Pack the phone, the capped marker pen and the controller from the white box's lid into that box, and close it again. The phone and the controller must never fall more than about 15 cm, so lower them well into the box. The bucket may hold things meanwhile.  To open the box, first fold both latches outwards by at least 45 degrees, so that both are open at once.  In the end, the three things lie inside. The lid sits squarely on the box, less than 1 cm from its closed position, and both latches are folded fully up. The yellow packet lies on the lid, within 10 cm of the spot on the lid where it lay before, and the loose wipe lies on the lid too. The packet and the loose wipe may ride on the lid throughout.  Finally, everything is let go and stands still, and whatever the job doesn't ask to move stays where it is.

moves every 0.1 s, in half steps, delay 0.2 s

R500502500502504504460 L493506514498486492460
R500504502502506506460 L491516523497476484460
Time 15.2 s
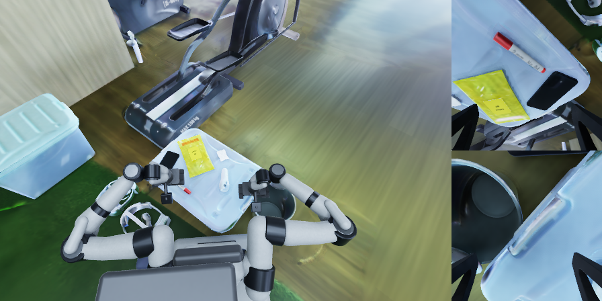C556 R528757353501600499400501498089e590693297 L435729363497596528400499492089e379692287

R502508500503510510466 L479528545496456472460
R500508502505512512487 L471536556496444466480e498496492
R504512498505516514500 L466542566494436462500e500500496
R502514500507518516500 L464540566494434462500
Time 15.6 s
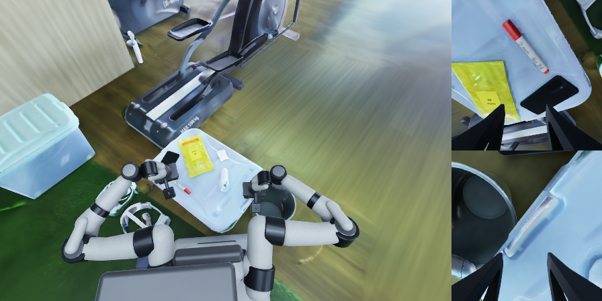C556 R527758353493600501400493503040e590688294 L432733372509596528409519464034e378693287

R504514498507520518500 L468532572496432460500
R502516496507522522500 L474538571495434458500
R504518496507524522500 L478544571495434456500
R504518498507524522500e490476471 L480546569495434454500
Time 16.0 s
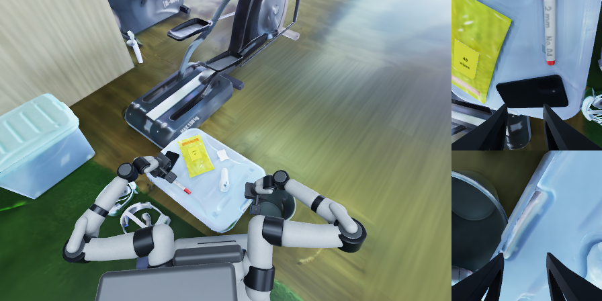C556 R526760353478597509404477516040e589678289 L423739388520592533446538425034e378698288

R502516500509524525500e494486472 L480542569495434454500
R497504514515522525500 L478540571495434454500
R501500516515524525500 L482540571497434454500
R504514500509524525500 L484542571497434456500
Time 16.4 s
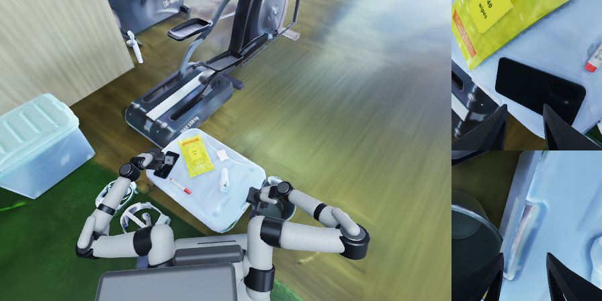C556 R525764353462591519414458529040e587673284 L415747404529585544503545411034e381711293

R500520498509522523500 L486542567495436456500
R498524498507520520500 L488540567497436454500
R498528496505518520500e506526492 L485542575499434454500
R500530498507516518500e508530494 L479546585499434454500
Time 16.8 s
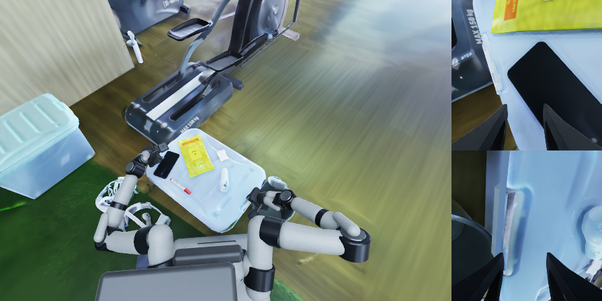C556 R525767353452582531428443540040e586672282 L409757417530577556558532425034e389725303

R497516514511510513500 L485550577497440458500
R495506516509508511500 L496540570498446462500
R498514500503508510500 L505522554502462472500
R500516498502506508500 L508512539501476480500
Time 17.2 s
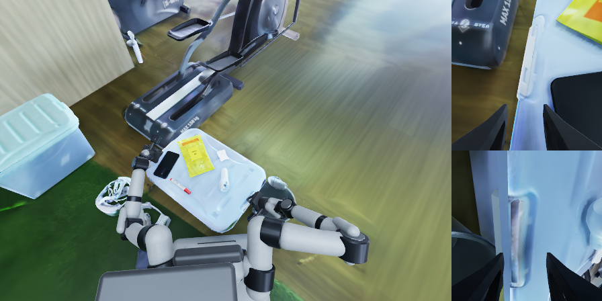C556 R524771353447575539438434543040e587676282 L401768432521571567592509462034e402735314

R502510500 L507500520501488490500
R500506502 L505492510
L504492504
L504490504
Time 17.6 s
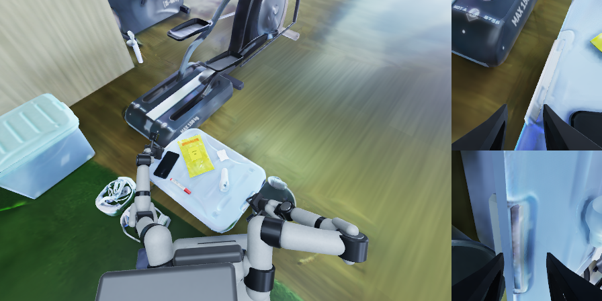C556 R524773352445573541442432544040e587677283 L402771436520570569596500472034e409736320

L504490504
L502492504
L502494502
L504494502
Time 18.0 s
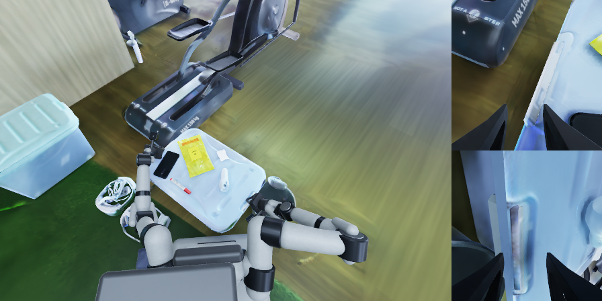C556 R524773352445573541442432544040e587677283 L402771437520570569596500472034e410736320

hold
hold
R502508500 L504504500
R500516500 L506510498
R500520498500502500500 L508512498
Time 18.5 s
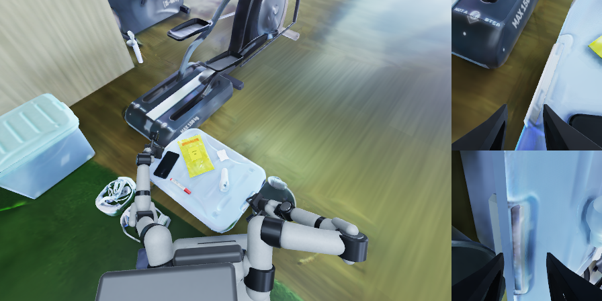C556 R524774352445573541442432544040e588678283 L402770437519570569596501473034e410736320

R498518498 L506514498
R498516500 L506520498
R500516500 L502522498
R500514498 L502520500
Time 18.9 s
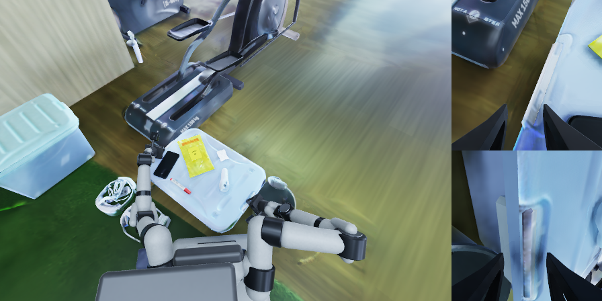C556 R524777352446573542442432545040e588681284 L403772437519570569596500473034e410736320

R504512498 L498518500
R506512496 L498520500
R506508494 L496522500
R511508491 L494520500
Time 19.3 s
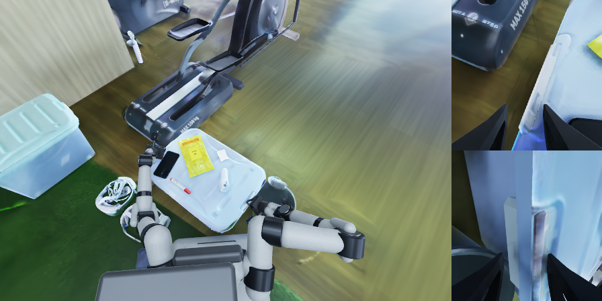C556 R525780352445572542442431544040e589682285 L403772438520568571596501472034e411737320

R515506487492500492500 L490516499
R515504485485500485500 L490514501
R519502485483500481500 L488516501
R521502483483500481500e491484481 L488518501
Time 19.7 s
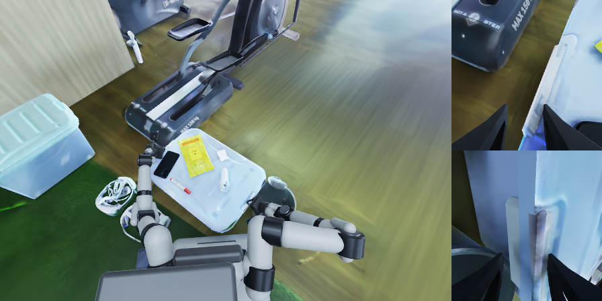C556 R526779351448575540440434545041e588681284 L402773439520568571596501473034e411735321

R521504483483500479500e491488481 L488520501
R519502489485500479500 L490520501
R512502495491500487500 L494518500
R508498494492500492500 L496518498
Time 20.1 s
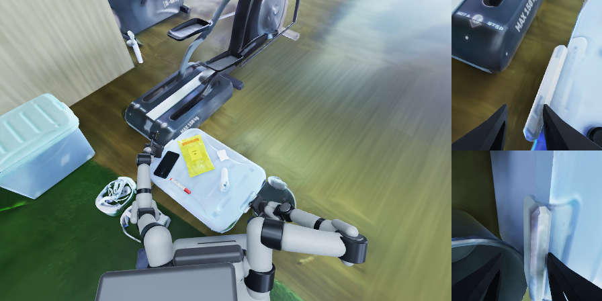C556 R529780349459585532433447552041e587678282 L399773441520568571596501473034e412733323

R508498492489500489500 L496520498
R506498494491500489500 L496520498
R504498494493498490500 L496520498
R506498494491498487500 L496520498
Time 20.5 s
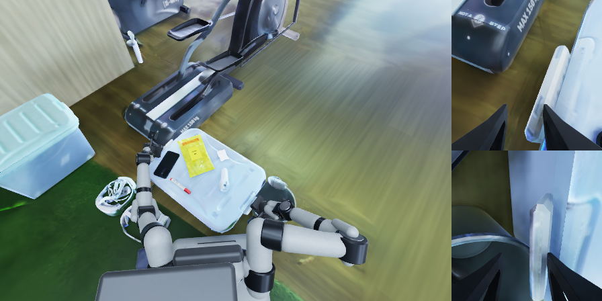C556 R531781347464589527430455556041e587678282 L398774442519568571596501473034e412731324

R506496496491500487500 L496522498
R504496500494500494500 L498520496
R502496500494500494500 L500520496
R504498498493498490500 L498520496
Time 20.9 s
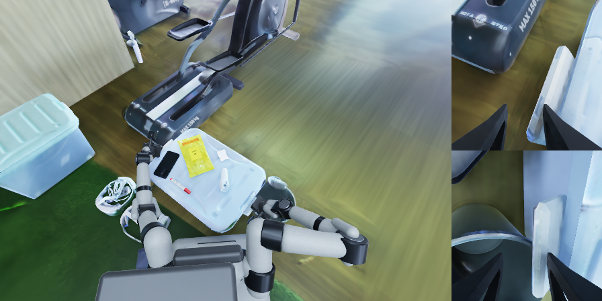C556 R533781346471593522427463558041e587678282 L397775443519568571596501473034e413729326

R504498496493498490500 L498524496
R502496500496500494500 L500520496
R502498500 L502518494
R504502500 L502516492
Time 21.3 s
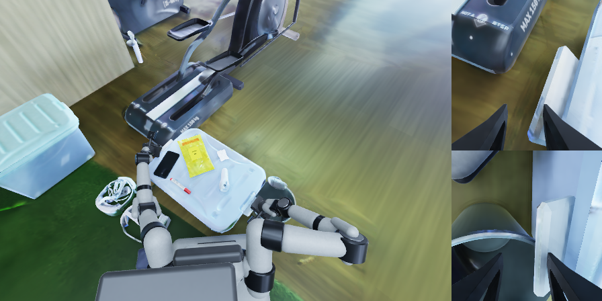C556 R534782345476595518425470559041e587678282 L396776443519568571596501473034e414728326

R504504498 L502516492
Re490494499 L502516494
Re490494499 L502516494
R500492508 L502516494
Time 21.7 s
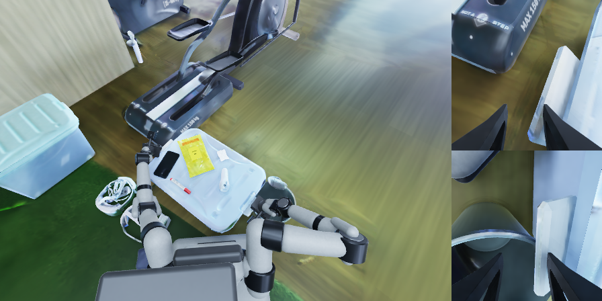C556 R534783344476596517425471559041e587678282 L396776443519568571596501473034e414728327

R493480522506496500500 L500514494
R495488512 L500512494
L500512494
R502502498 L500512494
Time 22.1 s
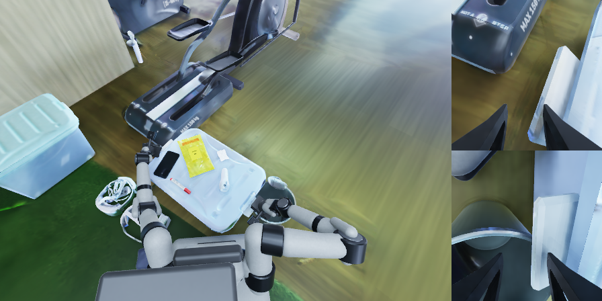C556 R534782345476595519424470558041e586678282 L396776443520567571596501473034e414728327

L500512494
L500512494
L500512494
L500512494
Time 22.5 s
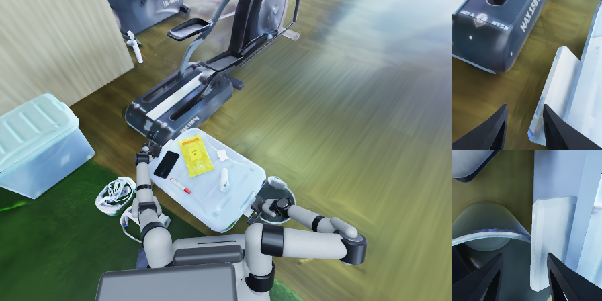C556 R534782345476595518424470558041e586678282 L396776443520567571596501473034e414728327

L500512494
L496520498
L494530500
L498524498
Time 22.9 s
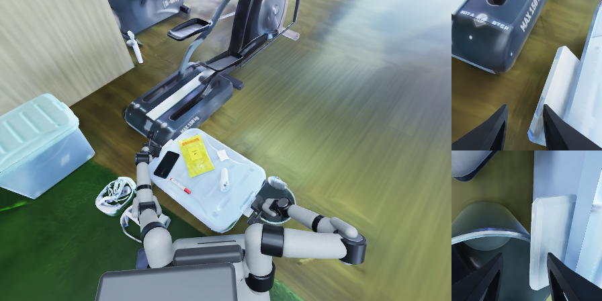C556 R534782345476595518424470558041e586678282 L395776444519567571596501473034e414727327

L506508500
L508494504
L506494504
L506494504
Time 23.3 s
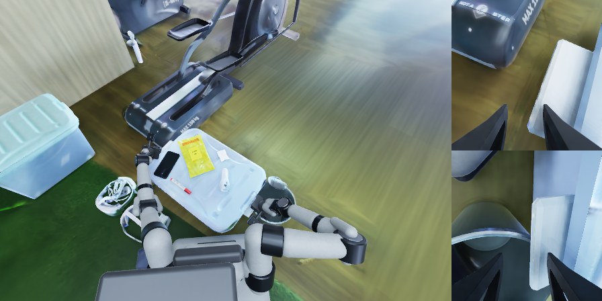C556 R534782345476595518424470558041e586677282 L394780443519569570596501473033e415726328

L506494504
L506494504
L506494504
L506496504
L504498502
L506496502
R500478498500500500518 L504482502502502500516
R498454498500502500518 L502472500500502500516
R498452498496518508510 L510454493500508502510
R494464496491532515500 L517440487500516504500
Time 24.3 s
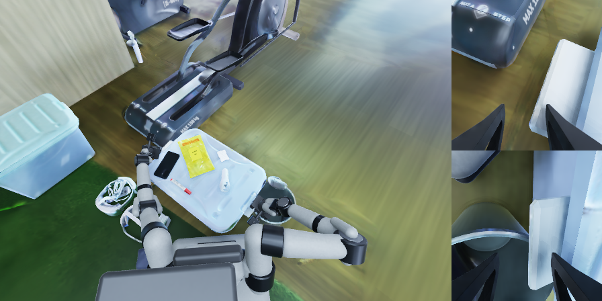C556 R533779344476596517425471559057e586676280 L393779442518570569596501473046e414727327

R498474496487550521500 L506428472499522514500
R496478498482564527500 L489424455497524520500
R494480496482570531500 L495430446495534524500
R490482491482572533500 L510440440494540526500
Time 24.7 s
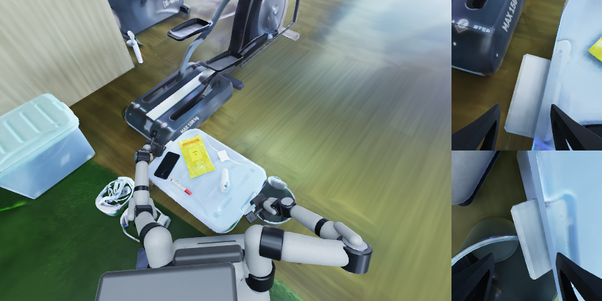C556 R531772343466593516454468583058e585672275 L402767438528572564590505456048e407728321

R490482491480572533500 L512460437494542528500
R492482494480570533500 L508472438494546530500
R492484492480570531500 L512486437494548532500
R490488491480572531500 L516484437496548532500
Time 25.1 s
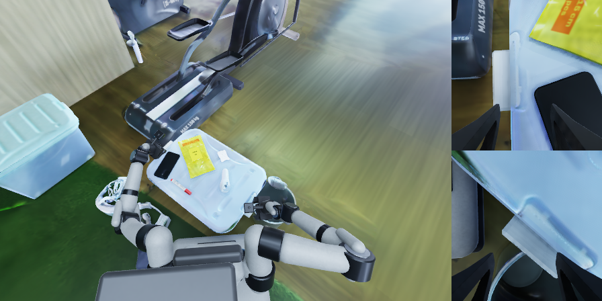C556 R528768341453585524509478597058e583670270 L410760425536580548568514428048e396722313

R489492491478570531500 L518478437496548530500
R489494489474566532500e497506482 L516482437496548530500
R485500485462558536500e500508492 L516480441498550530500
R482494499460550538500 L518480441496550530500
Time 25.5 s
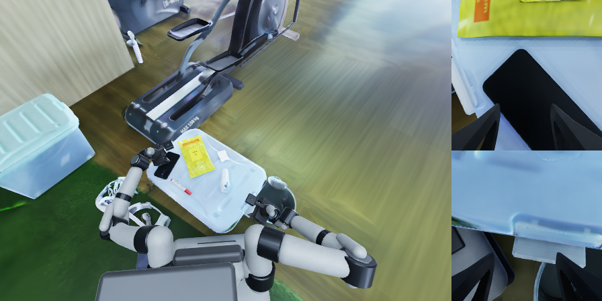C556 R524766338447577534559505580058e582669267 L418760411535589530534519408048e389716307

R476494503462548540500 L520480441496548530500
R477510487454548539500 L524478441498550530500
R479516485451548541500 L524480441498550530500
R475516486453546541500 L524482441496550528500
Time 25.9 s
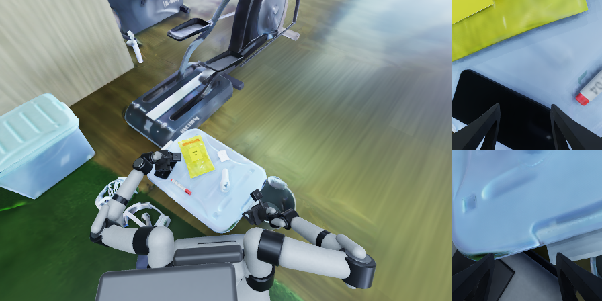C556 R519765337436569533575547546058e583671268 L426759397526596514493516402048e386709303

R475518486453546541500 L523482443496548528500
R471514488453548543500 L521482447498546528500
R475514488458544540500 L519482457499540522500e500454494
R477514487460540536500 L512484465499532518500e502452496
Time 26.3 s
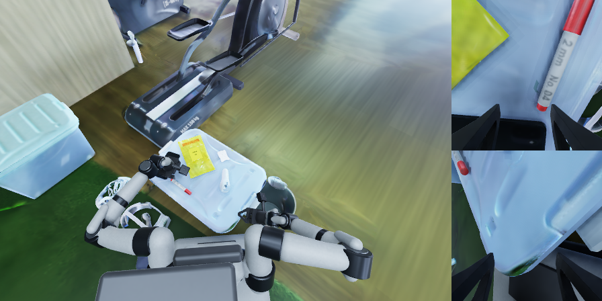C556 R513767336427559535563578499058e584674273 L433759384511599502456507411048e385704301

R481512487470530526500 L503478482503522514500
R487508491481520519500 L494480492503514512500
R490502493489508509500 L494486498504508506500
R494502496 L494490502e500478496
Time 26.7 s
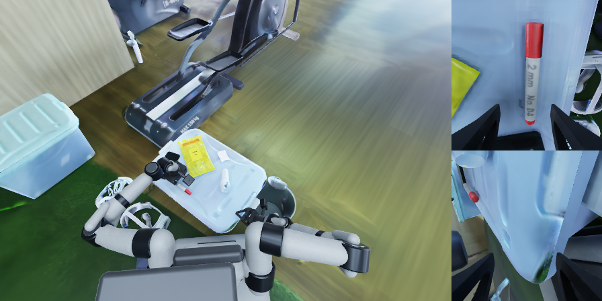C556 R510769334425552540543585469058e585676275 L437758377502600498440500420048e385699301

R498502496 L492492504e500480496
R498500496 L491486510506500502500
R498500496 L487486511506498502500
L489488511
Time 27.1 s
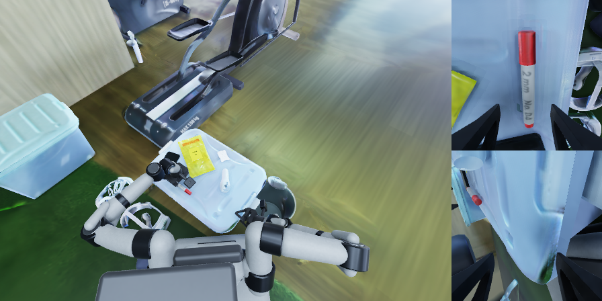C556 R510769334424552541541585468058e585676276 L438758375501600497438498422048e386698301

L492492508
L496496506
L496496504
hold
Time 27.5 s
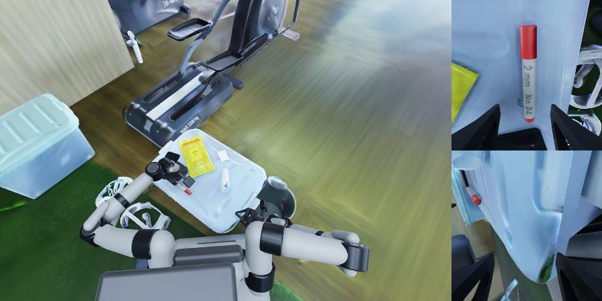C556 R510769334424552540541585468058e585676276 L437757376501600499438499421048e386697301

hold
hold
hold
R488508507 L496520498500498500500
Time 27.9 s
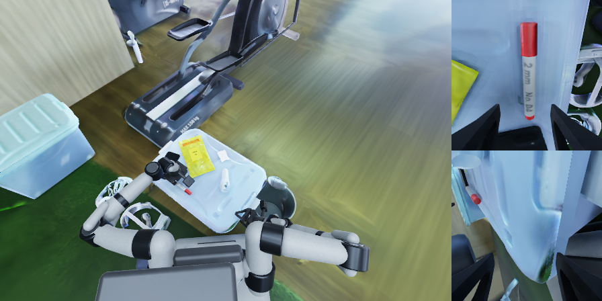C556 R509769334424552540541585468058e586677277 L437757377500600499438500421048e385697301

R477516513 L492540498500496500500
R469518518 L492560496
R469520520 L494576492
R471522520 L500562492e506512506
R469520520 L504542494e508502508
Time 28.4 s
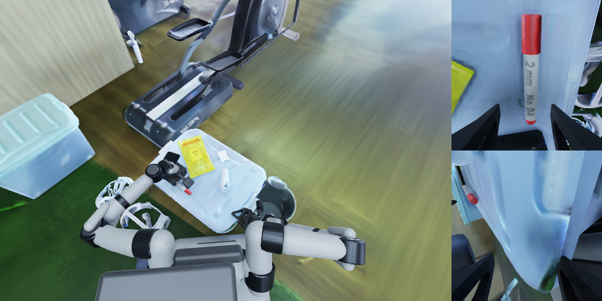C556 R504773336424552539541585467058e587682282 L434765378500600501440501420048e385699300

R473518518 L510522501
R475516519 L508512508
R487510513 L508510500
R496502508 L506506498
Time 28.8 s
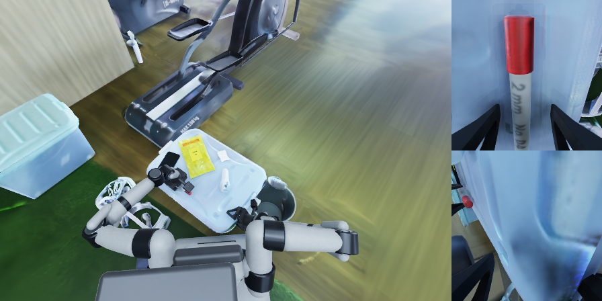C556 R498777338424552539541585467058e587688288 L434772377500600500440500420048e386700301

R502500506 L506504498
R504500506 L506504498
R504500506 L506504498
R504500506 L506504498
R504500504 L506502500
L504502500
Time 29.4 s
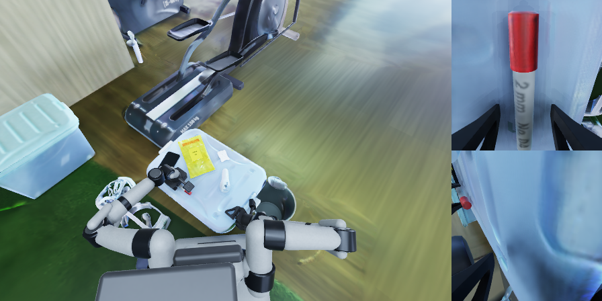C556 R498777339424552539541585467058e587690289 L434772377500600500440500420048e386701301

hold
hold
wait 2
R500500502500500500460 L500500498500500500460
R500500502500500500460 L500500500500500500460
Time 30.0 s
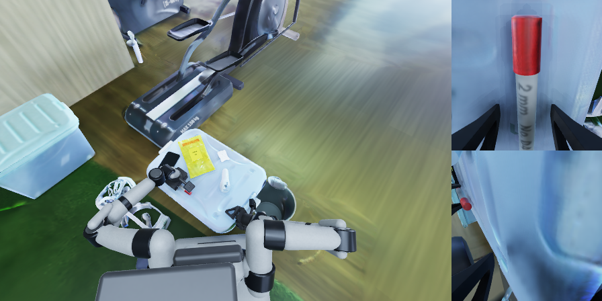C556 R498777339424552539541585467058e587690289 L435772377500600500440500420048e386701301

R498498500502500502460 L500500500500500500475
R498498500502500502462 L500500498500500500494
R498498502500500502462 L500500500500500500494
R498498500500500500462 L500500500500500500494
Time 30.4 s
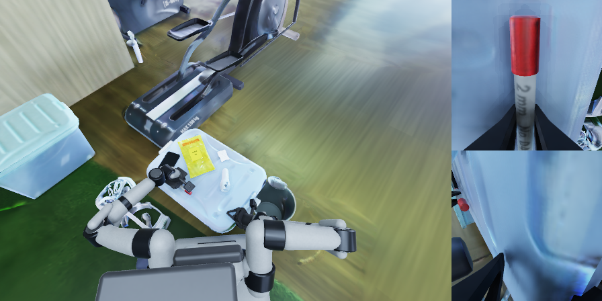C556 R499778339424552539541585467039e587690289 L435772377500600500440500420016e386701301

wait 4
R498476500 L500480500
R498452500 L500458500
R504436496 L500440506
R513440491502500500464 L501430514500498502490
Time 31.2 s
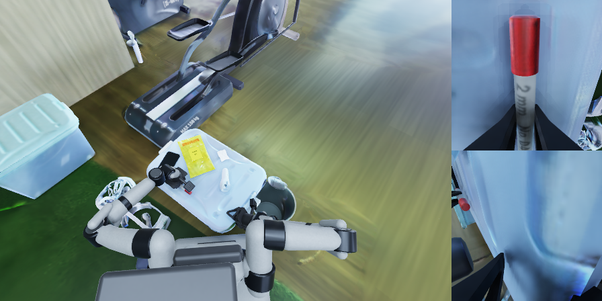C556 R498774339425552540541585467037e587687287 L435770377501600500440500420016e386700302

R533472478500500500466 L503446524500484502490
R548498465496500498468 L504470526500470502490e517478521
R559518447494500496470 L514486529498468500490e522484529
R565520444492502496471 L516486535500470502490
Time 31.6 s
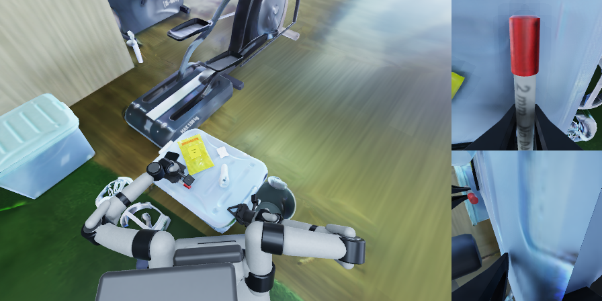C556 R501763338423548541539587471030e586678278 L435761380499600499450499414016e388696304

R584524435492502496471 L518484541500470502490
R601526426492504496490 L520486537500470502490
R609528420492504494490 L516490539500468502490e534488538
R609526420494504494490 L518488539498468502490e540480538
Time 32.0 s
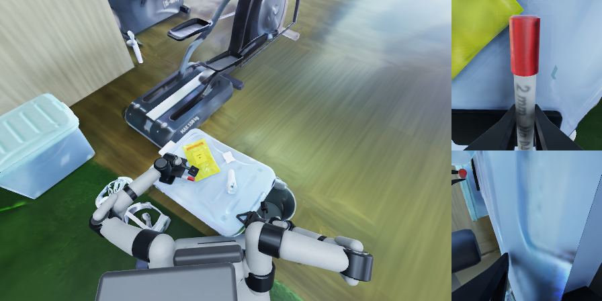C556 R514765327422548541538588471031e582670267 L438760387499600498472498404016e393696310

R607524418494504494490 L519484543500468500490
R605522418492504496490 L524484541500470500490
R603522418492504496490 L520490535498470500490
R603522414492504496490 L518490537500470502490e550482537
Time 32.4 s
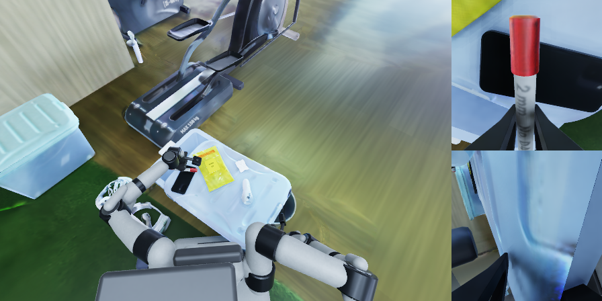C556 R533767314423548542539588471031e577664258 L440759395498600496496496400016e400695318

R602520410490504495490 L518486535500472502490e550474533
R602520410490504495490 L520482535502476500490
R595520412490504497490 L517488519502488500490
R591520411490504497490 L510496505
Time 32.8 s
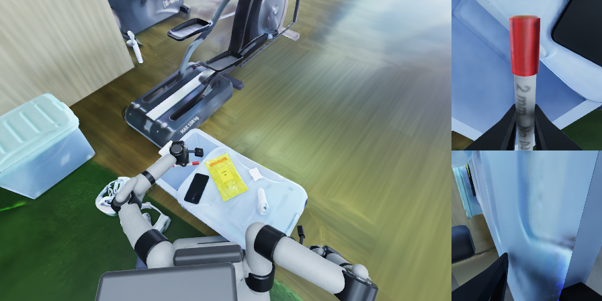C556 R552769302424548544539588471032e574662255 L442758402497600496517497401016e408693324

R570518428490502497490 L502496500e510476501
R552516443490502497490 L502496500e512472501
R524512459490500497490 L502490504
R512510469490500497490 L504490506
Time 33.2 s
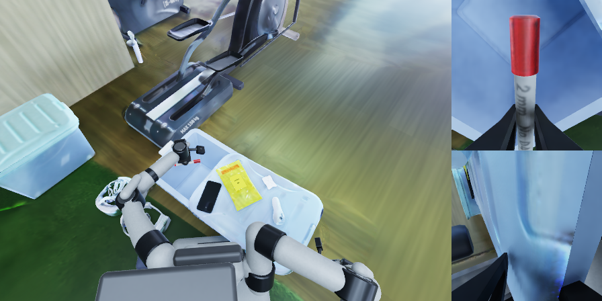C556 R566771292425548545538587470032e575663256 L442759402497600495520495402016e411692325

R506510472490500497490 L502496500
R506510472490500497490
R506510472490500497490
R508510472490500497490
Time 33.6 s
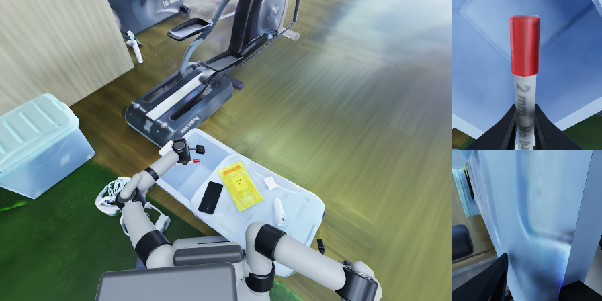C556 R567771291425548545539587470032e575663256 L442757403497600496519497402016e411690325

R506510472492500498490
R505508476492500498490
R505506484494500498490
R504504494
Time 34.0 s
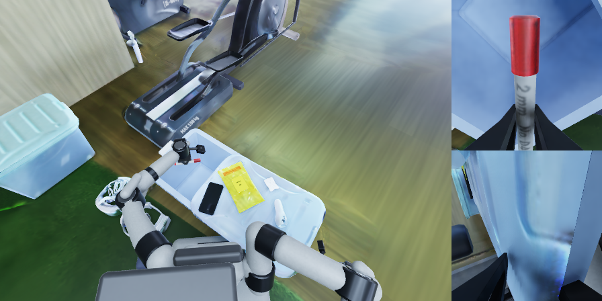C556 R567772289425550544539587468033e575663256 L443757403497600496519497402016e411690325

R504504494
R504502496
R504502496 L500510498504486496490
R504502496 L500520496508472494490
R504502496 L501564490508468494490
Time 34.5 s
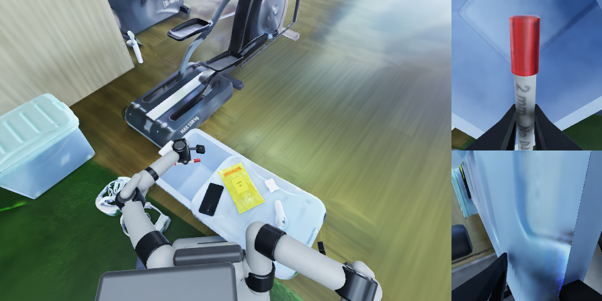C556 R567772288425550544539586468033e575663256 L443757404498600498522499402016e411692325

L501604488508470494490
L497638486500482496490
L501648486496496498490
L508644492
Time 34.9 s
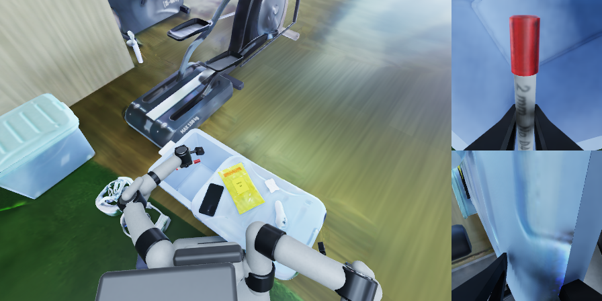C556 R567772288426551543539586467033e575663256 L442774402500600504540504409016e411702326

L506638496
L506640496
L506644494
L508640492
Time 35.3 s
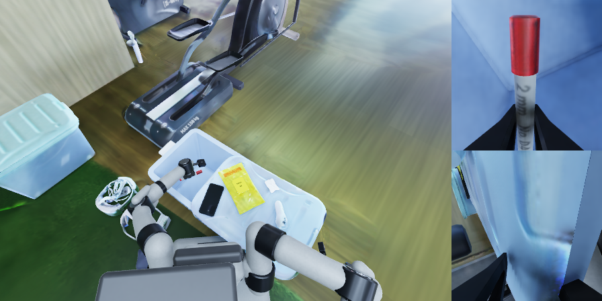C556 R567772288426551543539586467033e575663256 L442802402500600504540504408016e415718327

L511638491
L512616493
L515596491
L516568495
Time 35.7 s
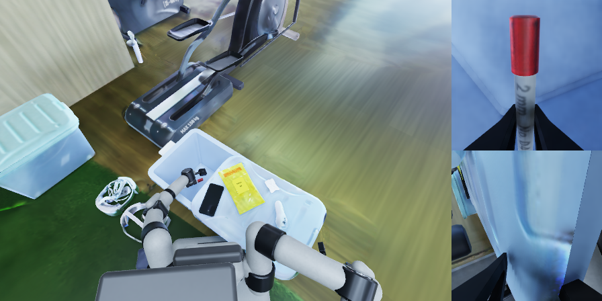C556 R567772288426551543539586467033e575663256 L441829402500600503540503409016e426731328

L516554495
L514528497
L514512493
L506504496
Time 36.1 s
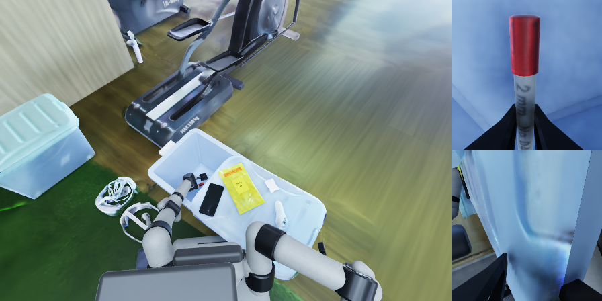C556 R567772288426551543539586467033e575663256 L441839402500600503540503409016e436735330

hold
L504504496
L502504496
hold
hold
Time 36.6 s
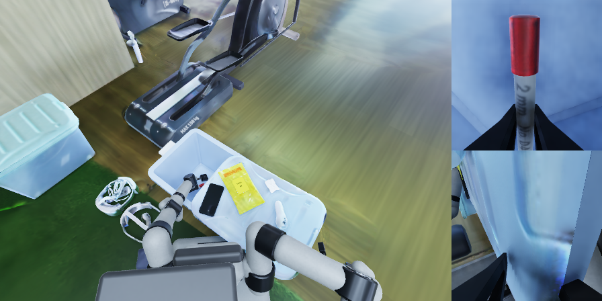C556 R567772288426551543539586467033e575663256 L442840401500600503540502408016e437735330

hold
hold
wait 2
L500500500500500500540
L498500500500500500540
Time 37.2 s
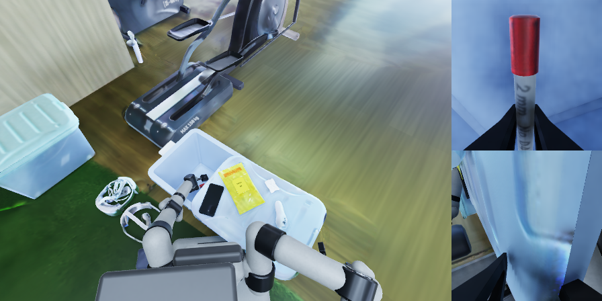C556 R567772288426551543540586467033e575663256 L442840401501600503540502408016e437735330

L498500500500500500540
L498500500500498500540
L500500500500500500532
L498500500500500500517
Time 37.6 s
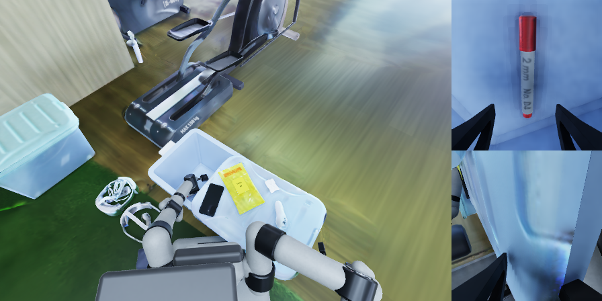C556 R567772288426551543540586467033e575663256 L442840402501600503540503408072e437735330

L500500500500500500505
hold
hold
hold
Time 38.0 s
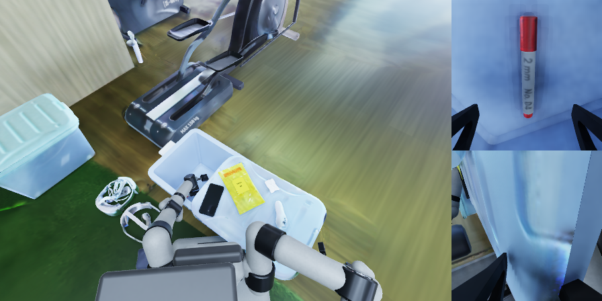C556 R567772288426551543540586467033e575663256 L442840402501600503540503408089e435734330

L500476500
L500450500
L487404509
L469374518504496504500
L471360514
L480358507
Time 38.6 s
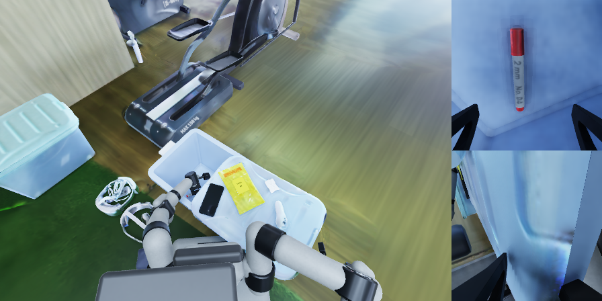C556 R567772288426551543540586467033e575663256 L446825401503600503540502408089e426728329

L486356503
L484354505
L484356505
L488358503
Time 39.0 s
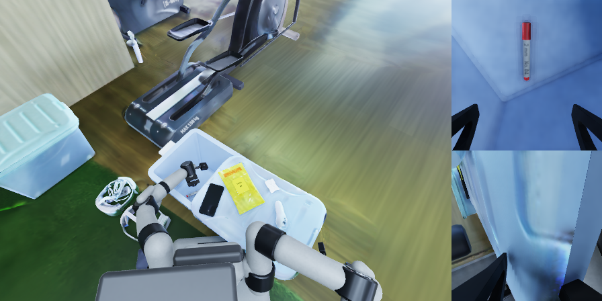C556 R567772288426551543540586467033e575663256 L445796402502600503540502408089e415712328

L492356502
L494356500
L507386484502522502500
L518418467502542502500
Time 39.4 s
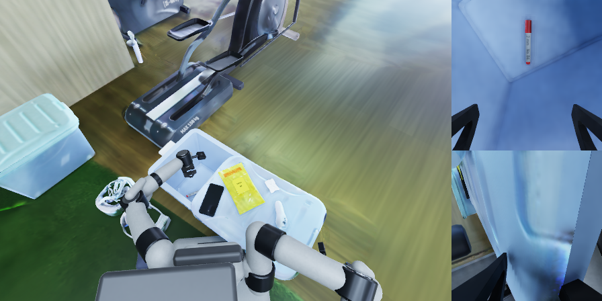C556 R567772288426551543540586467033e575663256 L445768402502600503540502408089e410696325

L527458454498562500500e460466462
L523478453500574500500e458478459
L523490449500578502500
L525496443500576504500
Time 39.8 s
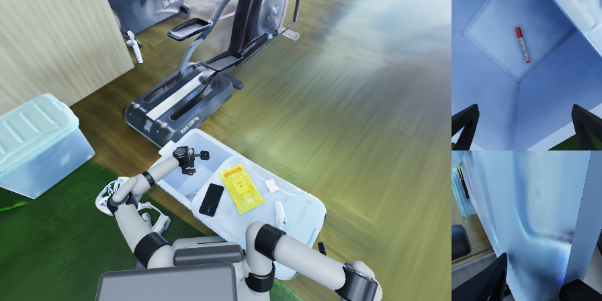C556 R567772288426551543540586467033e575663256 L452756394504600504497504400089e405686319

L531492446502578502500
L533490448502578502500
L529496446500578504500
L531498444500578502500
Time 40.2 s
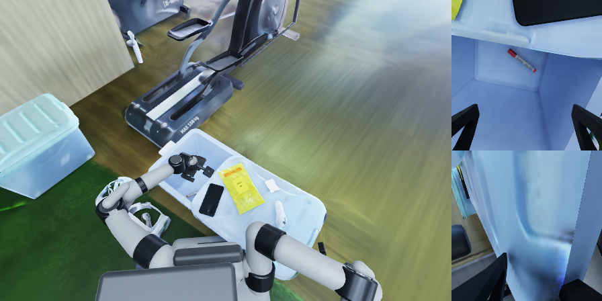C556 R567772288426551543540586467033e575663256 L460756383506600502442505419089e400684314

L533498446500578502500
L533496448502578502500
L535498446502580502500
L541498446502580502500e511520521
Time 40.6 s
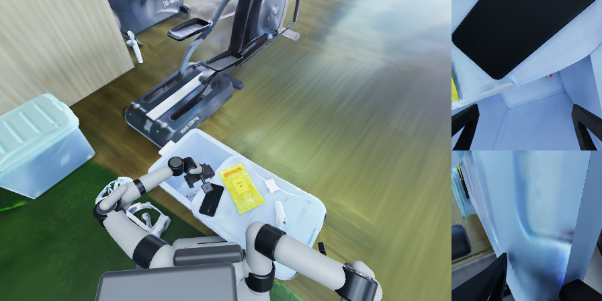C556 R567772288426551543540586467033e575663256 L467756371505600499407504464089e400684313

L543498450502574502500e516522527
L539500454500566502500
L528500468500548502500
L519498481502534500500
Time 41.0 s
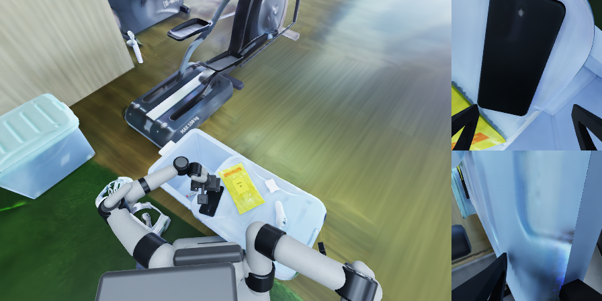C556 R567772288426551543540586467033e575663256 L475756360504600497402504517089e402687316

L506498494502518500500
hold
L500500504
L500500504
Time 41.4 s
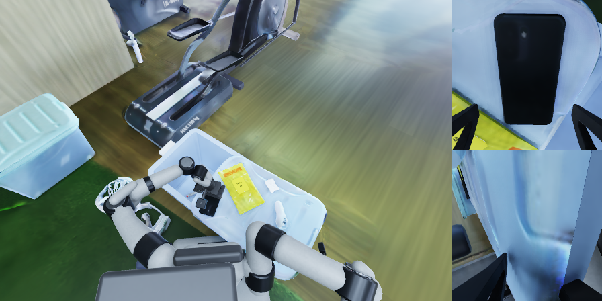C556 R567772288426551543540586467033e575663256 L478755356504600497406505532089e404688319

L500500504
L500500504
hold
hold
hold
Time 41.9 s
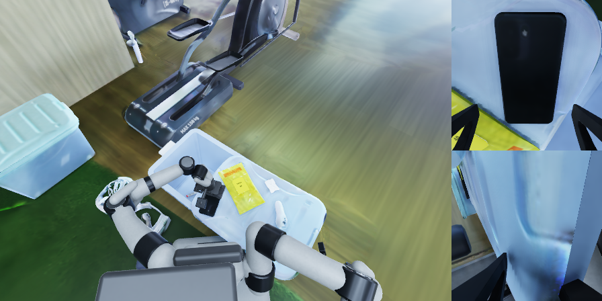C556 R567772288426551543540586467033e575663256 L478755357504600497406505533089e404690319

hold
L498522502
L496544504
L500562498
L506566494
L506556492
L506542492
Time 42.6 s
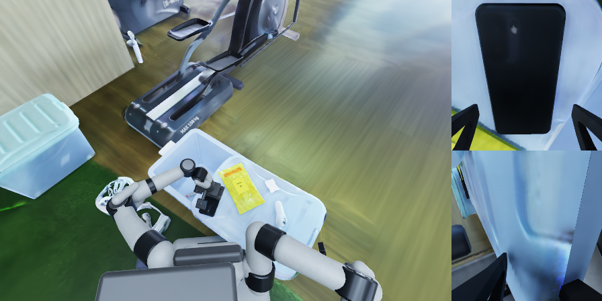C556 R567772288426551543540586467033e575663256 L477765359503600499406503533089e404695320

L504528496
L506522496
L504514494
L504506494
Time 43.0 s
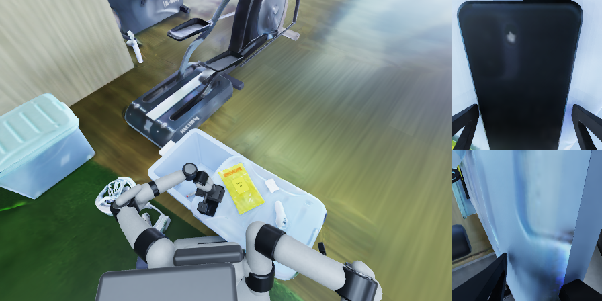C556 R567772288426551543540586467033e575663256 L478771358503600498406504533089e404699321

L504502496
L502502496
L502502496
hold
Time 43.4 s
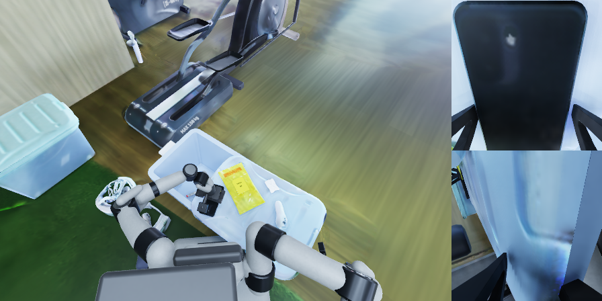C556 R567772288426551543540586467033e575663256 L478772358504600498406504533089e404700321

hold
hold
L500500500500500500483
L500500500500500500483
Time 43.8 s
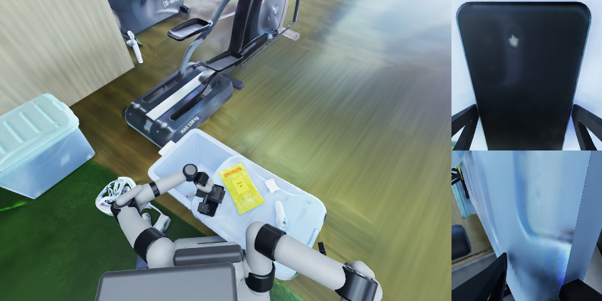C556 R567772288426551543540586467033e575663256 L478772358504600498406504533089e404700321

L500500500500500502491
L500500500500500500492
L500500500500500500492
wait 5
L500478500
L500456500
L493436514500492500490
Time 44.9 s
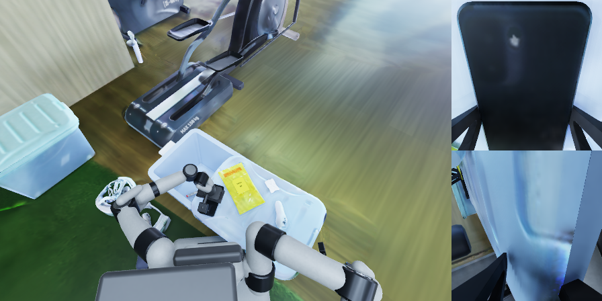C556 R567772288426551543540586467033e575663256 L478772357504600497406505533081e404698321

L484426529502482502490
L475448545502452502490
L471474552498428502490
L461494554496420502490
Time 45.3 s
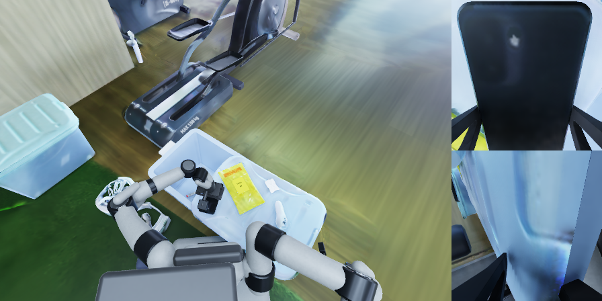C556 R567772288426551543540586467033e575663256 L478761360505600496402506517080e403693319

L465496554496420502490
L465496556494420500490
L467494556494420500490
L465494556494420500490
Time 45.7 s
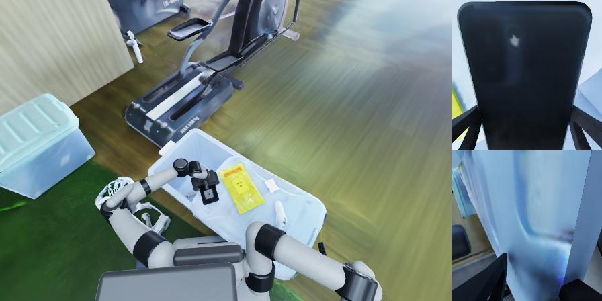C556 R567772288426551543540586467033e575663256 L472761371508600494409505459080e401691317

L462494558496420500490
L466494558496420500490
L470492560496420500490
L480488561498422498490
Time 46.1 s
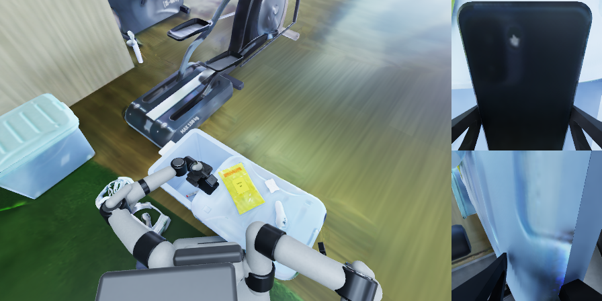C556 R567772288426551543540586467033e575663256 L462763381510599493449499414080e401691317

L484490559498424498490
L483500553496422498490
L485506549496422498490
L487534541496438498490
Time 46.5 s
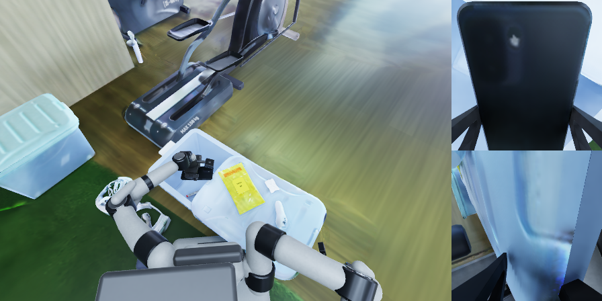C556 R567772288426551543540586467033e575663256 L456762393513599497506497400080e405693321

L491556542498452498490e530562530
L497598524498474498490
L501626510
L506638500
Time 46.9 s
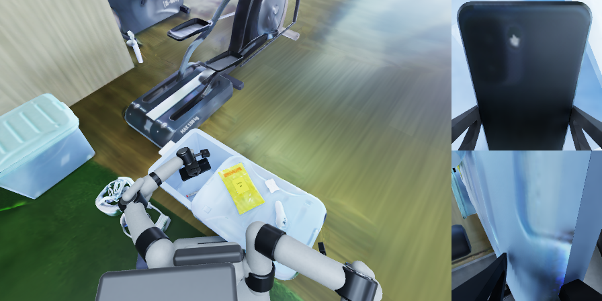C556 R567772288426551543540586467033e575663256 L453774400514599500541495409080e411704326

L506636502
L508632504
L510628507
L512628505
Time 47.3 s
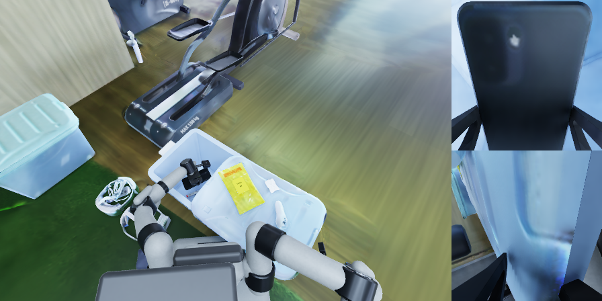C556 R567772288426551543540586467033e575663256 L452804399514599499541493409080e417720327

L512626503
L514606503
L516586501
L518558507
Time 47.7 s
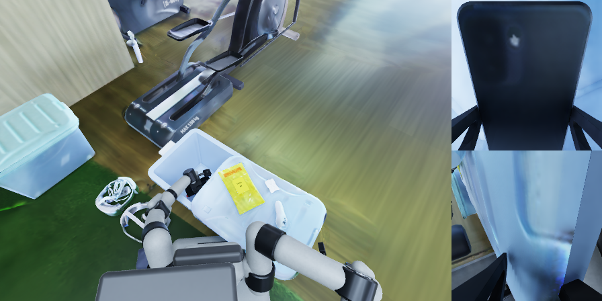C556 R567772288426551543540586467033e575663256 L451830399513599498541493409080e427732328

L520544507
L518520507
L520502505
L510494507
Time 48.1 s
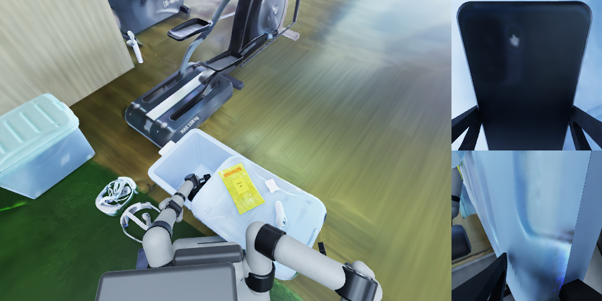C556 R567772288426551543540586467033e575663256 L451841399513599499542493409080e437736330

L508492508
L502492508
L502492508
L499492510
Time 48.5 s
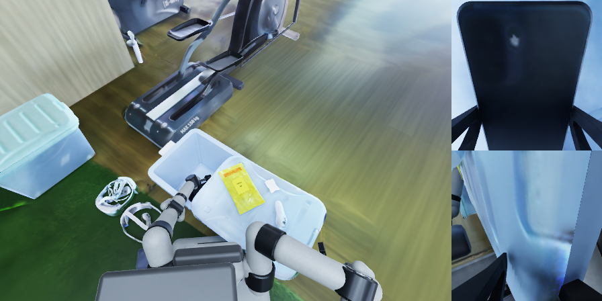C556 R567772288426551543540586467033e575663256 L453841398514599498541493409080e438736330

L497494510
L500496504
hold
hold
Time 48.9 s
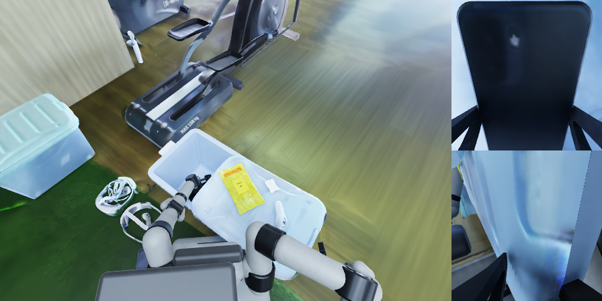C556 R567772288426551543540586467033e575663256 L453840399514599499541493409080e438736330

hold
hold
hold
L500500500500500500514
L500500500500500500510
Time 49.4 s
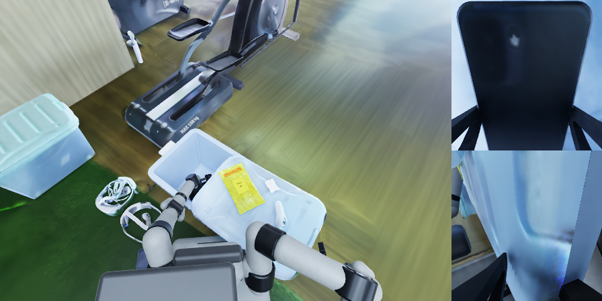C556 R567772288426551543540586467033e575663256 L453840400514599499541493409080e439736330

L500500500500500500508
hold
L500504498
L500504498
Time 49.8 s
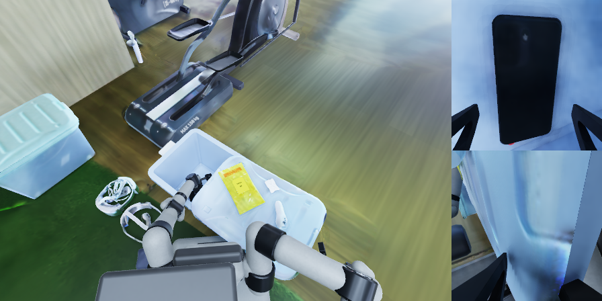C556 R567772288426551543540586467033e575663256 L454840400514599500541494409089e438735330

L500504496
L504478496
L504452496
L491406511
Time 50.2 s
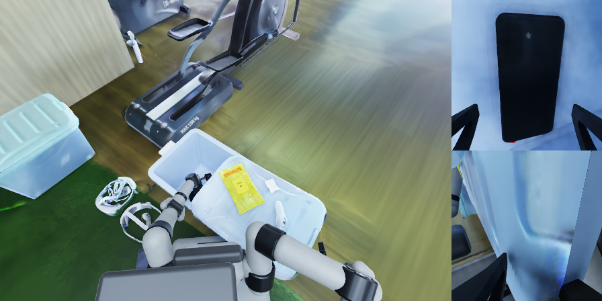C556 R567772288426551543540586467033e575663256 L455839399515599498540492409089e436733330

L469374520504498504500
L467362516
L476362507
L484360505
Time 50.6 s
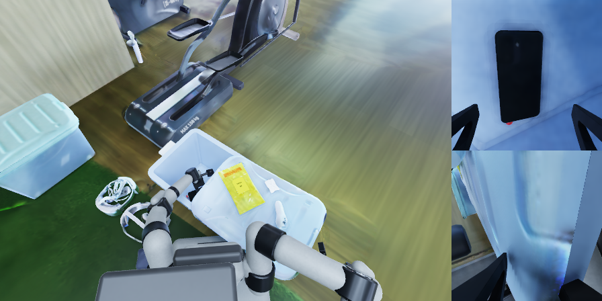C556 R567772288426551543540586467033e575663256 L456817400516599499540493408089e425723330

L486358507
L484356507
L486356505
L490358503
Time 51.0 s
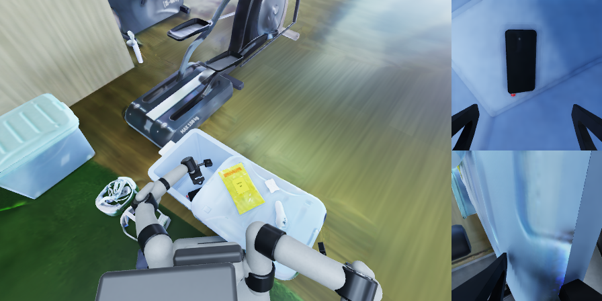C556 R567772288426551543540586467033e575663256 L455789400516599499540493408089e416708329

L496358502e485428487
L533382480504518502500e489438485
L566404462506538502500
L594444440506552502500
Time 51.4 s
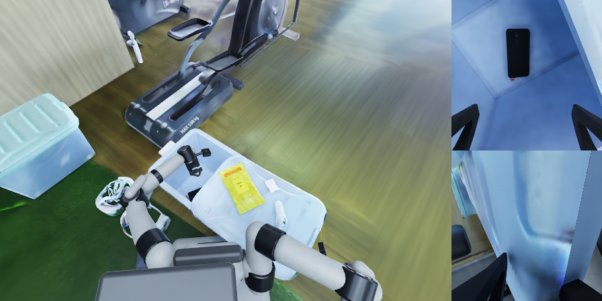C556 R567772288426551543540586467033e575663256 L457762398515599499536494407089e413694327

L606470434506558500500
L612484431506560500500
L610486430506558502500
L618480429506560502500
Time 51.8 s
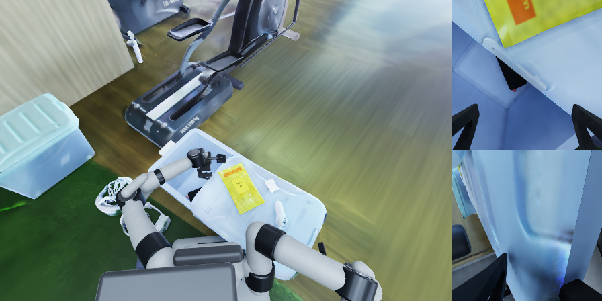C556 R567772288426551543540586467033e575663256 L478755385513599497498497400089e415686326

L624478429506562500500
L620480429506562500500
L619484427506560502500
L621482427506560502500
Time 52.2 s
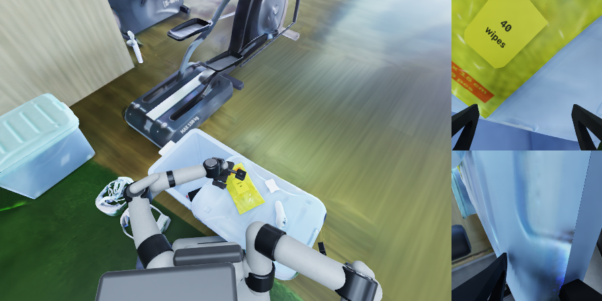C556 R567772288426551543540586467033e575663256 L502752370511599495456500410089e423684329

L623482425506562502500e575504523
L621484427508562502500e581506519
L621486427506560500500
L618484431506558500500
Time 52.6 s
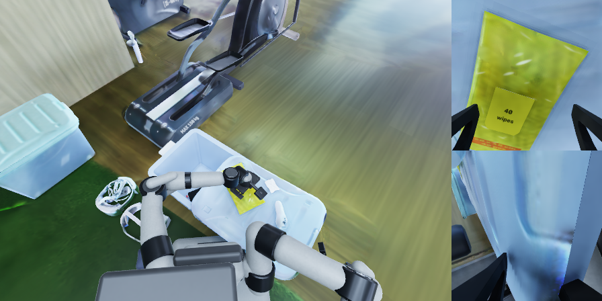C556 R567772288426551543540586467033e575663256 L526749354507600495422503438089e437684332

L620482429506560502500
L612484433506556502500
L604484436506550500500
L577484455504536500500e573480480
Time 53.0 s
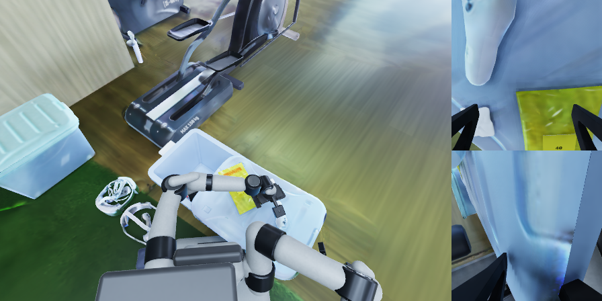C556 R567772288426551543540586467033e575663256 L549748340504600495403502475089e455684333

L554488469504524500500e555476479
L529492490504512498500
L512496501
L504496506
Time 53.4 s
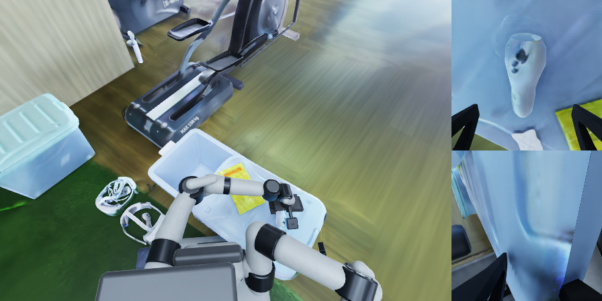C556 R567772288426551543540586467033e575663256 L560746332503600497400503495089e467682330

L504496506
L504496506
L504496506
L502498506
L500498504
hold
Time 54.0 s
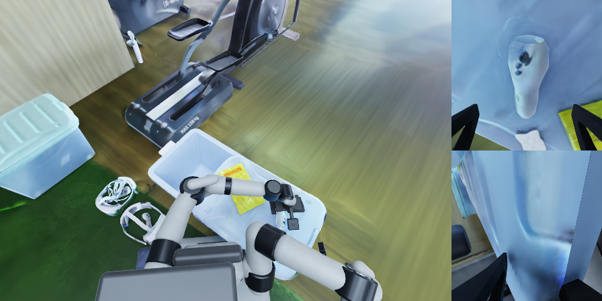C556 R567772288426551543540586467033e575663256 L561746332503600497400503495089e468683330

hold
L500526502500502500500
L498552502500504500500
L496576500
L505578490
L509564489
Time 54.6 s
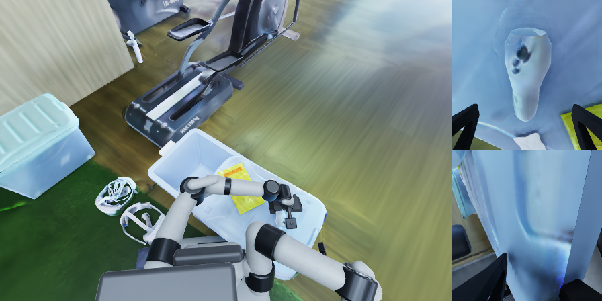C556 R567772288426551543540586467033e575663256 L560754334503600498400503495089e468685330

L507554490
L504528492
L502510492
L502500494
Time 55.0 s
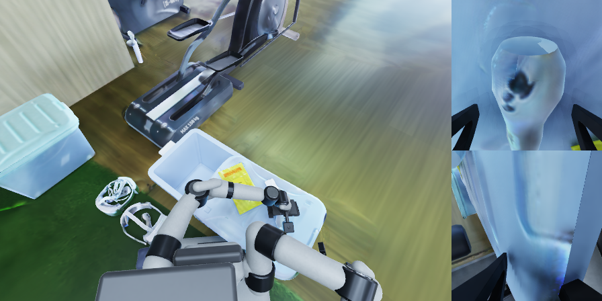C556 R567772288426551543540586467033e575663256 L560766334503600498400503496089e470689330

L502500494
L502500494
L502500494
L502500494
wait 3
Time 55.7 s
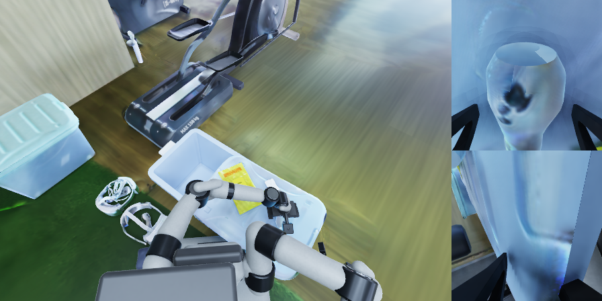C556 R567772288426551543540586467033e575663256 L560766333503600497400503496089e471690330

hold
L500500500500500500460
L500500500500500500460
L500500500500500500460
L500500500500500500478
L500500500500500500484
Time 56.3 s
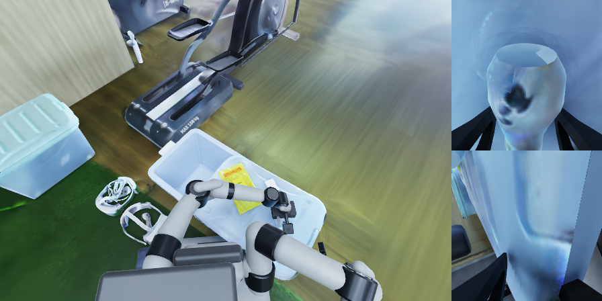C556 R567772288426551543540586467033e575663256 L560766333503600497400503496049e471690330

L500500500500500500484
L500500500500500500484
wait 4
L500478500
L500456500
L477436515500490500490
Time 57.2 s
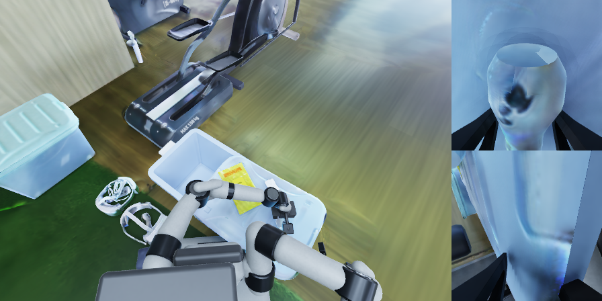C556 R567772288426551543540586467033e575663256 L561765333503600497400503496049e470689331

L448434531502482502490
L404466564504464504490
L377496581504450504490
L365510586502446504490
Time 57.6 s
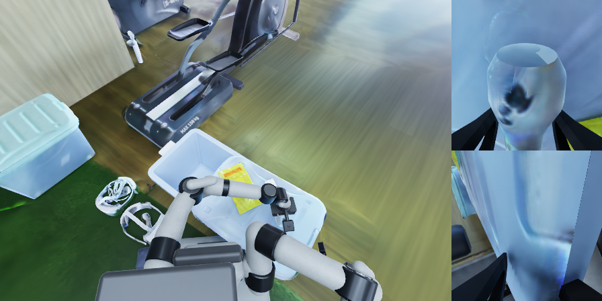C556 R567772288426551543540586467033e575663256 L554753336505600498401504486049e461685332

L365510584502448504490
L369506580502450502490
L369506576504450500490
L367508576504448502490
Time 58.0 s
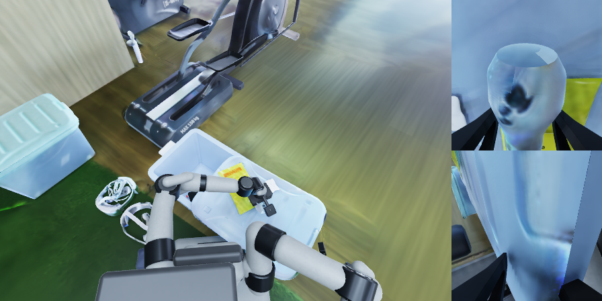C556 R567772288426551543540586467033e575663256 L528755351503600500413502452049e441681332

L367506576502448502490
L369504576502448502490
L367508572502448502490e427508474
L369508572502448502490e433512476
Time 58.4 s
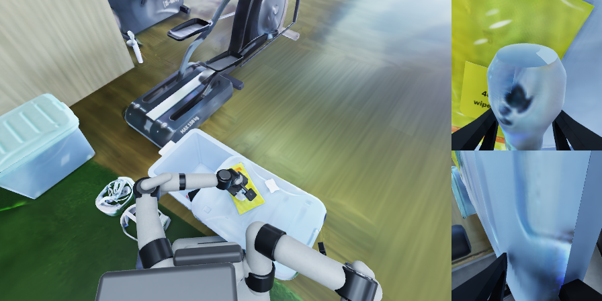C556 R567772288426551543540586467033e575663256 L502757366501600502435503424049e425680328

L368510568502450500490
L369506572502450500490
L365504578504446502490
L365506576502446502490
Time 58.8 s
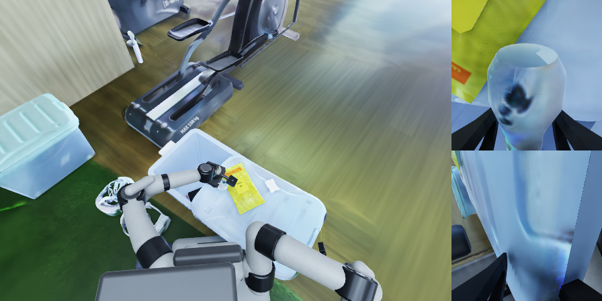C556 R567772288426551543540586467033e575663256 L477760379499600503464502407049e415682323

L372510568502450500490
L378530565502450500490
L384552559502450502490
L430598532500472502490
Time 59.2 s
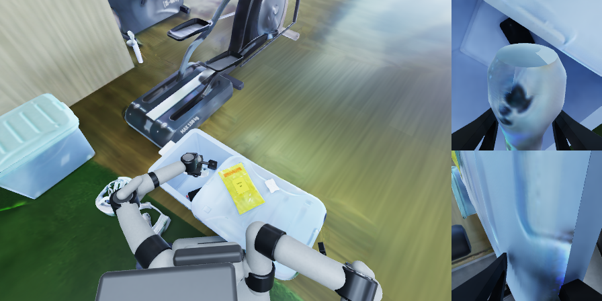C556 R567772288426551543540586467033e575663256 L452762394497600504499504400049e410686322

L473630510498492500490e499590518
L510646497e507600518
L514648497
L502644498
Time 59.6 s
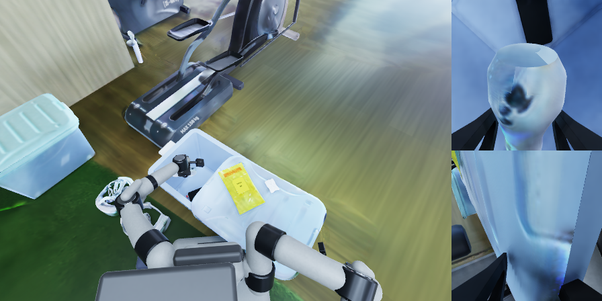C556 R567772288426551543540586467033e575663256 L441786398496600503513503401049e410700324

L500640500
L506638500
L510636501
L512616499
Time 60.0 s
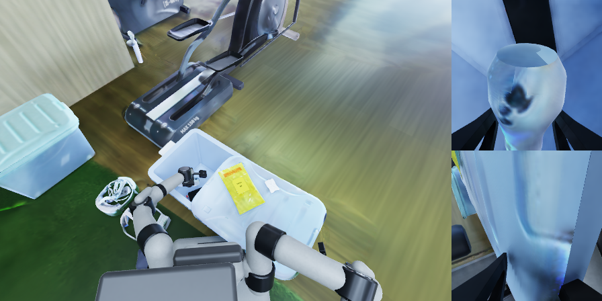C556 R567772288426551543540586467033e575663256 L440815399495600503513504401049e417718327

L512598495
L512570499e546546501
L510550503e540532502
L508526498
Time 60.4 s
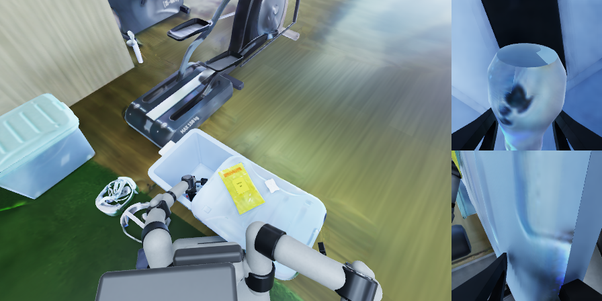C556 R567772288426551543540586467033e575663256 L440837398495600502514503401049e427731328

L510508499
L502498504
L500494508
L502494508
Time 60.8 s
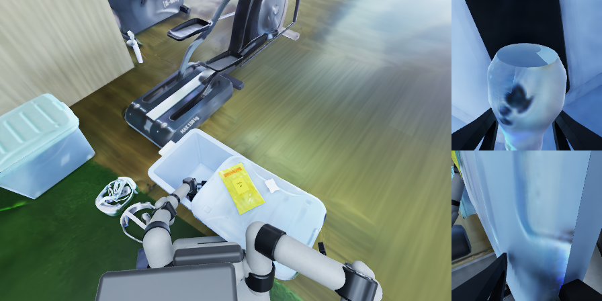C556 R567772288426551543540586467033e575663256 L441841397496600501514502401049e431734328

L500494508
L500496506
L500496506
L500496504
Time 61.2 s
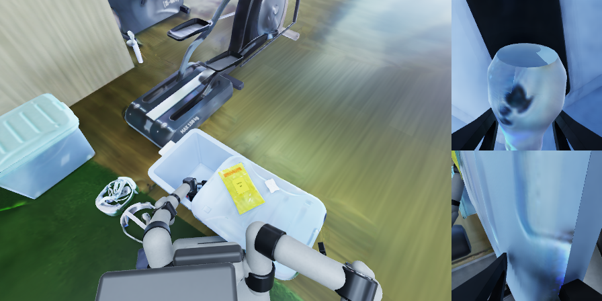C556 R567772288426551543540586467033e575663256 L441840398496600502513502401049e431734328

L498496502
L496500500
L496500500
hold
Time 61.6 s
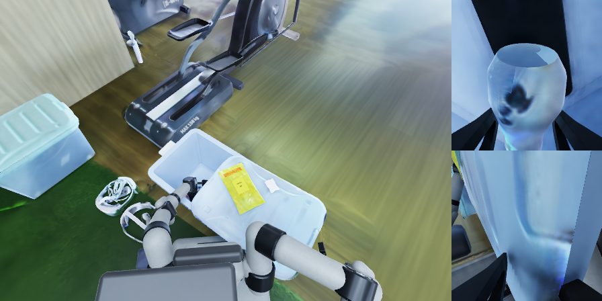C556 R567772288426551543540586467033e575663256 L442840398496600503513503401049e431734328

hold
L498502498500500500523
L500502500500500500523
L500500500500500500518
hold
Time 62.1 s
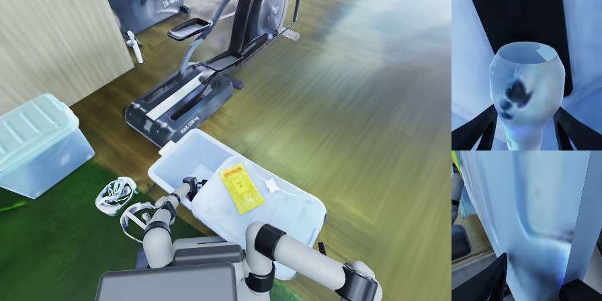C556 R567772288426551543540586467033e575663256 L442840398496600503513503401068e431734328

hold
hold
hold
L500476498
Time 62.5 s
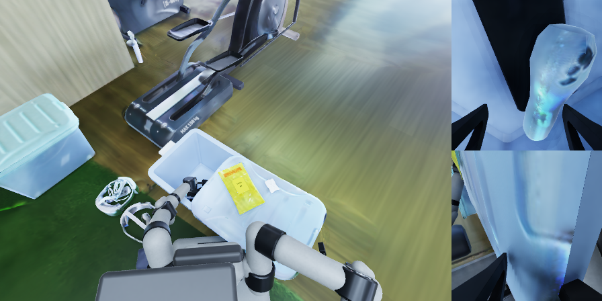C556 R567772288426551543540586467033e575663256 L442840398496600503513503401071e430733328

L500452498
L494410506
L482386505
L480368505
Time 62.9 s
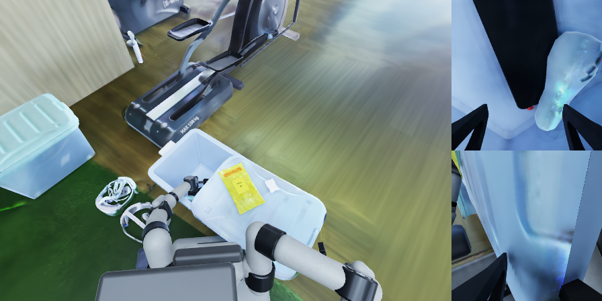C556 R567772288426551543540586467033e575663256 L444830398497600503512503401071e424728327

L482362503
L486362501
L488362501
L490362499e465426484
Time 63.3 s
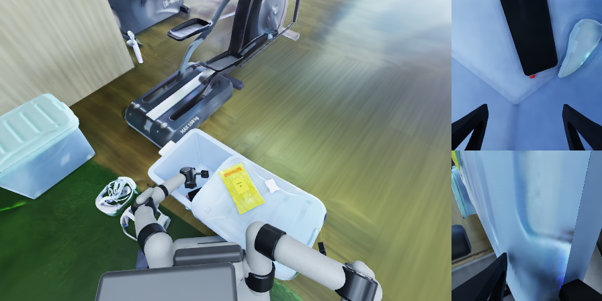C556 R567772288426551543540586467033e575663256 L443803399497600504512504401071e413713326

L490364499e469428480
L490364497
L490362497
L502384460516510495500
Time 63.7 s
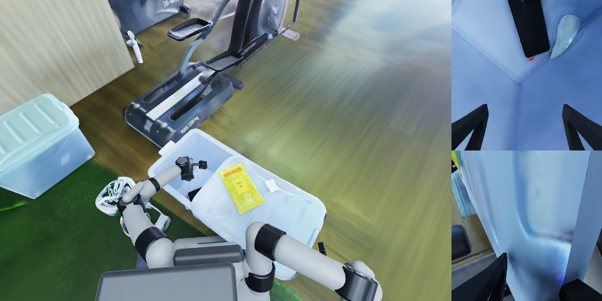C556 R567772288426551543540586467033e575663256 L443776398496600503512503401071e406698322

L513410423531522490500
L509460386537528488500
L502500370541530488500
L504516360539530486500
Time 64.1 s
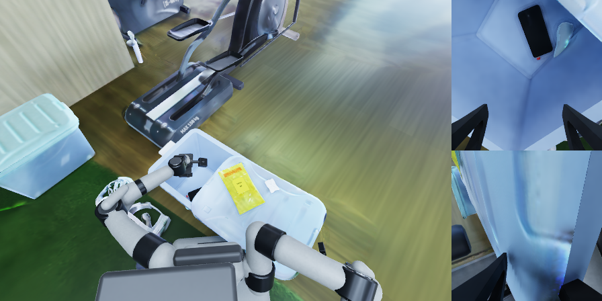C556 R567772288426551543540586467033e575663256 L448755387505597525497525403071e396685307

L510512362541530486500
L510504372545530487500
L514504371543532487500
L515494377545532487500
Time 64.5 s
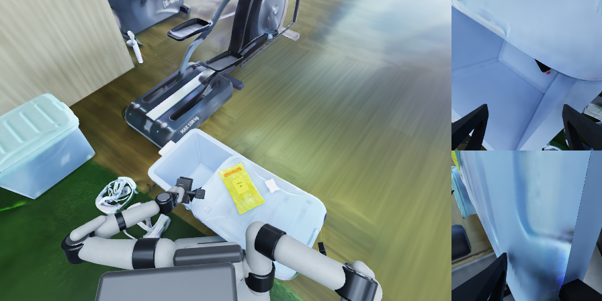C556 R567772288426551543540586467033e575663256 L453759357524584548478553418071e386679279

L517482389549532487500
L521508423541526490500
L523538453529518492500
L532560496514512497500
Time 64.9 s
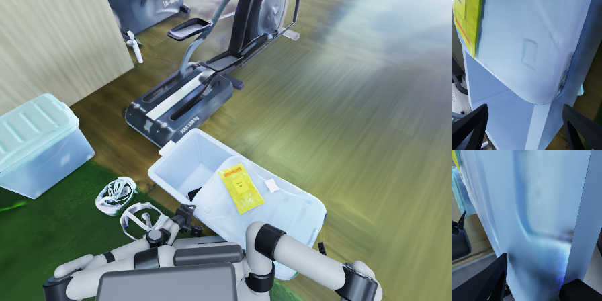C556 R567772288426551543540586467033e575663256 L458759333545563564469578445071e388675262

L541572518500506498500
L540558528e480578599
L535544522e488568559
L521542511494498500500
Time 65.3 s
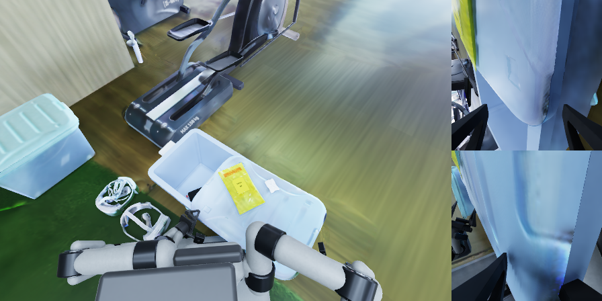C556 R567772288426551543540586467033e575663256 L463770337549557566467582454071e385684277

L527532514
L513522511
L506512500
L498508496
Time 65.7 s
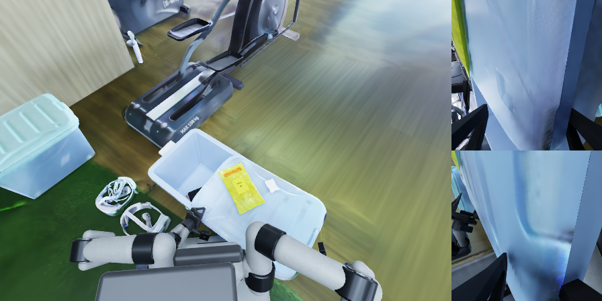C556 R567772288426551543540586467033e575663256 L468775341549557566468582453071e385692285

L498508496
L498508496
L498508498
L498506498
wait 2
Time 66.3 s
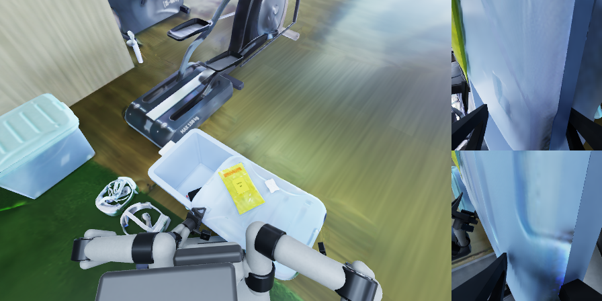C556 R567772288426551543540586467033e575663256 L467775340549558566467582452071e385693286

hold
L500500500498500500460
L500500500500500500460
L502498500500500500460
L502498500500502498460
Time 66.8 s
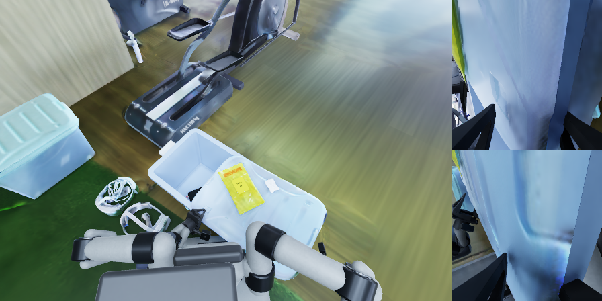C556 R567772288426551543540586467033e575663256 L467776340548558565468581451040e385693286

L502498500500502500460
L500498502500500500460
hold
hold
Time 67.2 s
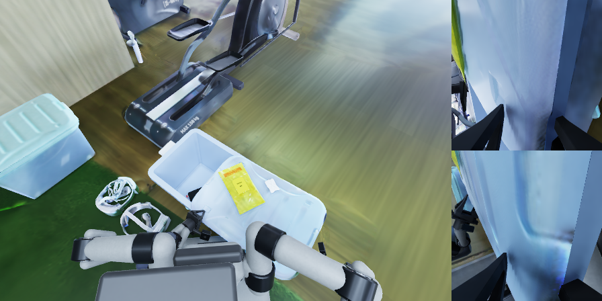C556 R567772288426551543540586467033e575663256 L467776340549558565468581452040e385692285

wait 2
R490500507502500504490 L491478510504500504490
R479500515506500508490 L481458517508500508490
R452498539506500508490 L450468537506500506490
R428498562506498504490 L425486556504500504462
R407498577504496500490 L404500568502496504464
R407494583506496500490 L400502566498496502465
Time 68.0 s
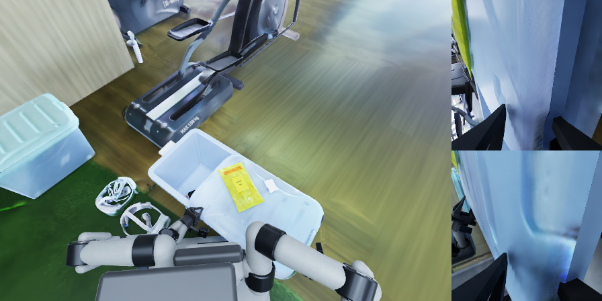C556 R560773291425549545536587465033e575663256 L461771346549557566465582455036e384687282

R407494583506496500490 L400502566498496502465
R407494583506496500490 L398502564
R407494585506496500490 L398502562
R407494585506496500490 L396502564
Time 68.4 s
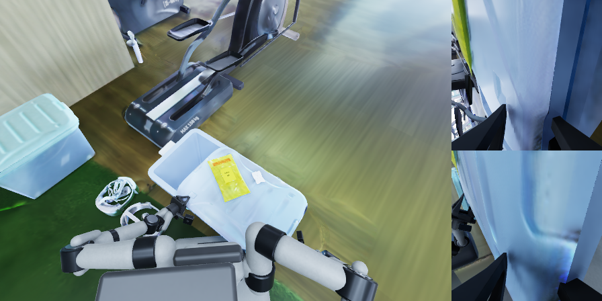C556 R542773304425549544536586464033e577665258 L443771361549557566465582455036e384684280

R407494585506498498490 L400502564
R407494583506498498490 L404504564e491524517
R409494581506498500490 L406504562e489530519
R407496577506496500490 L404510556
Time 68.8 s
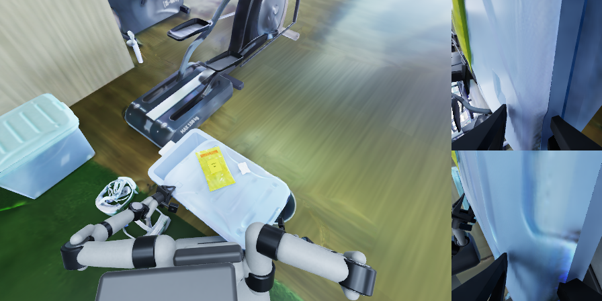C556 R523772319424548544535587465033e581670265 L424770375548557567464582455035e384685283

R407496573 L405510554
R412494571 L410506557
R433494556 L431506542
R449494541 L450506529
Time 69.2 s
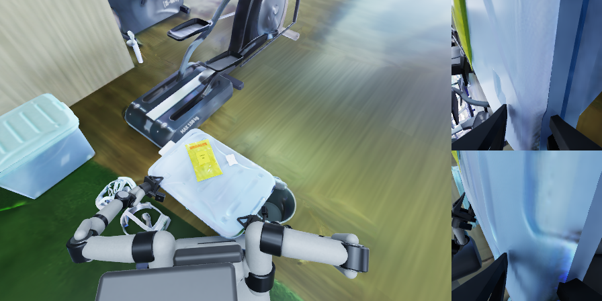C556 R506772333424548543536587467033e586679277 L407770388548557567465582455034e383691289

R471494520 L477506513
R485494511 L486504501e494510496
R492494508 L494504496e494506492
R494494506 L488504495
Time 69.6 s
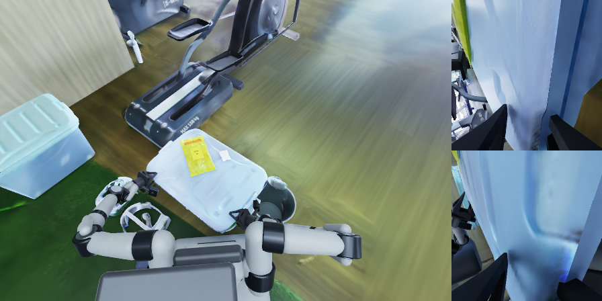C556 R501772337424548543536587468033e587684284 L401770392548557567466582455034e383695293

R494494506 L492500498
R494494506 L492500498
R494494506 L494502496
R498496506 L494502496
R498496506 L494502496
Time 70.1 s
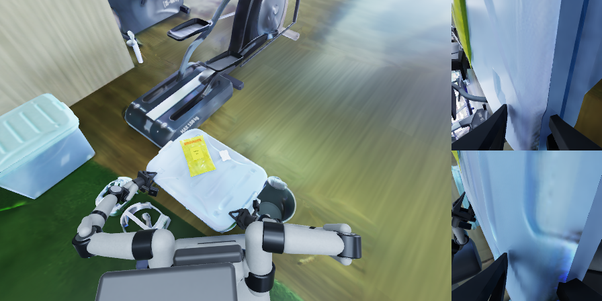C556 R501772337424548543536587468033e587684284 L401770392548557567466582455034e383695292

R498496506 L496502498
R500498506
R502498506
R500498504
R500496504
R498502502 L494506496
R496506500502500498490 L492510496502498498490
R496506498 L492510496
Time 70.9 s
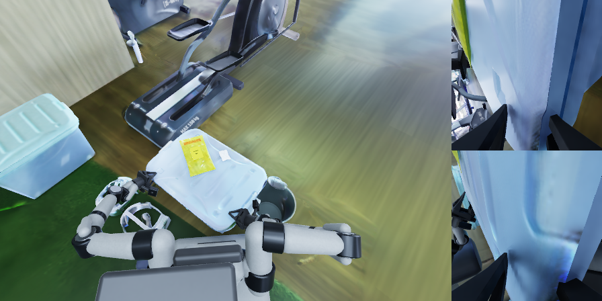C556 R500772337424548543536587468033e587684285 L400770392547557567465582454034e383695292

R496508496502500498490 L496514494
R498510498 L500514496502500498490
R500510498502500498490 L502516498504500496490
R500510498 L504516498e494524496
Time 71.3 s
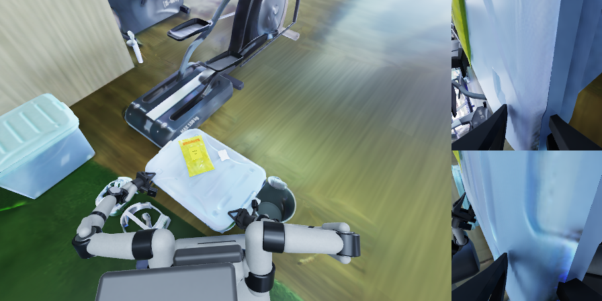C556 R499773338424548544538588470032e587685286 L399771392547556568466583455034e383696292

R502508498502500498490 L506514498e492522496
R502508498 L504518492
R502510496 L506514496502502498490
R502512496502500498490 L506514498
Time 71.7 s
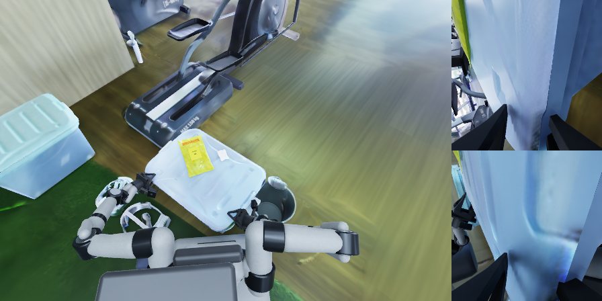C556 R499774338425548545539588471032e587687287 L399773392547555569467584456034e382699291

R504512496 L508516498502502496490
R504512496502500498490 L508516498
R504512498 L506518498
R502512498502500498490 L504516498502502496490e494526494
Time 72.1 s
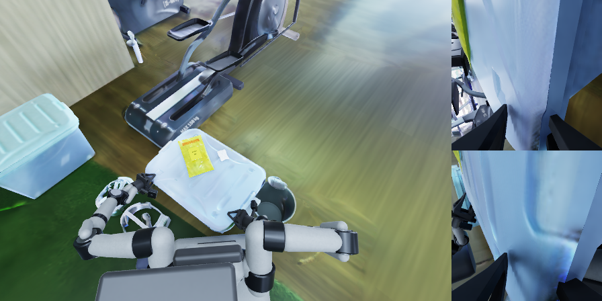C556 R499776338425548545539588472032e587687287 L399774392548553570468585457034e382701291

R502512496 L504518498e494528492
R502510496 L505520490
R502506496 L504510494
R502506496 L502506496
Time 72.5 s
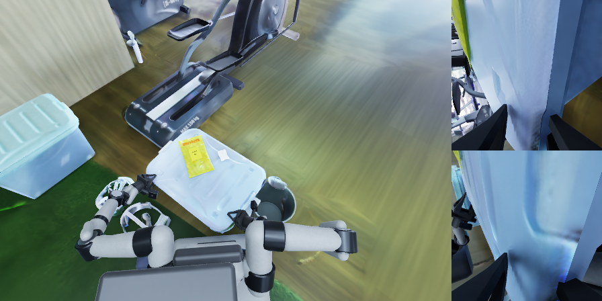C556 R499777338426548546540588473032e587688288 L399776392549552570469586459034e381704291

R502504496 L504506496
R502504496 L504506496
R502504496 L504506496
R502504496 L502506496
R502504496 L502506496
R502504496 L502506496
R502502496 L502504496
R502502496 L502504496
L502504498
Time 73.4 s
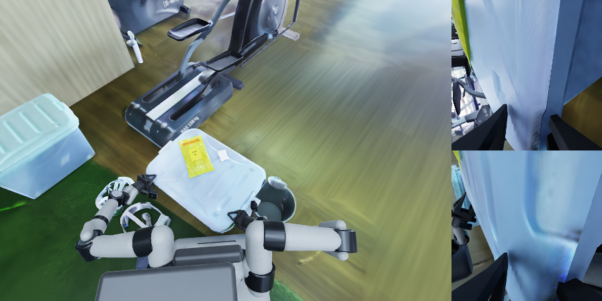C556 R499777338425548546540588474032e587689288 L399777392549551570469586459034e381704291

L502504498
L502504498
L502504498
L502502498
hold
L502504498
hold
R500500500500500500527 L502502498500500500536
R500500500500500500527 L502502498500500500536
R500500500502500500523 L502500500502500498531
R498496504502500500505 L503486512506498498510
R498494504 L501478514506498498500
R498496504 L501480512
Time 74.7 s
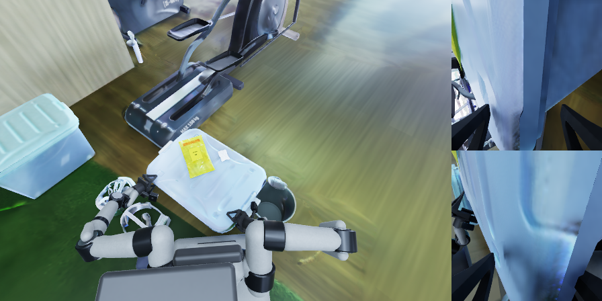C556 R499778337425549546541587473057e587689288 L399780390549554569468584457068e381705290

R500498504 L500488508
R521484489 L492478496
R539470476 L487472483
R548466473 L474460470
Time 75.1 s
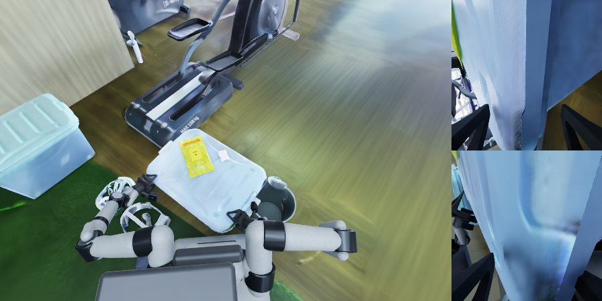C556 R501778337426549546541587472057e587686286 L398779390549553570469585458068e381703289

R541468478 L468458460
R523478489 L474464466
R506488498 L479472477
R494494500 L495484488
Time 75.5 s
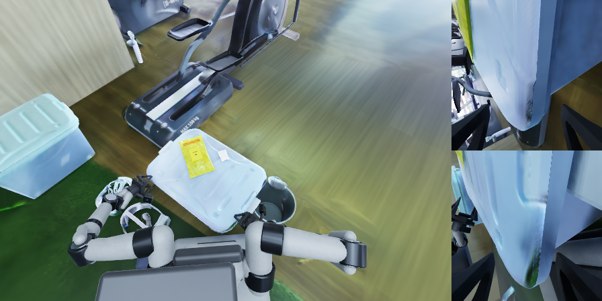C556 R510773332427550547542586472057e586679277 L393771384548553570468585458068e380697286

R492494500 L502496494
R492494500 L504498498
R492494500
R494496500 L504498498
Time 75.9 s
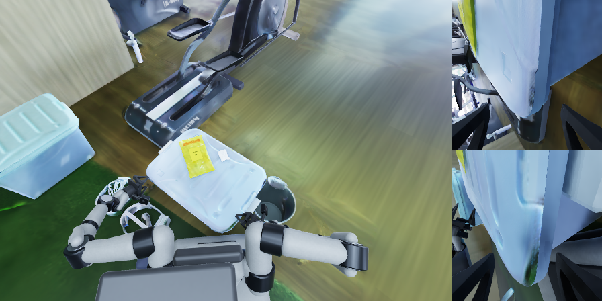C556 R510773332427550547541587472057e585678276 L392769383548553570468585458068e380695284

R496498498
hold
hold
hold
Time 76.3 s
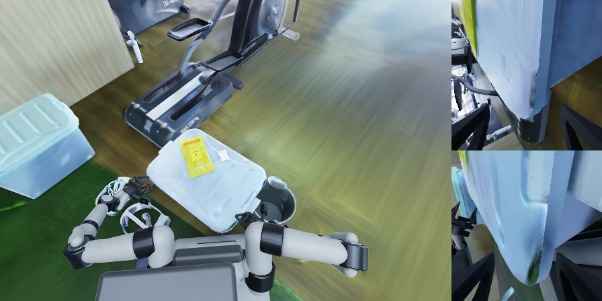C556 R510772332426549546541587473057e585678276 L392769382548553570468585458068e380694284

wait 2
R506498494508496494460 L493496512497490490500
R513498491515492489460 L485490523493480478500
R527498488521488483460 L472488540486464465500
R539496488529484478478 L463486552483454455500
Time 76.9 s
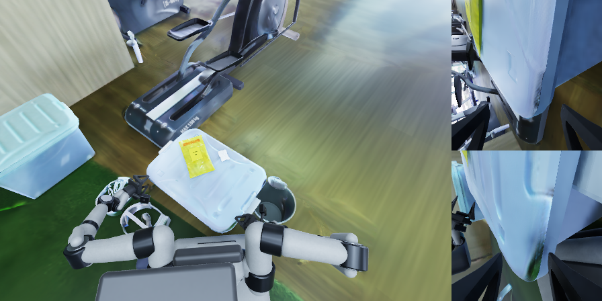C556 R509772330425549545544587479022e585677274 L391768384548550572479586454068e380695285

R545500487536480472500 L466480560483450449500
R549502491540476468500 L462480564481446447500
R552510505542476466500 L468486566481446445500
R551514519542476466500 L476492567481446445500
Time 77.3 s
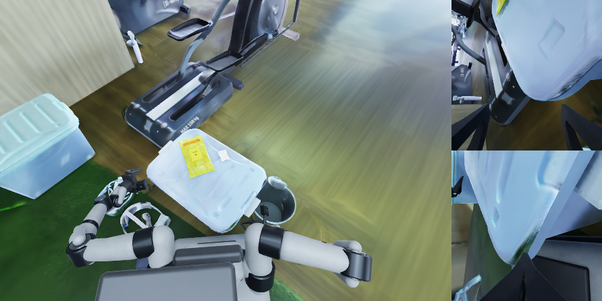C556 R515771326426551544560580509000e583673269 L383763395536544582530578445068e380697287

R546520529542474466500 L491510580479448445500
R540524534542472466500 L502516596481448443500
R540528536542472466500 L525528612484448441500
R540526536542474468500 L537542612482450441500
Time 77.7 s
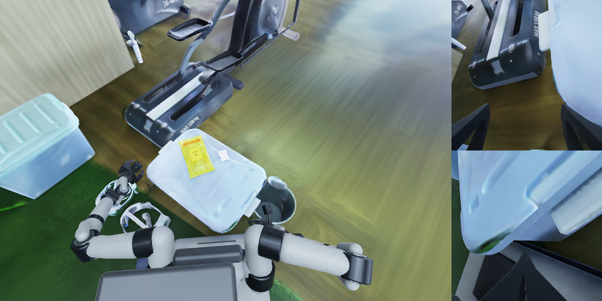C556 R524775330430554546571555544000e583674270 L377763411518544588578549460068e383702294

R540526536542474468500 L543548613484450441500e560588596
R538524536542474468500 L545546613483448443500e586580607
R532522534536478472500 L543552587485456449500
R524520530532480476500 L544556567485466457500
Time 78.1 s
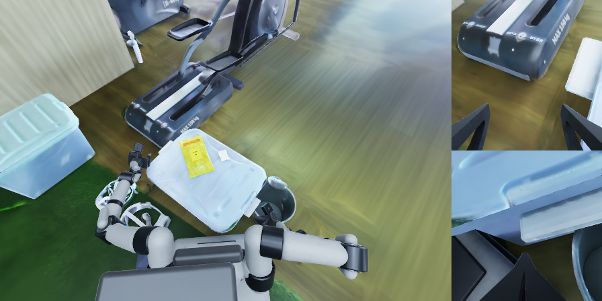C556 R531781336433556548568521570000e585678277 L380769434501550587599509493068e393714311

R512520527521486485500 L534556540491484475500
R505524524512494493500 L531552526498500492500
R493522520506500498500 L521552513
R489522515 L516562499
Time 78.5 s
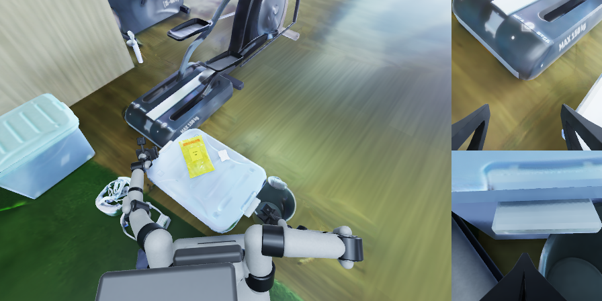C556 R534785341434557549561502579000e586682283 L384779443497554584599492509068e409720325

R487514517 L534540496492512496500
R489506519 L545530489486522497500
R489500519 L531498490486524499500
R491498517 L532482496484524499500
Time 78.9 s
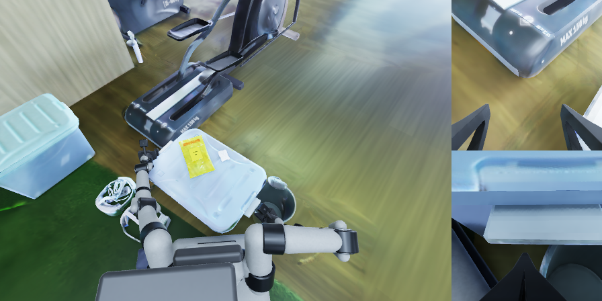C556 R531788343434556549560502580000e586686287 L384785442500557582600494505067e414721329

R491484517 L538476498484522497500
R500500500500500500500 L500500500500500500500
R500500500 L500500500500500500500
L504520492
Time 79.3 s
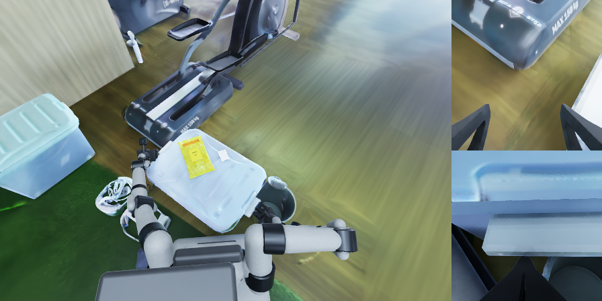C556 R529788344434558549561502580000e586686288 L384779443505561579600497496067e413717329

L508516492494502498500
L506512494
R502498504 L508512494
L504510496
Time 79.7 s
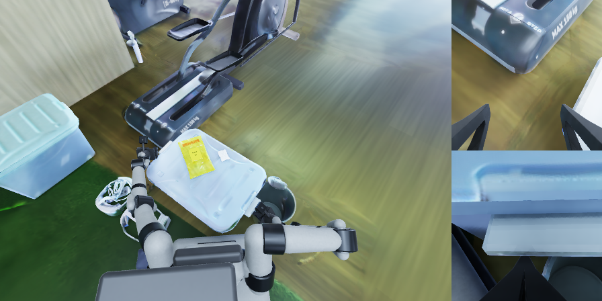C556 R529788344434557549560502580000e586686288 L385780442505561579600496497067e413717329

L502510496
L504508496
L506506498
L502504498
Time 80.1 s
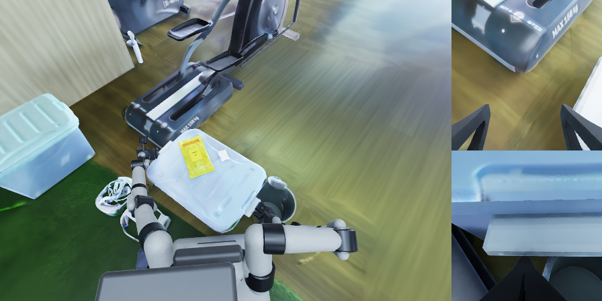C556 R529788344434557549560502580000e586686288 L385781442505562579600496497067e413717329

L504502500
hold
L492492492504512508500
L481482481507520518500
L471482476509524525500
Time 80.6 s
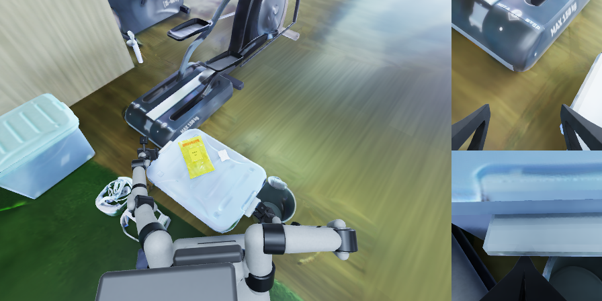C556 R529788344434557549560502580000e586686288 L386781442506561579600499493067e411716328

L465490476508526531500
L479500489512528531500
L488510495512528531500
L500526498510524527500
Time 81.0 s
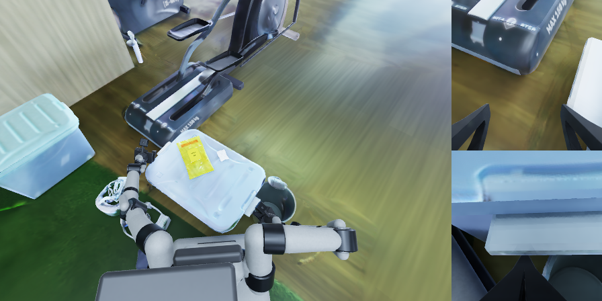C556 R529788344434557549560502580000e586686288 L382778438510557582595519475067e406715324

L506536498509520523500
L518542501507516516500
L520546503505512512500
L516532501504508506500
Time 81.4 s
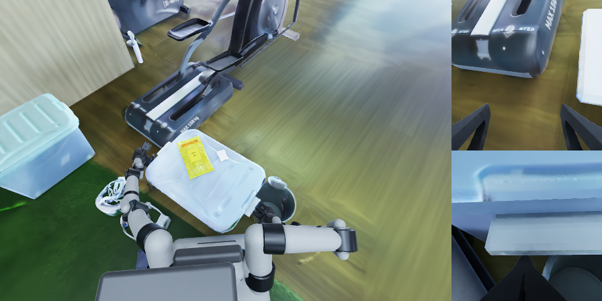C556 R529788344434557549560502580000e586686288 L381783438512553584585538464067e407720324

L514520497
L508502500
L506494504
L506492506
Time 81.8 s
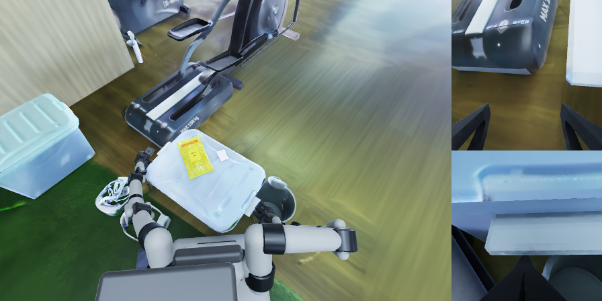C556 R529788344434557549560502580000e586686288 L381789437512554583584540462067e409725324

L506494504
L504496502
L496500500
L494498500
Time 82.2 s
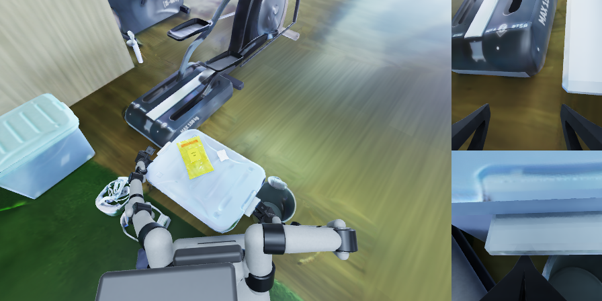C556 R529788344434557549560502580000e586686288 L383789438513553584583540461067e409725324

hold
hold
hold
L498498500492498502522
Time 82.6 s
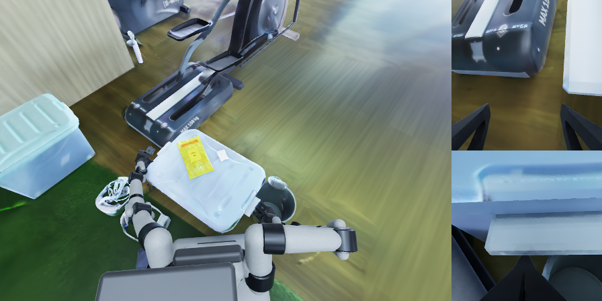C556 R529788344434557549560502580000e586686288 L382788438513553584583540462067e409724324

L498492502486498503522
L496480508492498502513
L499486510496498500500
L502500506494500500500
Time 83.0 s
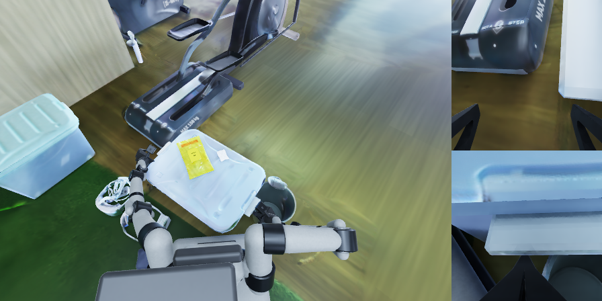C556 R529788344434557549560502580000e586686288 L383786439512557581583540460088e409723325

L510506507492502500500
L514510505
L516508507
L512508507
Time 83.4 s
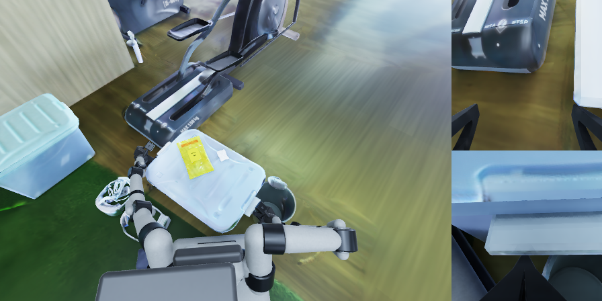C556 R529788344434557549560502580000e586686288 L382785441512559580583539459089e410723326

L515506509496500500500
L517504509
L518496507498500496500
L516492505
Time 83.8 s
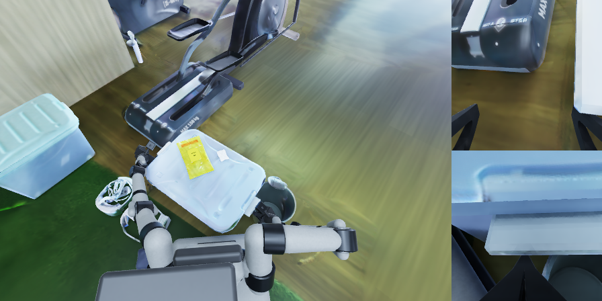C556 R529788344434557549560502580000e586686288 L382786441510562578583538459089e412724326

L510486505500498496500
L500478506500496496500
L498472506500494494500
L498470508500494492500
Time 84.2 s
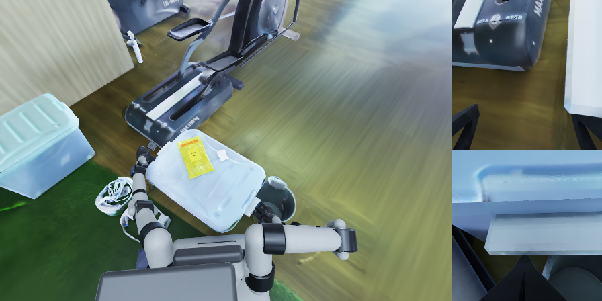C556 R529788344434557549560502580000e586686288 L384787440511563577584535459089e412723327

L497466510500494492500
L502470508500494494500
L503472510
L503474512
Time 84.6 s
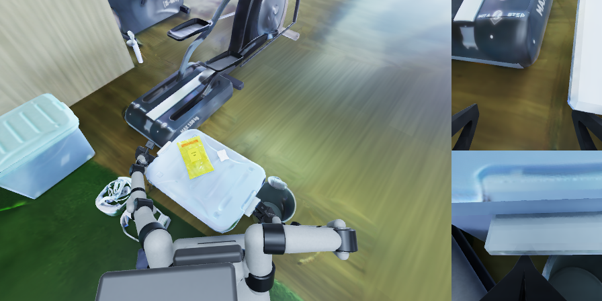C556 R529788344434557549560502580000e586686288 L383786439511565575588529462089e411719328

L505480512
L503478512
L505480512
L505480512
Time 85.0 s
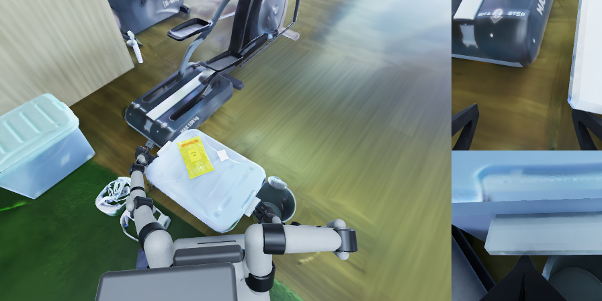C556 R529788344434557549560502580000e586686288 L383785439511565575588529462089e411718328

L507482512
L507486510
L508486508
L510488509
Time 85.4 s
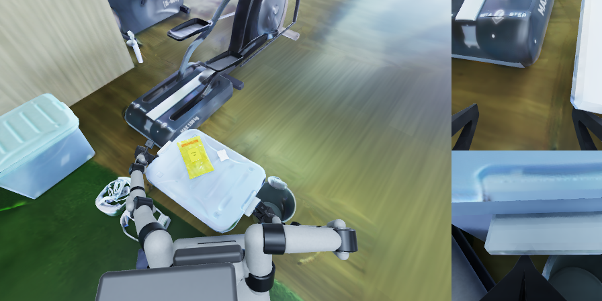C556 R529788344434557549560502580000e586686288 L383784440510565576588530463089e411718328

L506488508
L506494504
L506494504
L504494504
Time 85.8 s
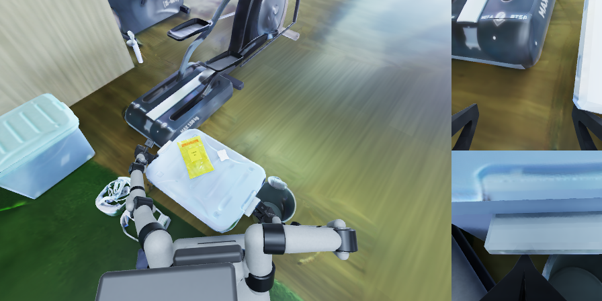C556 R529788344434557549560502580000e586686288 L383783440510564576588530463089e411717328

L504496504
L506498502
L504500502
hold
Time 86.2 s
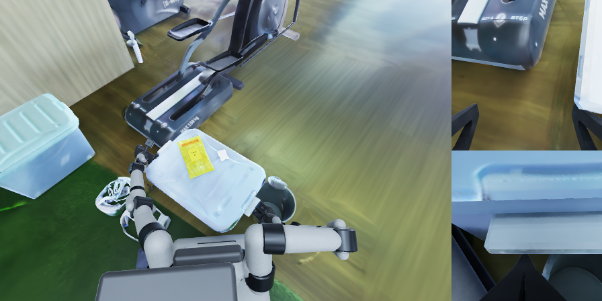C556 R529788344434557549560502580000e586686288 L383783441510564576588530463089e411717328

L504502500
L504506498
L502504498
hold
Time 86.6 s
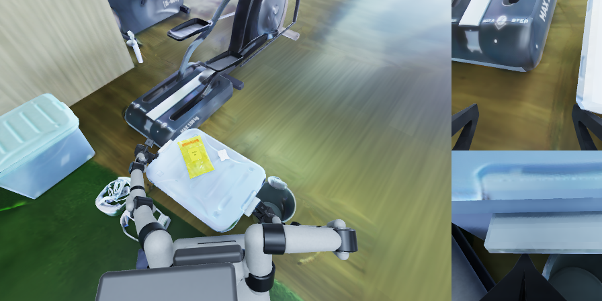C556 R529788344434557549560502580000e586686288 L383782441511563577588530463089e411717328

hold
L494510500499484480479
L490518501500466462479
L502524500499454452489
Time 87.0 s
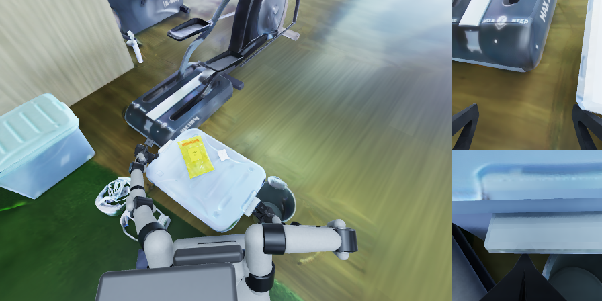C556 R529788344434557549560502580000e586686288 L383782442511562578591525467079e412718329

L506536492493446447500
L509534479486466463500
L516522475485490483500
R503500512 L515514477482504495500
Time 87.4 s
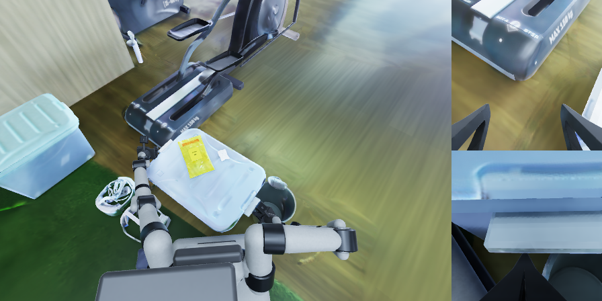C556 R529788344434557549560502580000e586686288 L384780444506557582600494497067e416717331

R507498524504500498500 L517508483484510499500
R501486524 L517512481482514501500
R491476515 L521512483482514501500
R487470513 L521512483484512503500
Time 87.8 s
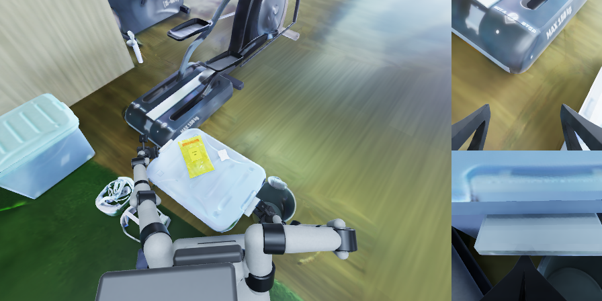C556 R530788346435557550561500579000e586686288 L387778443510564577600493493067e417711332

R481462517 L523510483484512503500
R479464519 L529514484482512501500
R473466520 L527518482482510503500
R475474517 L527518482484510503500
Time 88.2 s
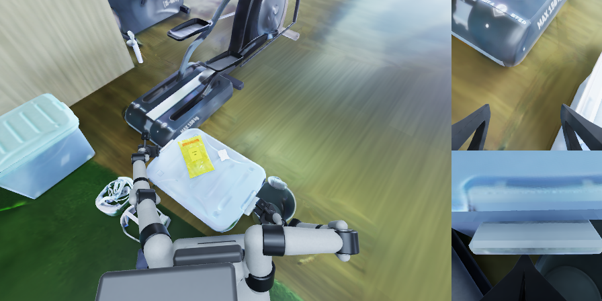C556 R529784348436558550562500579000e586684287 L391775442514570570599495486067e417708333

R481482513 L519522479482510505500
R483486513 L508522474486506503500
R481486513 L504528472490500499500
R481488513 L496524472492496500500
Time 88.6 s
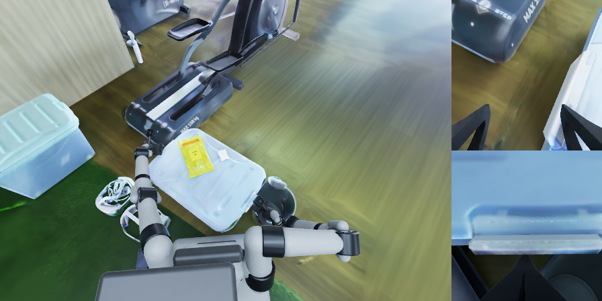C556 R527781350436558551562500579000e585683286 L397773442517574565597497478067e420705334

R483492511 L498522474492496502500
R486494507 L493524478492496502500
R490494503 L489522483494498502500
R492494504 L483522483
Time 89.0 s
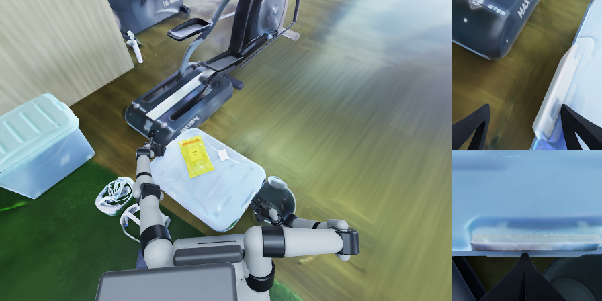C556 R525780351435557550561500579000e585683287 L399774440517575564598496478067e423701335

R492494504 L483524481494496502500
R492494504 L483524481494496502500
R492496502 L485524483494498500500
R494496502 L485518485
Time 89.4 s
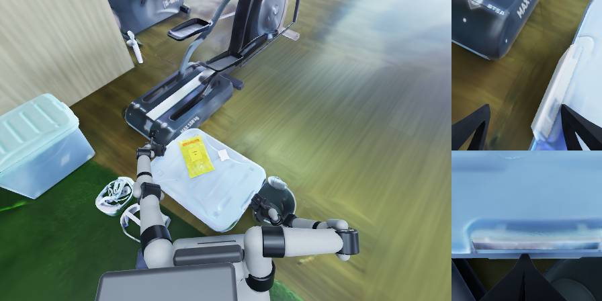C556 R525780351435557550561500579000e585683287 L399774440517575564598496478067e423700335

R496496502 L489520485
R496496502 L495516490
R496496502 L493516490
R510488493500500502540 L496496492
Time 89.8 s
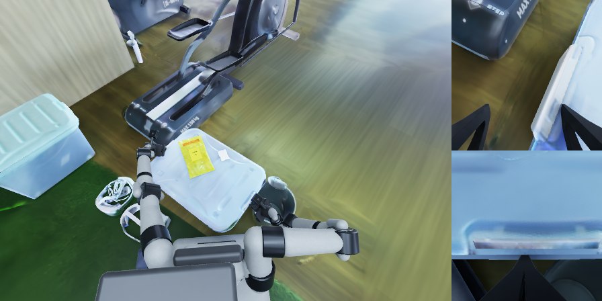C556 R525780351435557550561500579000e585682287 L400774440517575564597496478067e423700335

R525480483500500502540 L502476494
R545454477502500500540 L490442491
R560442468500502498533 L482410495
R552432469500502498519 L476390499
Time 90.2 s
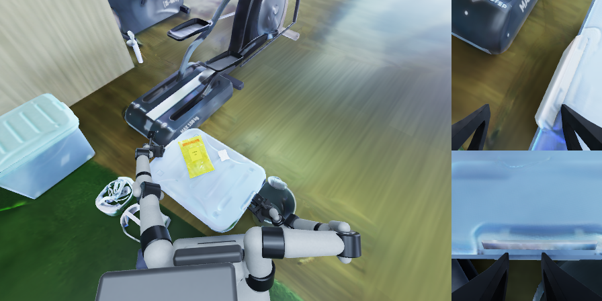C556 R527775350433556549560501580043e585679280 L397773436516578560598495480067e424696335

R541428476500502496508 L474390500508500502500
R531444484 L478420499
R527462488 L484442499
R519488491 L494464502
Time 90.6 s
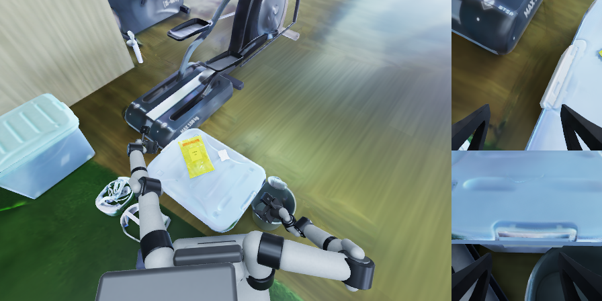C556 R533760345433555550559500580062e582671265 L392756434516577562598496480067e426686334

R510496497 L496480502
R508504496 L500488504
R508506496 L502484506
R508506496 L502484506
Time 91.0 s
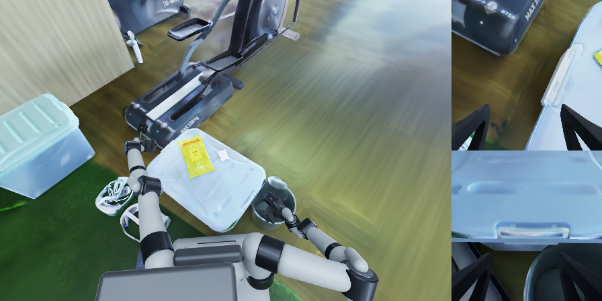C556 R535759344434556550560500580062e580669259 L392755434516577562598496480067e427684333

R508504496 L502484506
R504504496 L502486506
R504504496 L502490504
R504502498 L500496502
hold
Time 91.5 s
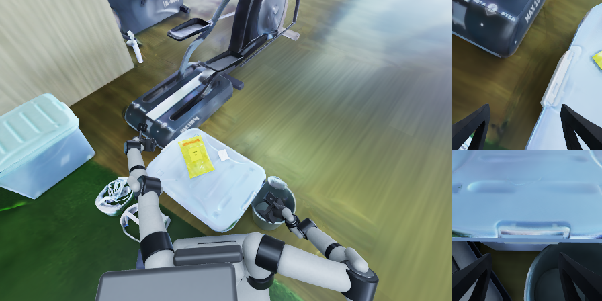C556 R535759344434556550560500580062e580669259 L392753434516577562598496479067e427683333

hold
hold
hold
hold
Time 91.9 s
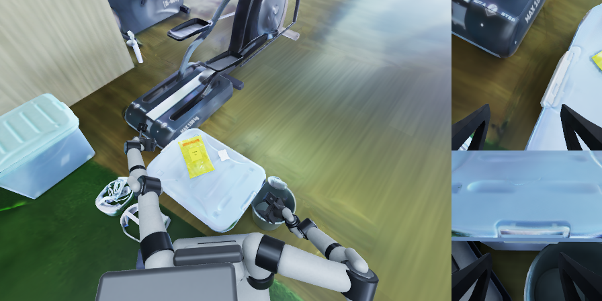C556 R535759344434556550560500580062e580669259 L392753434516577562598496479067e427683333

hold
hold
hold
hold
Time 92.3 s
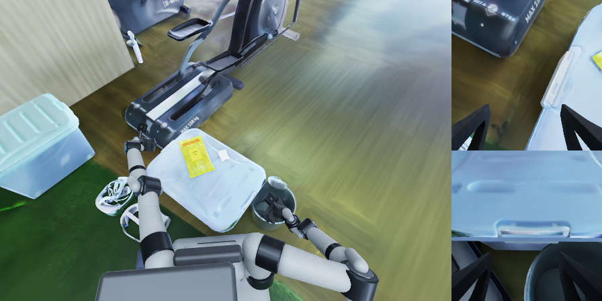C556 R535759344434556549560500580062e580669259 L392753434516577562598496480067e427683333

hold
hold
hold
hold
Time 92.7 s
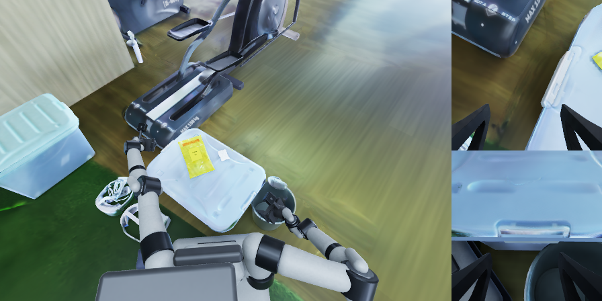C556 R535759344434556549560500580062e580669259 L392753434516577562598496480067e427683333

done
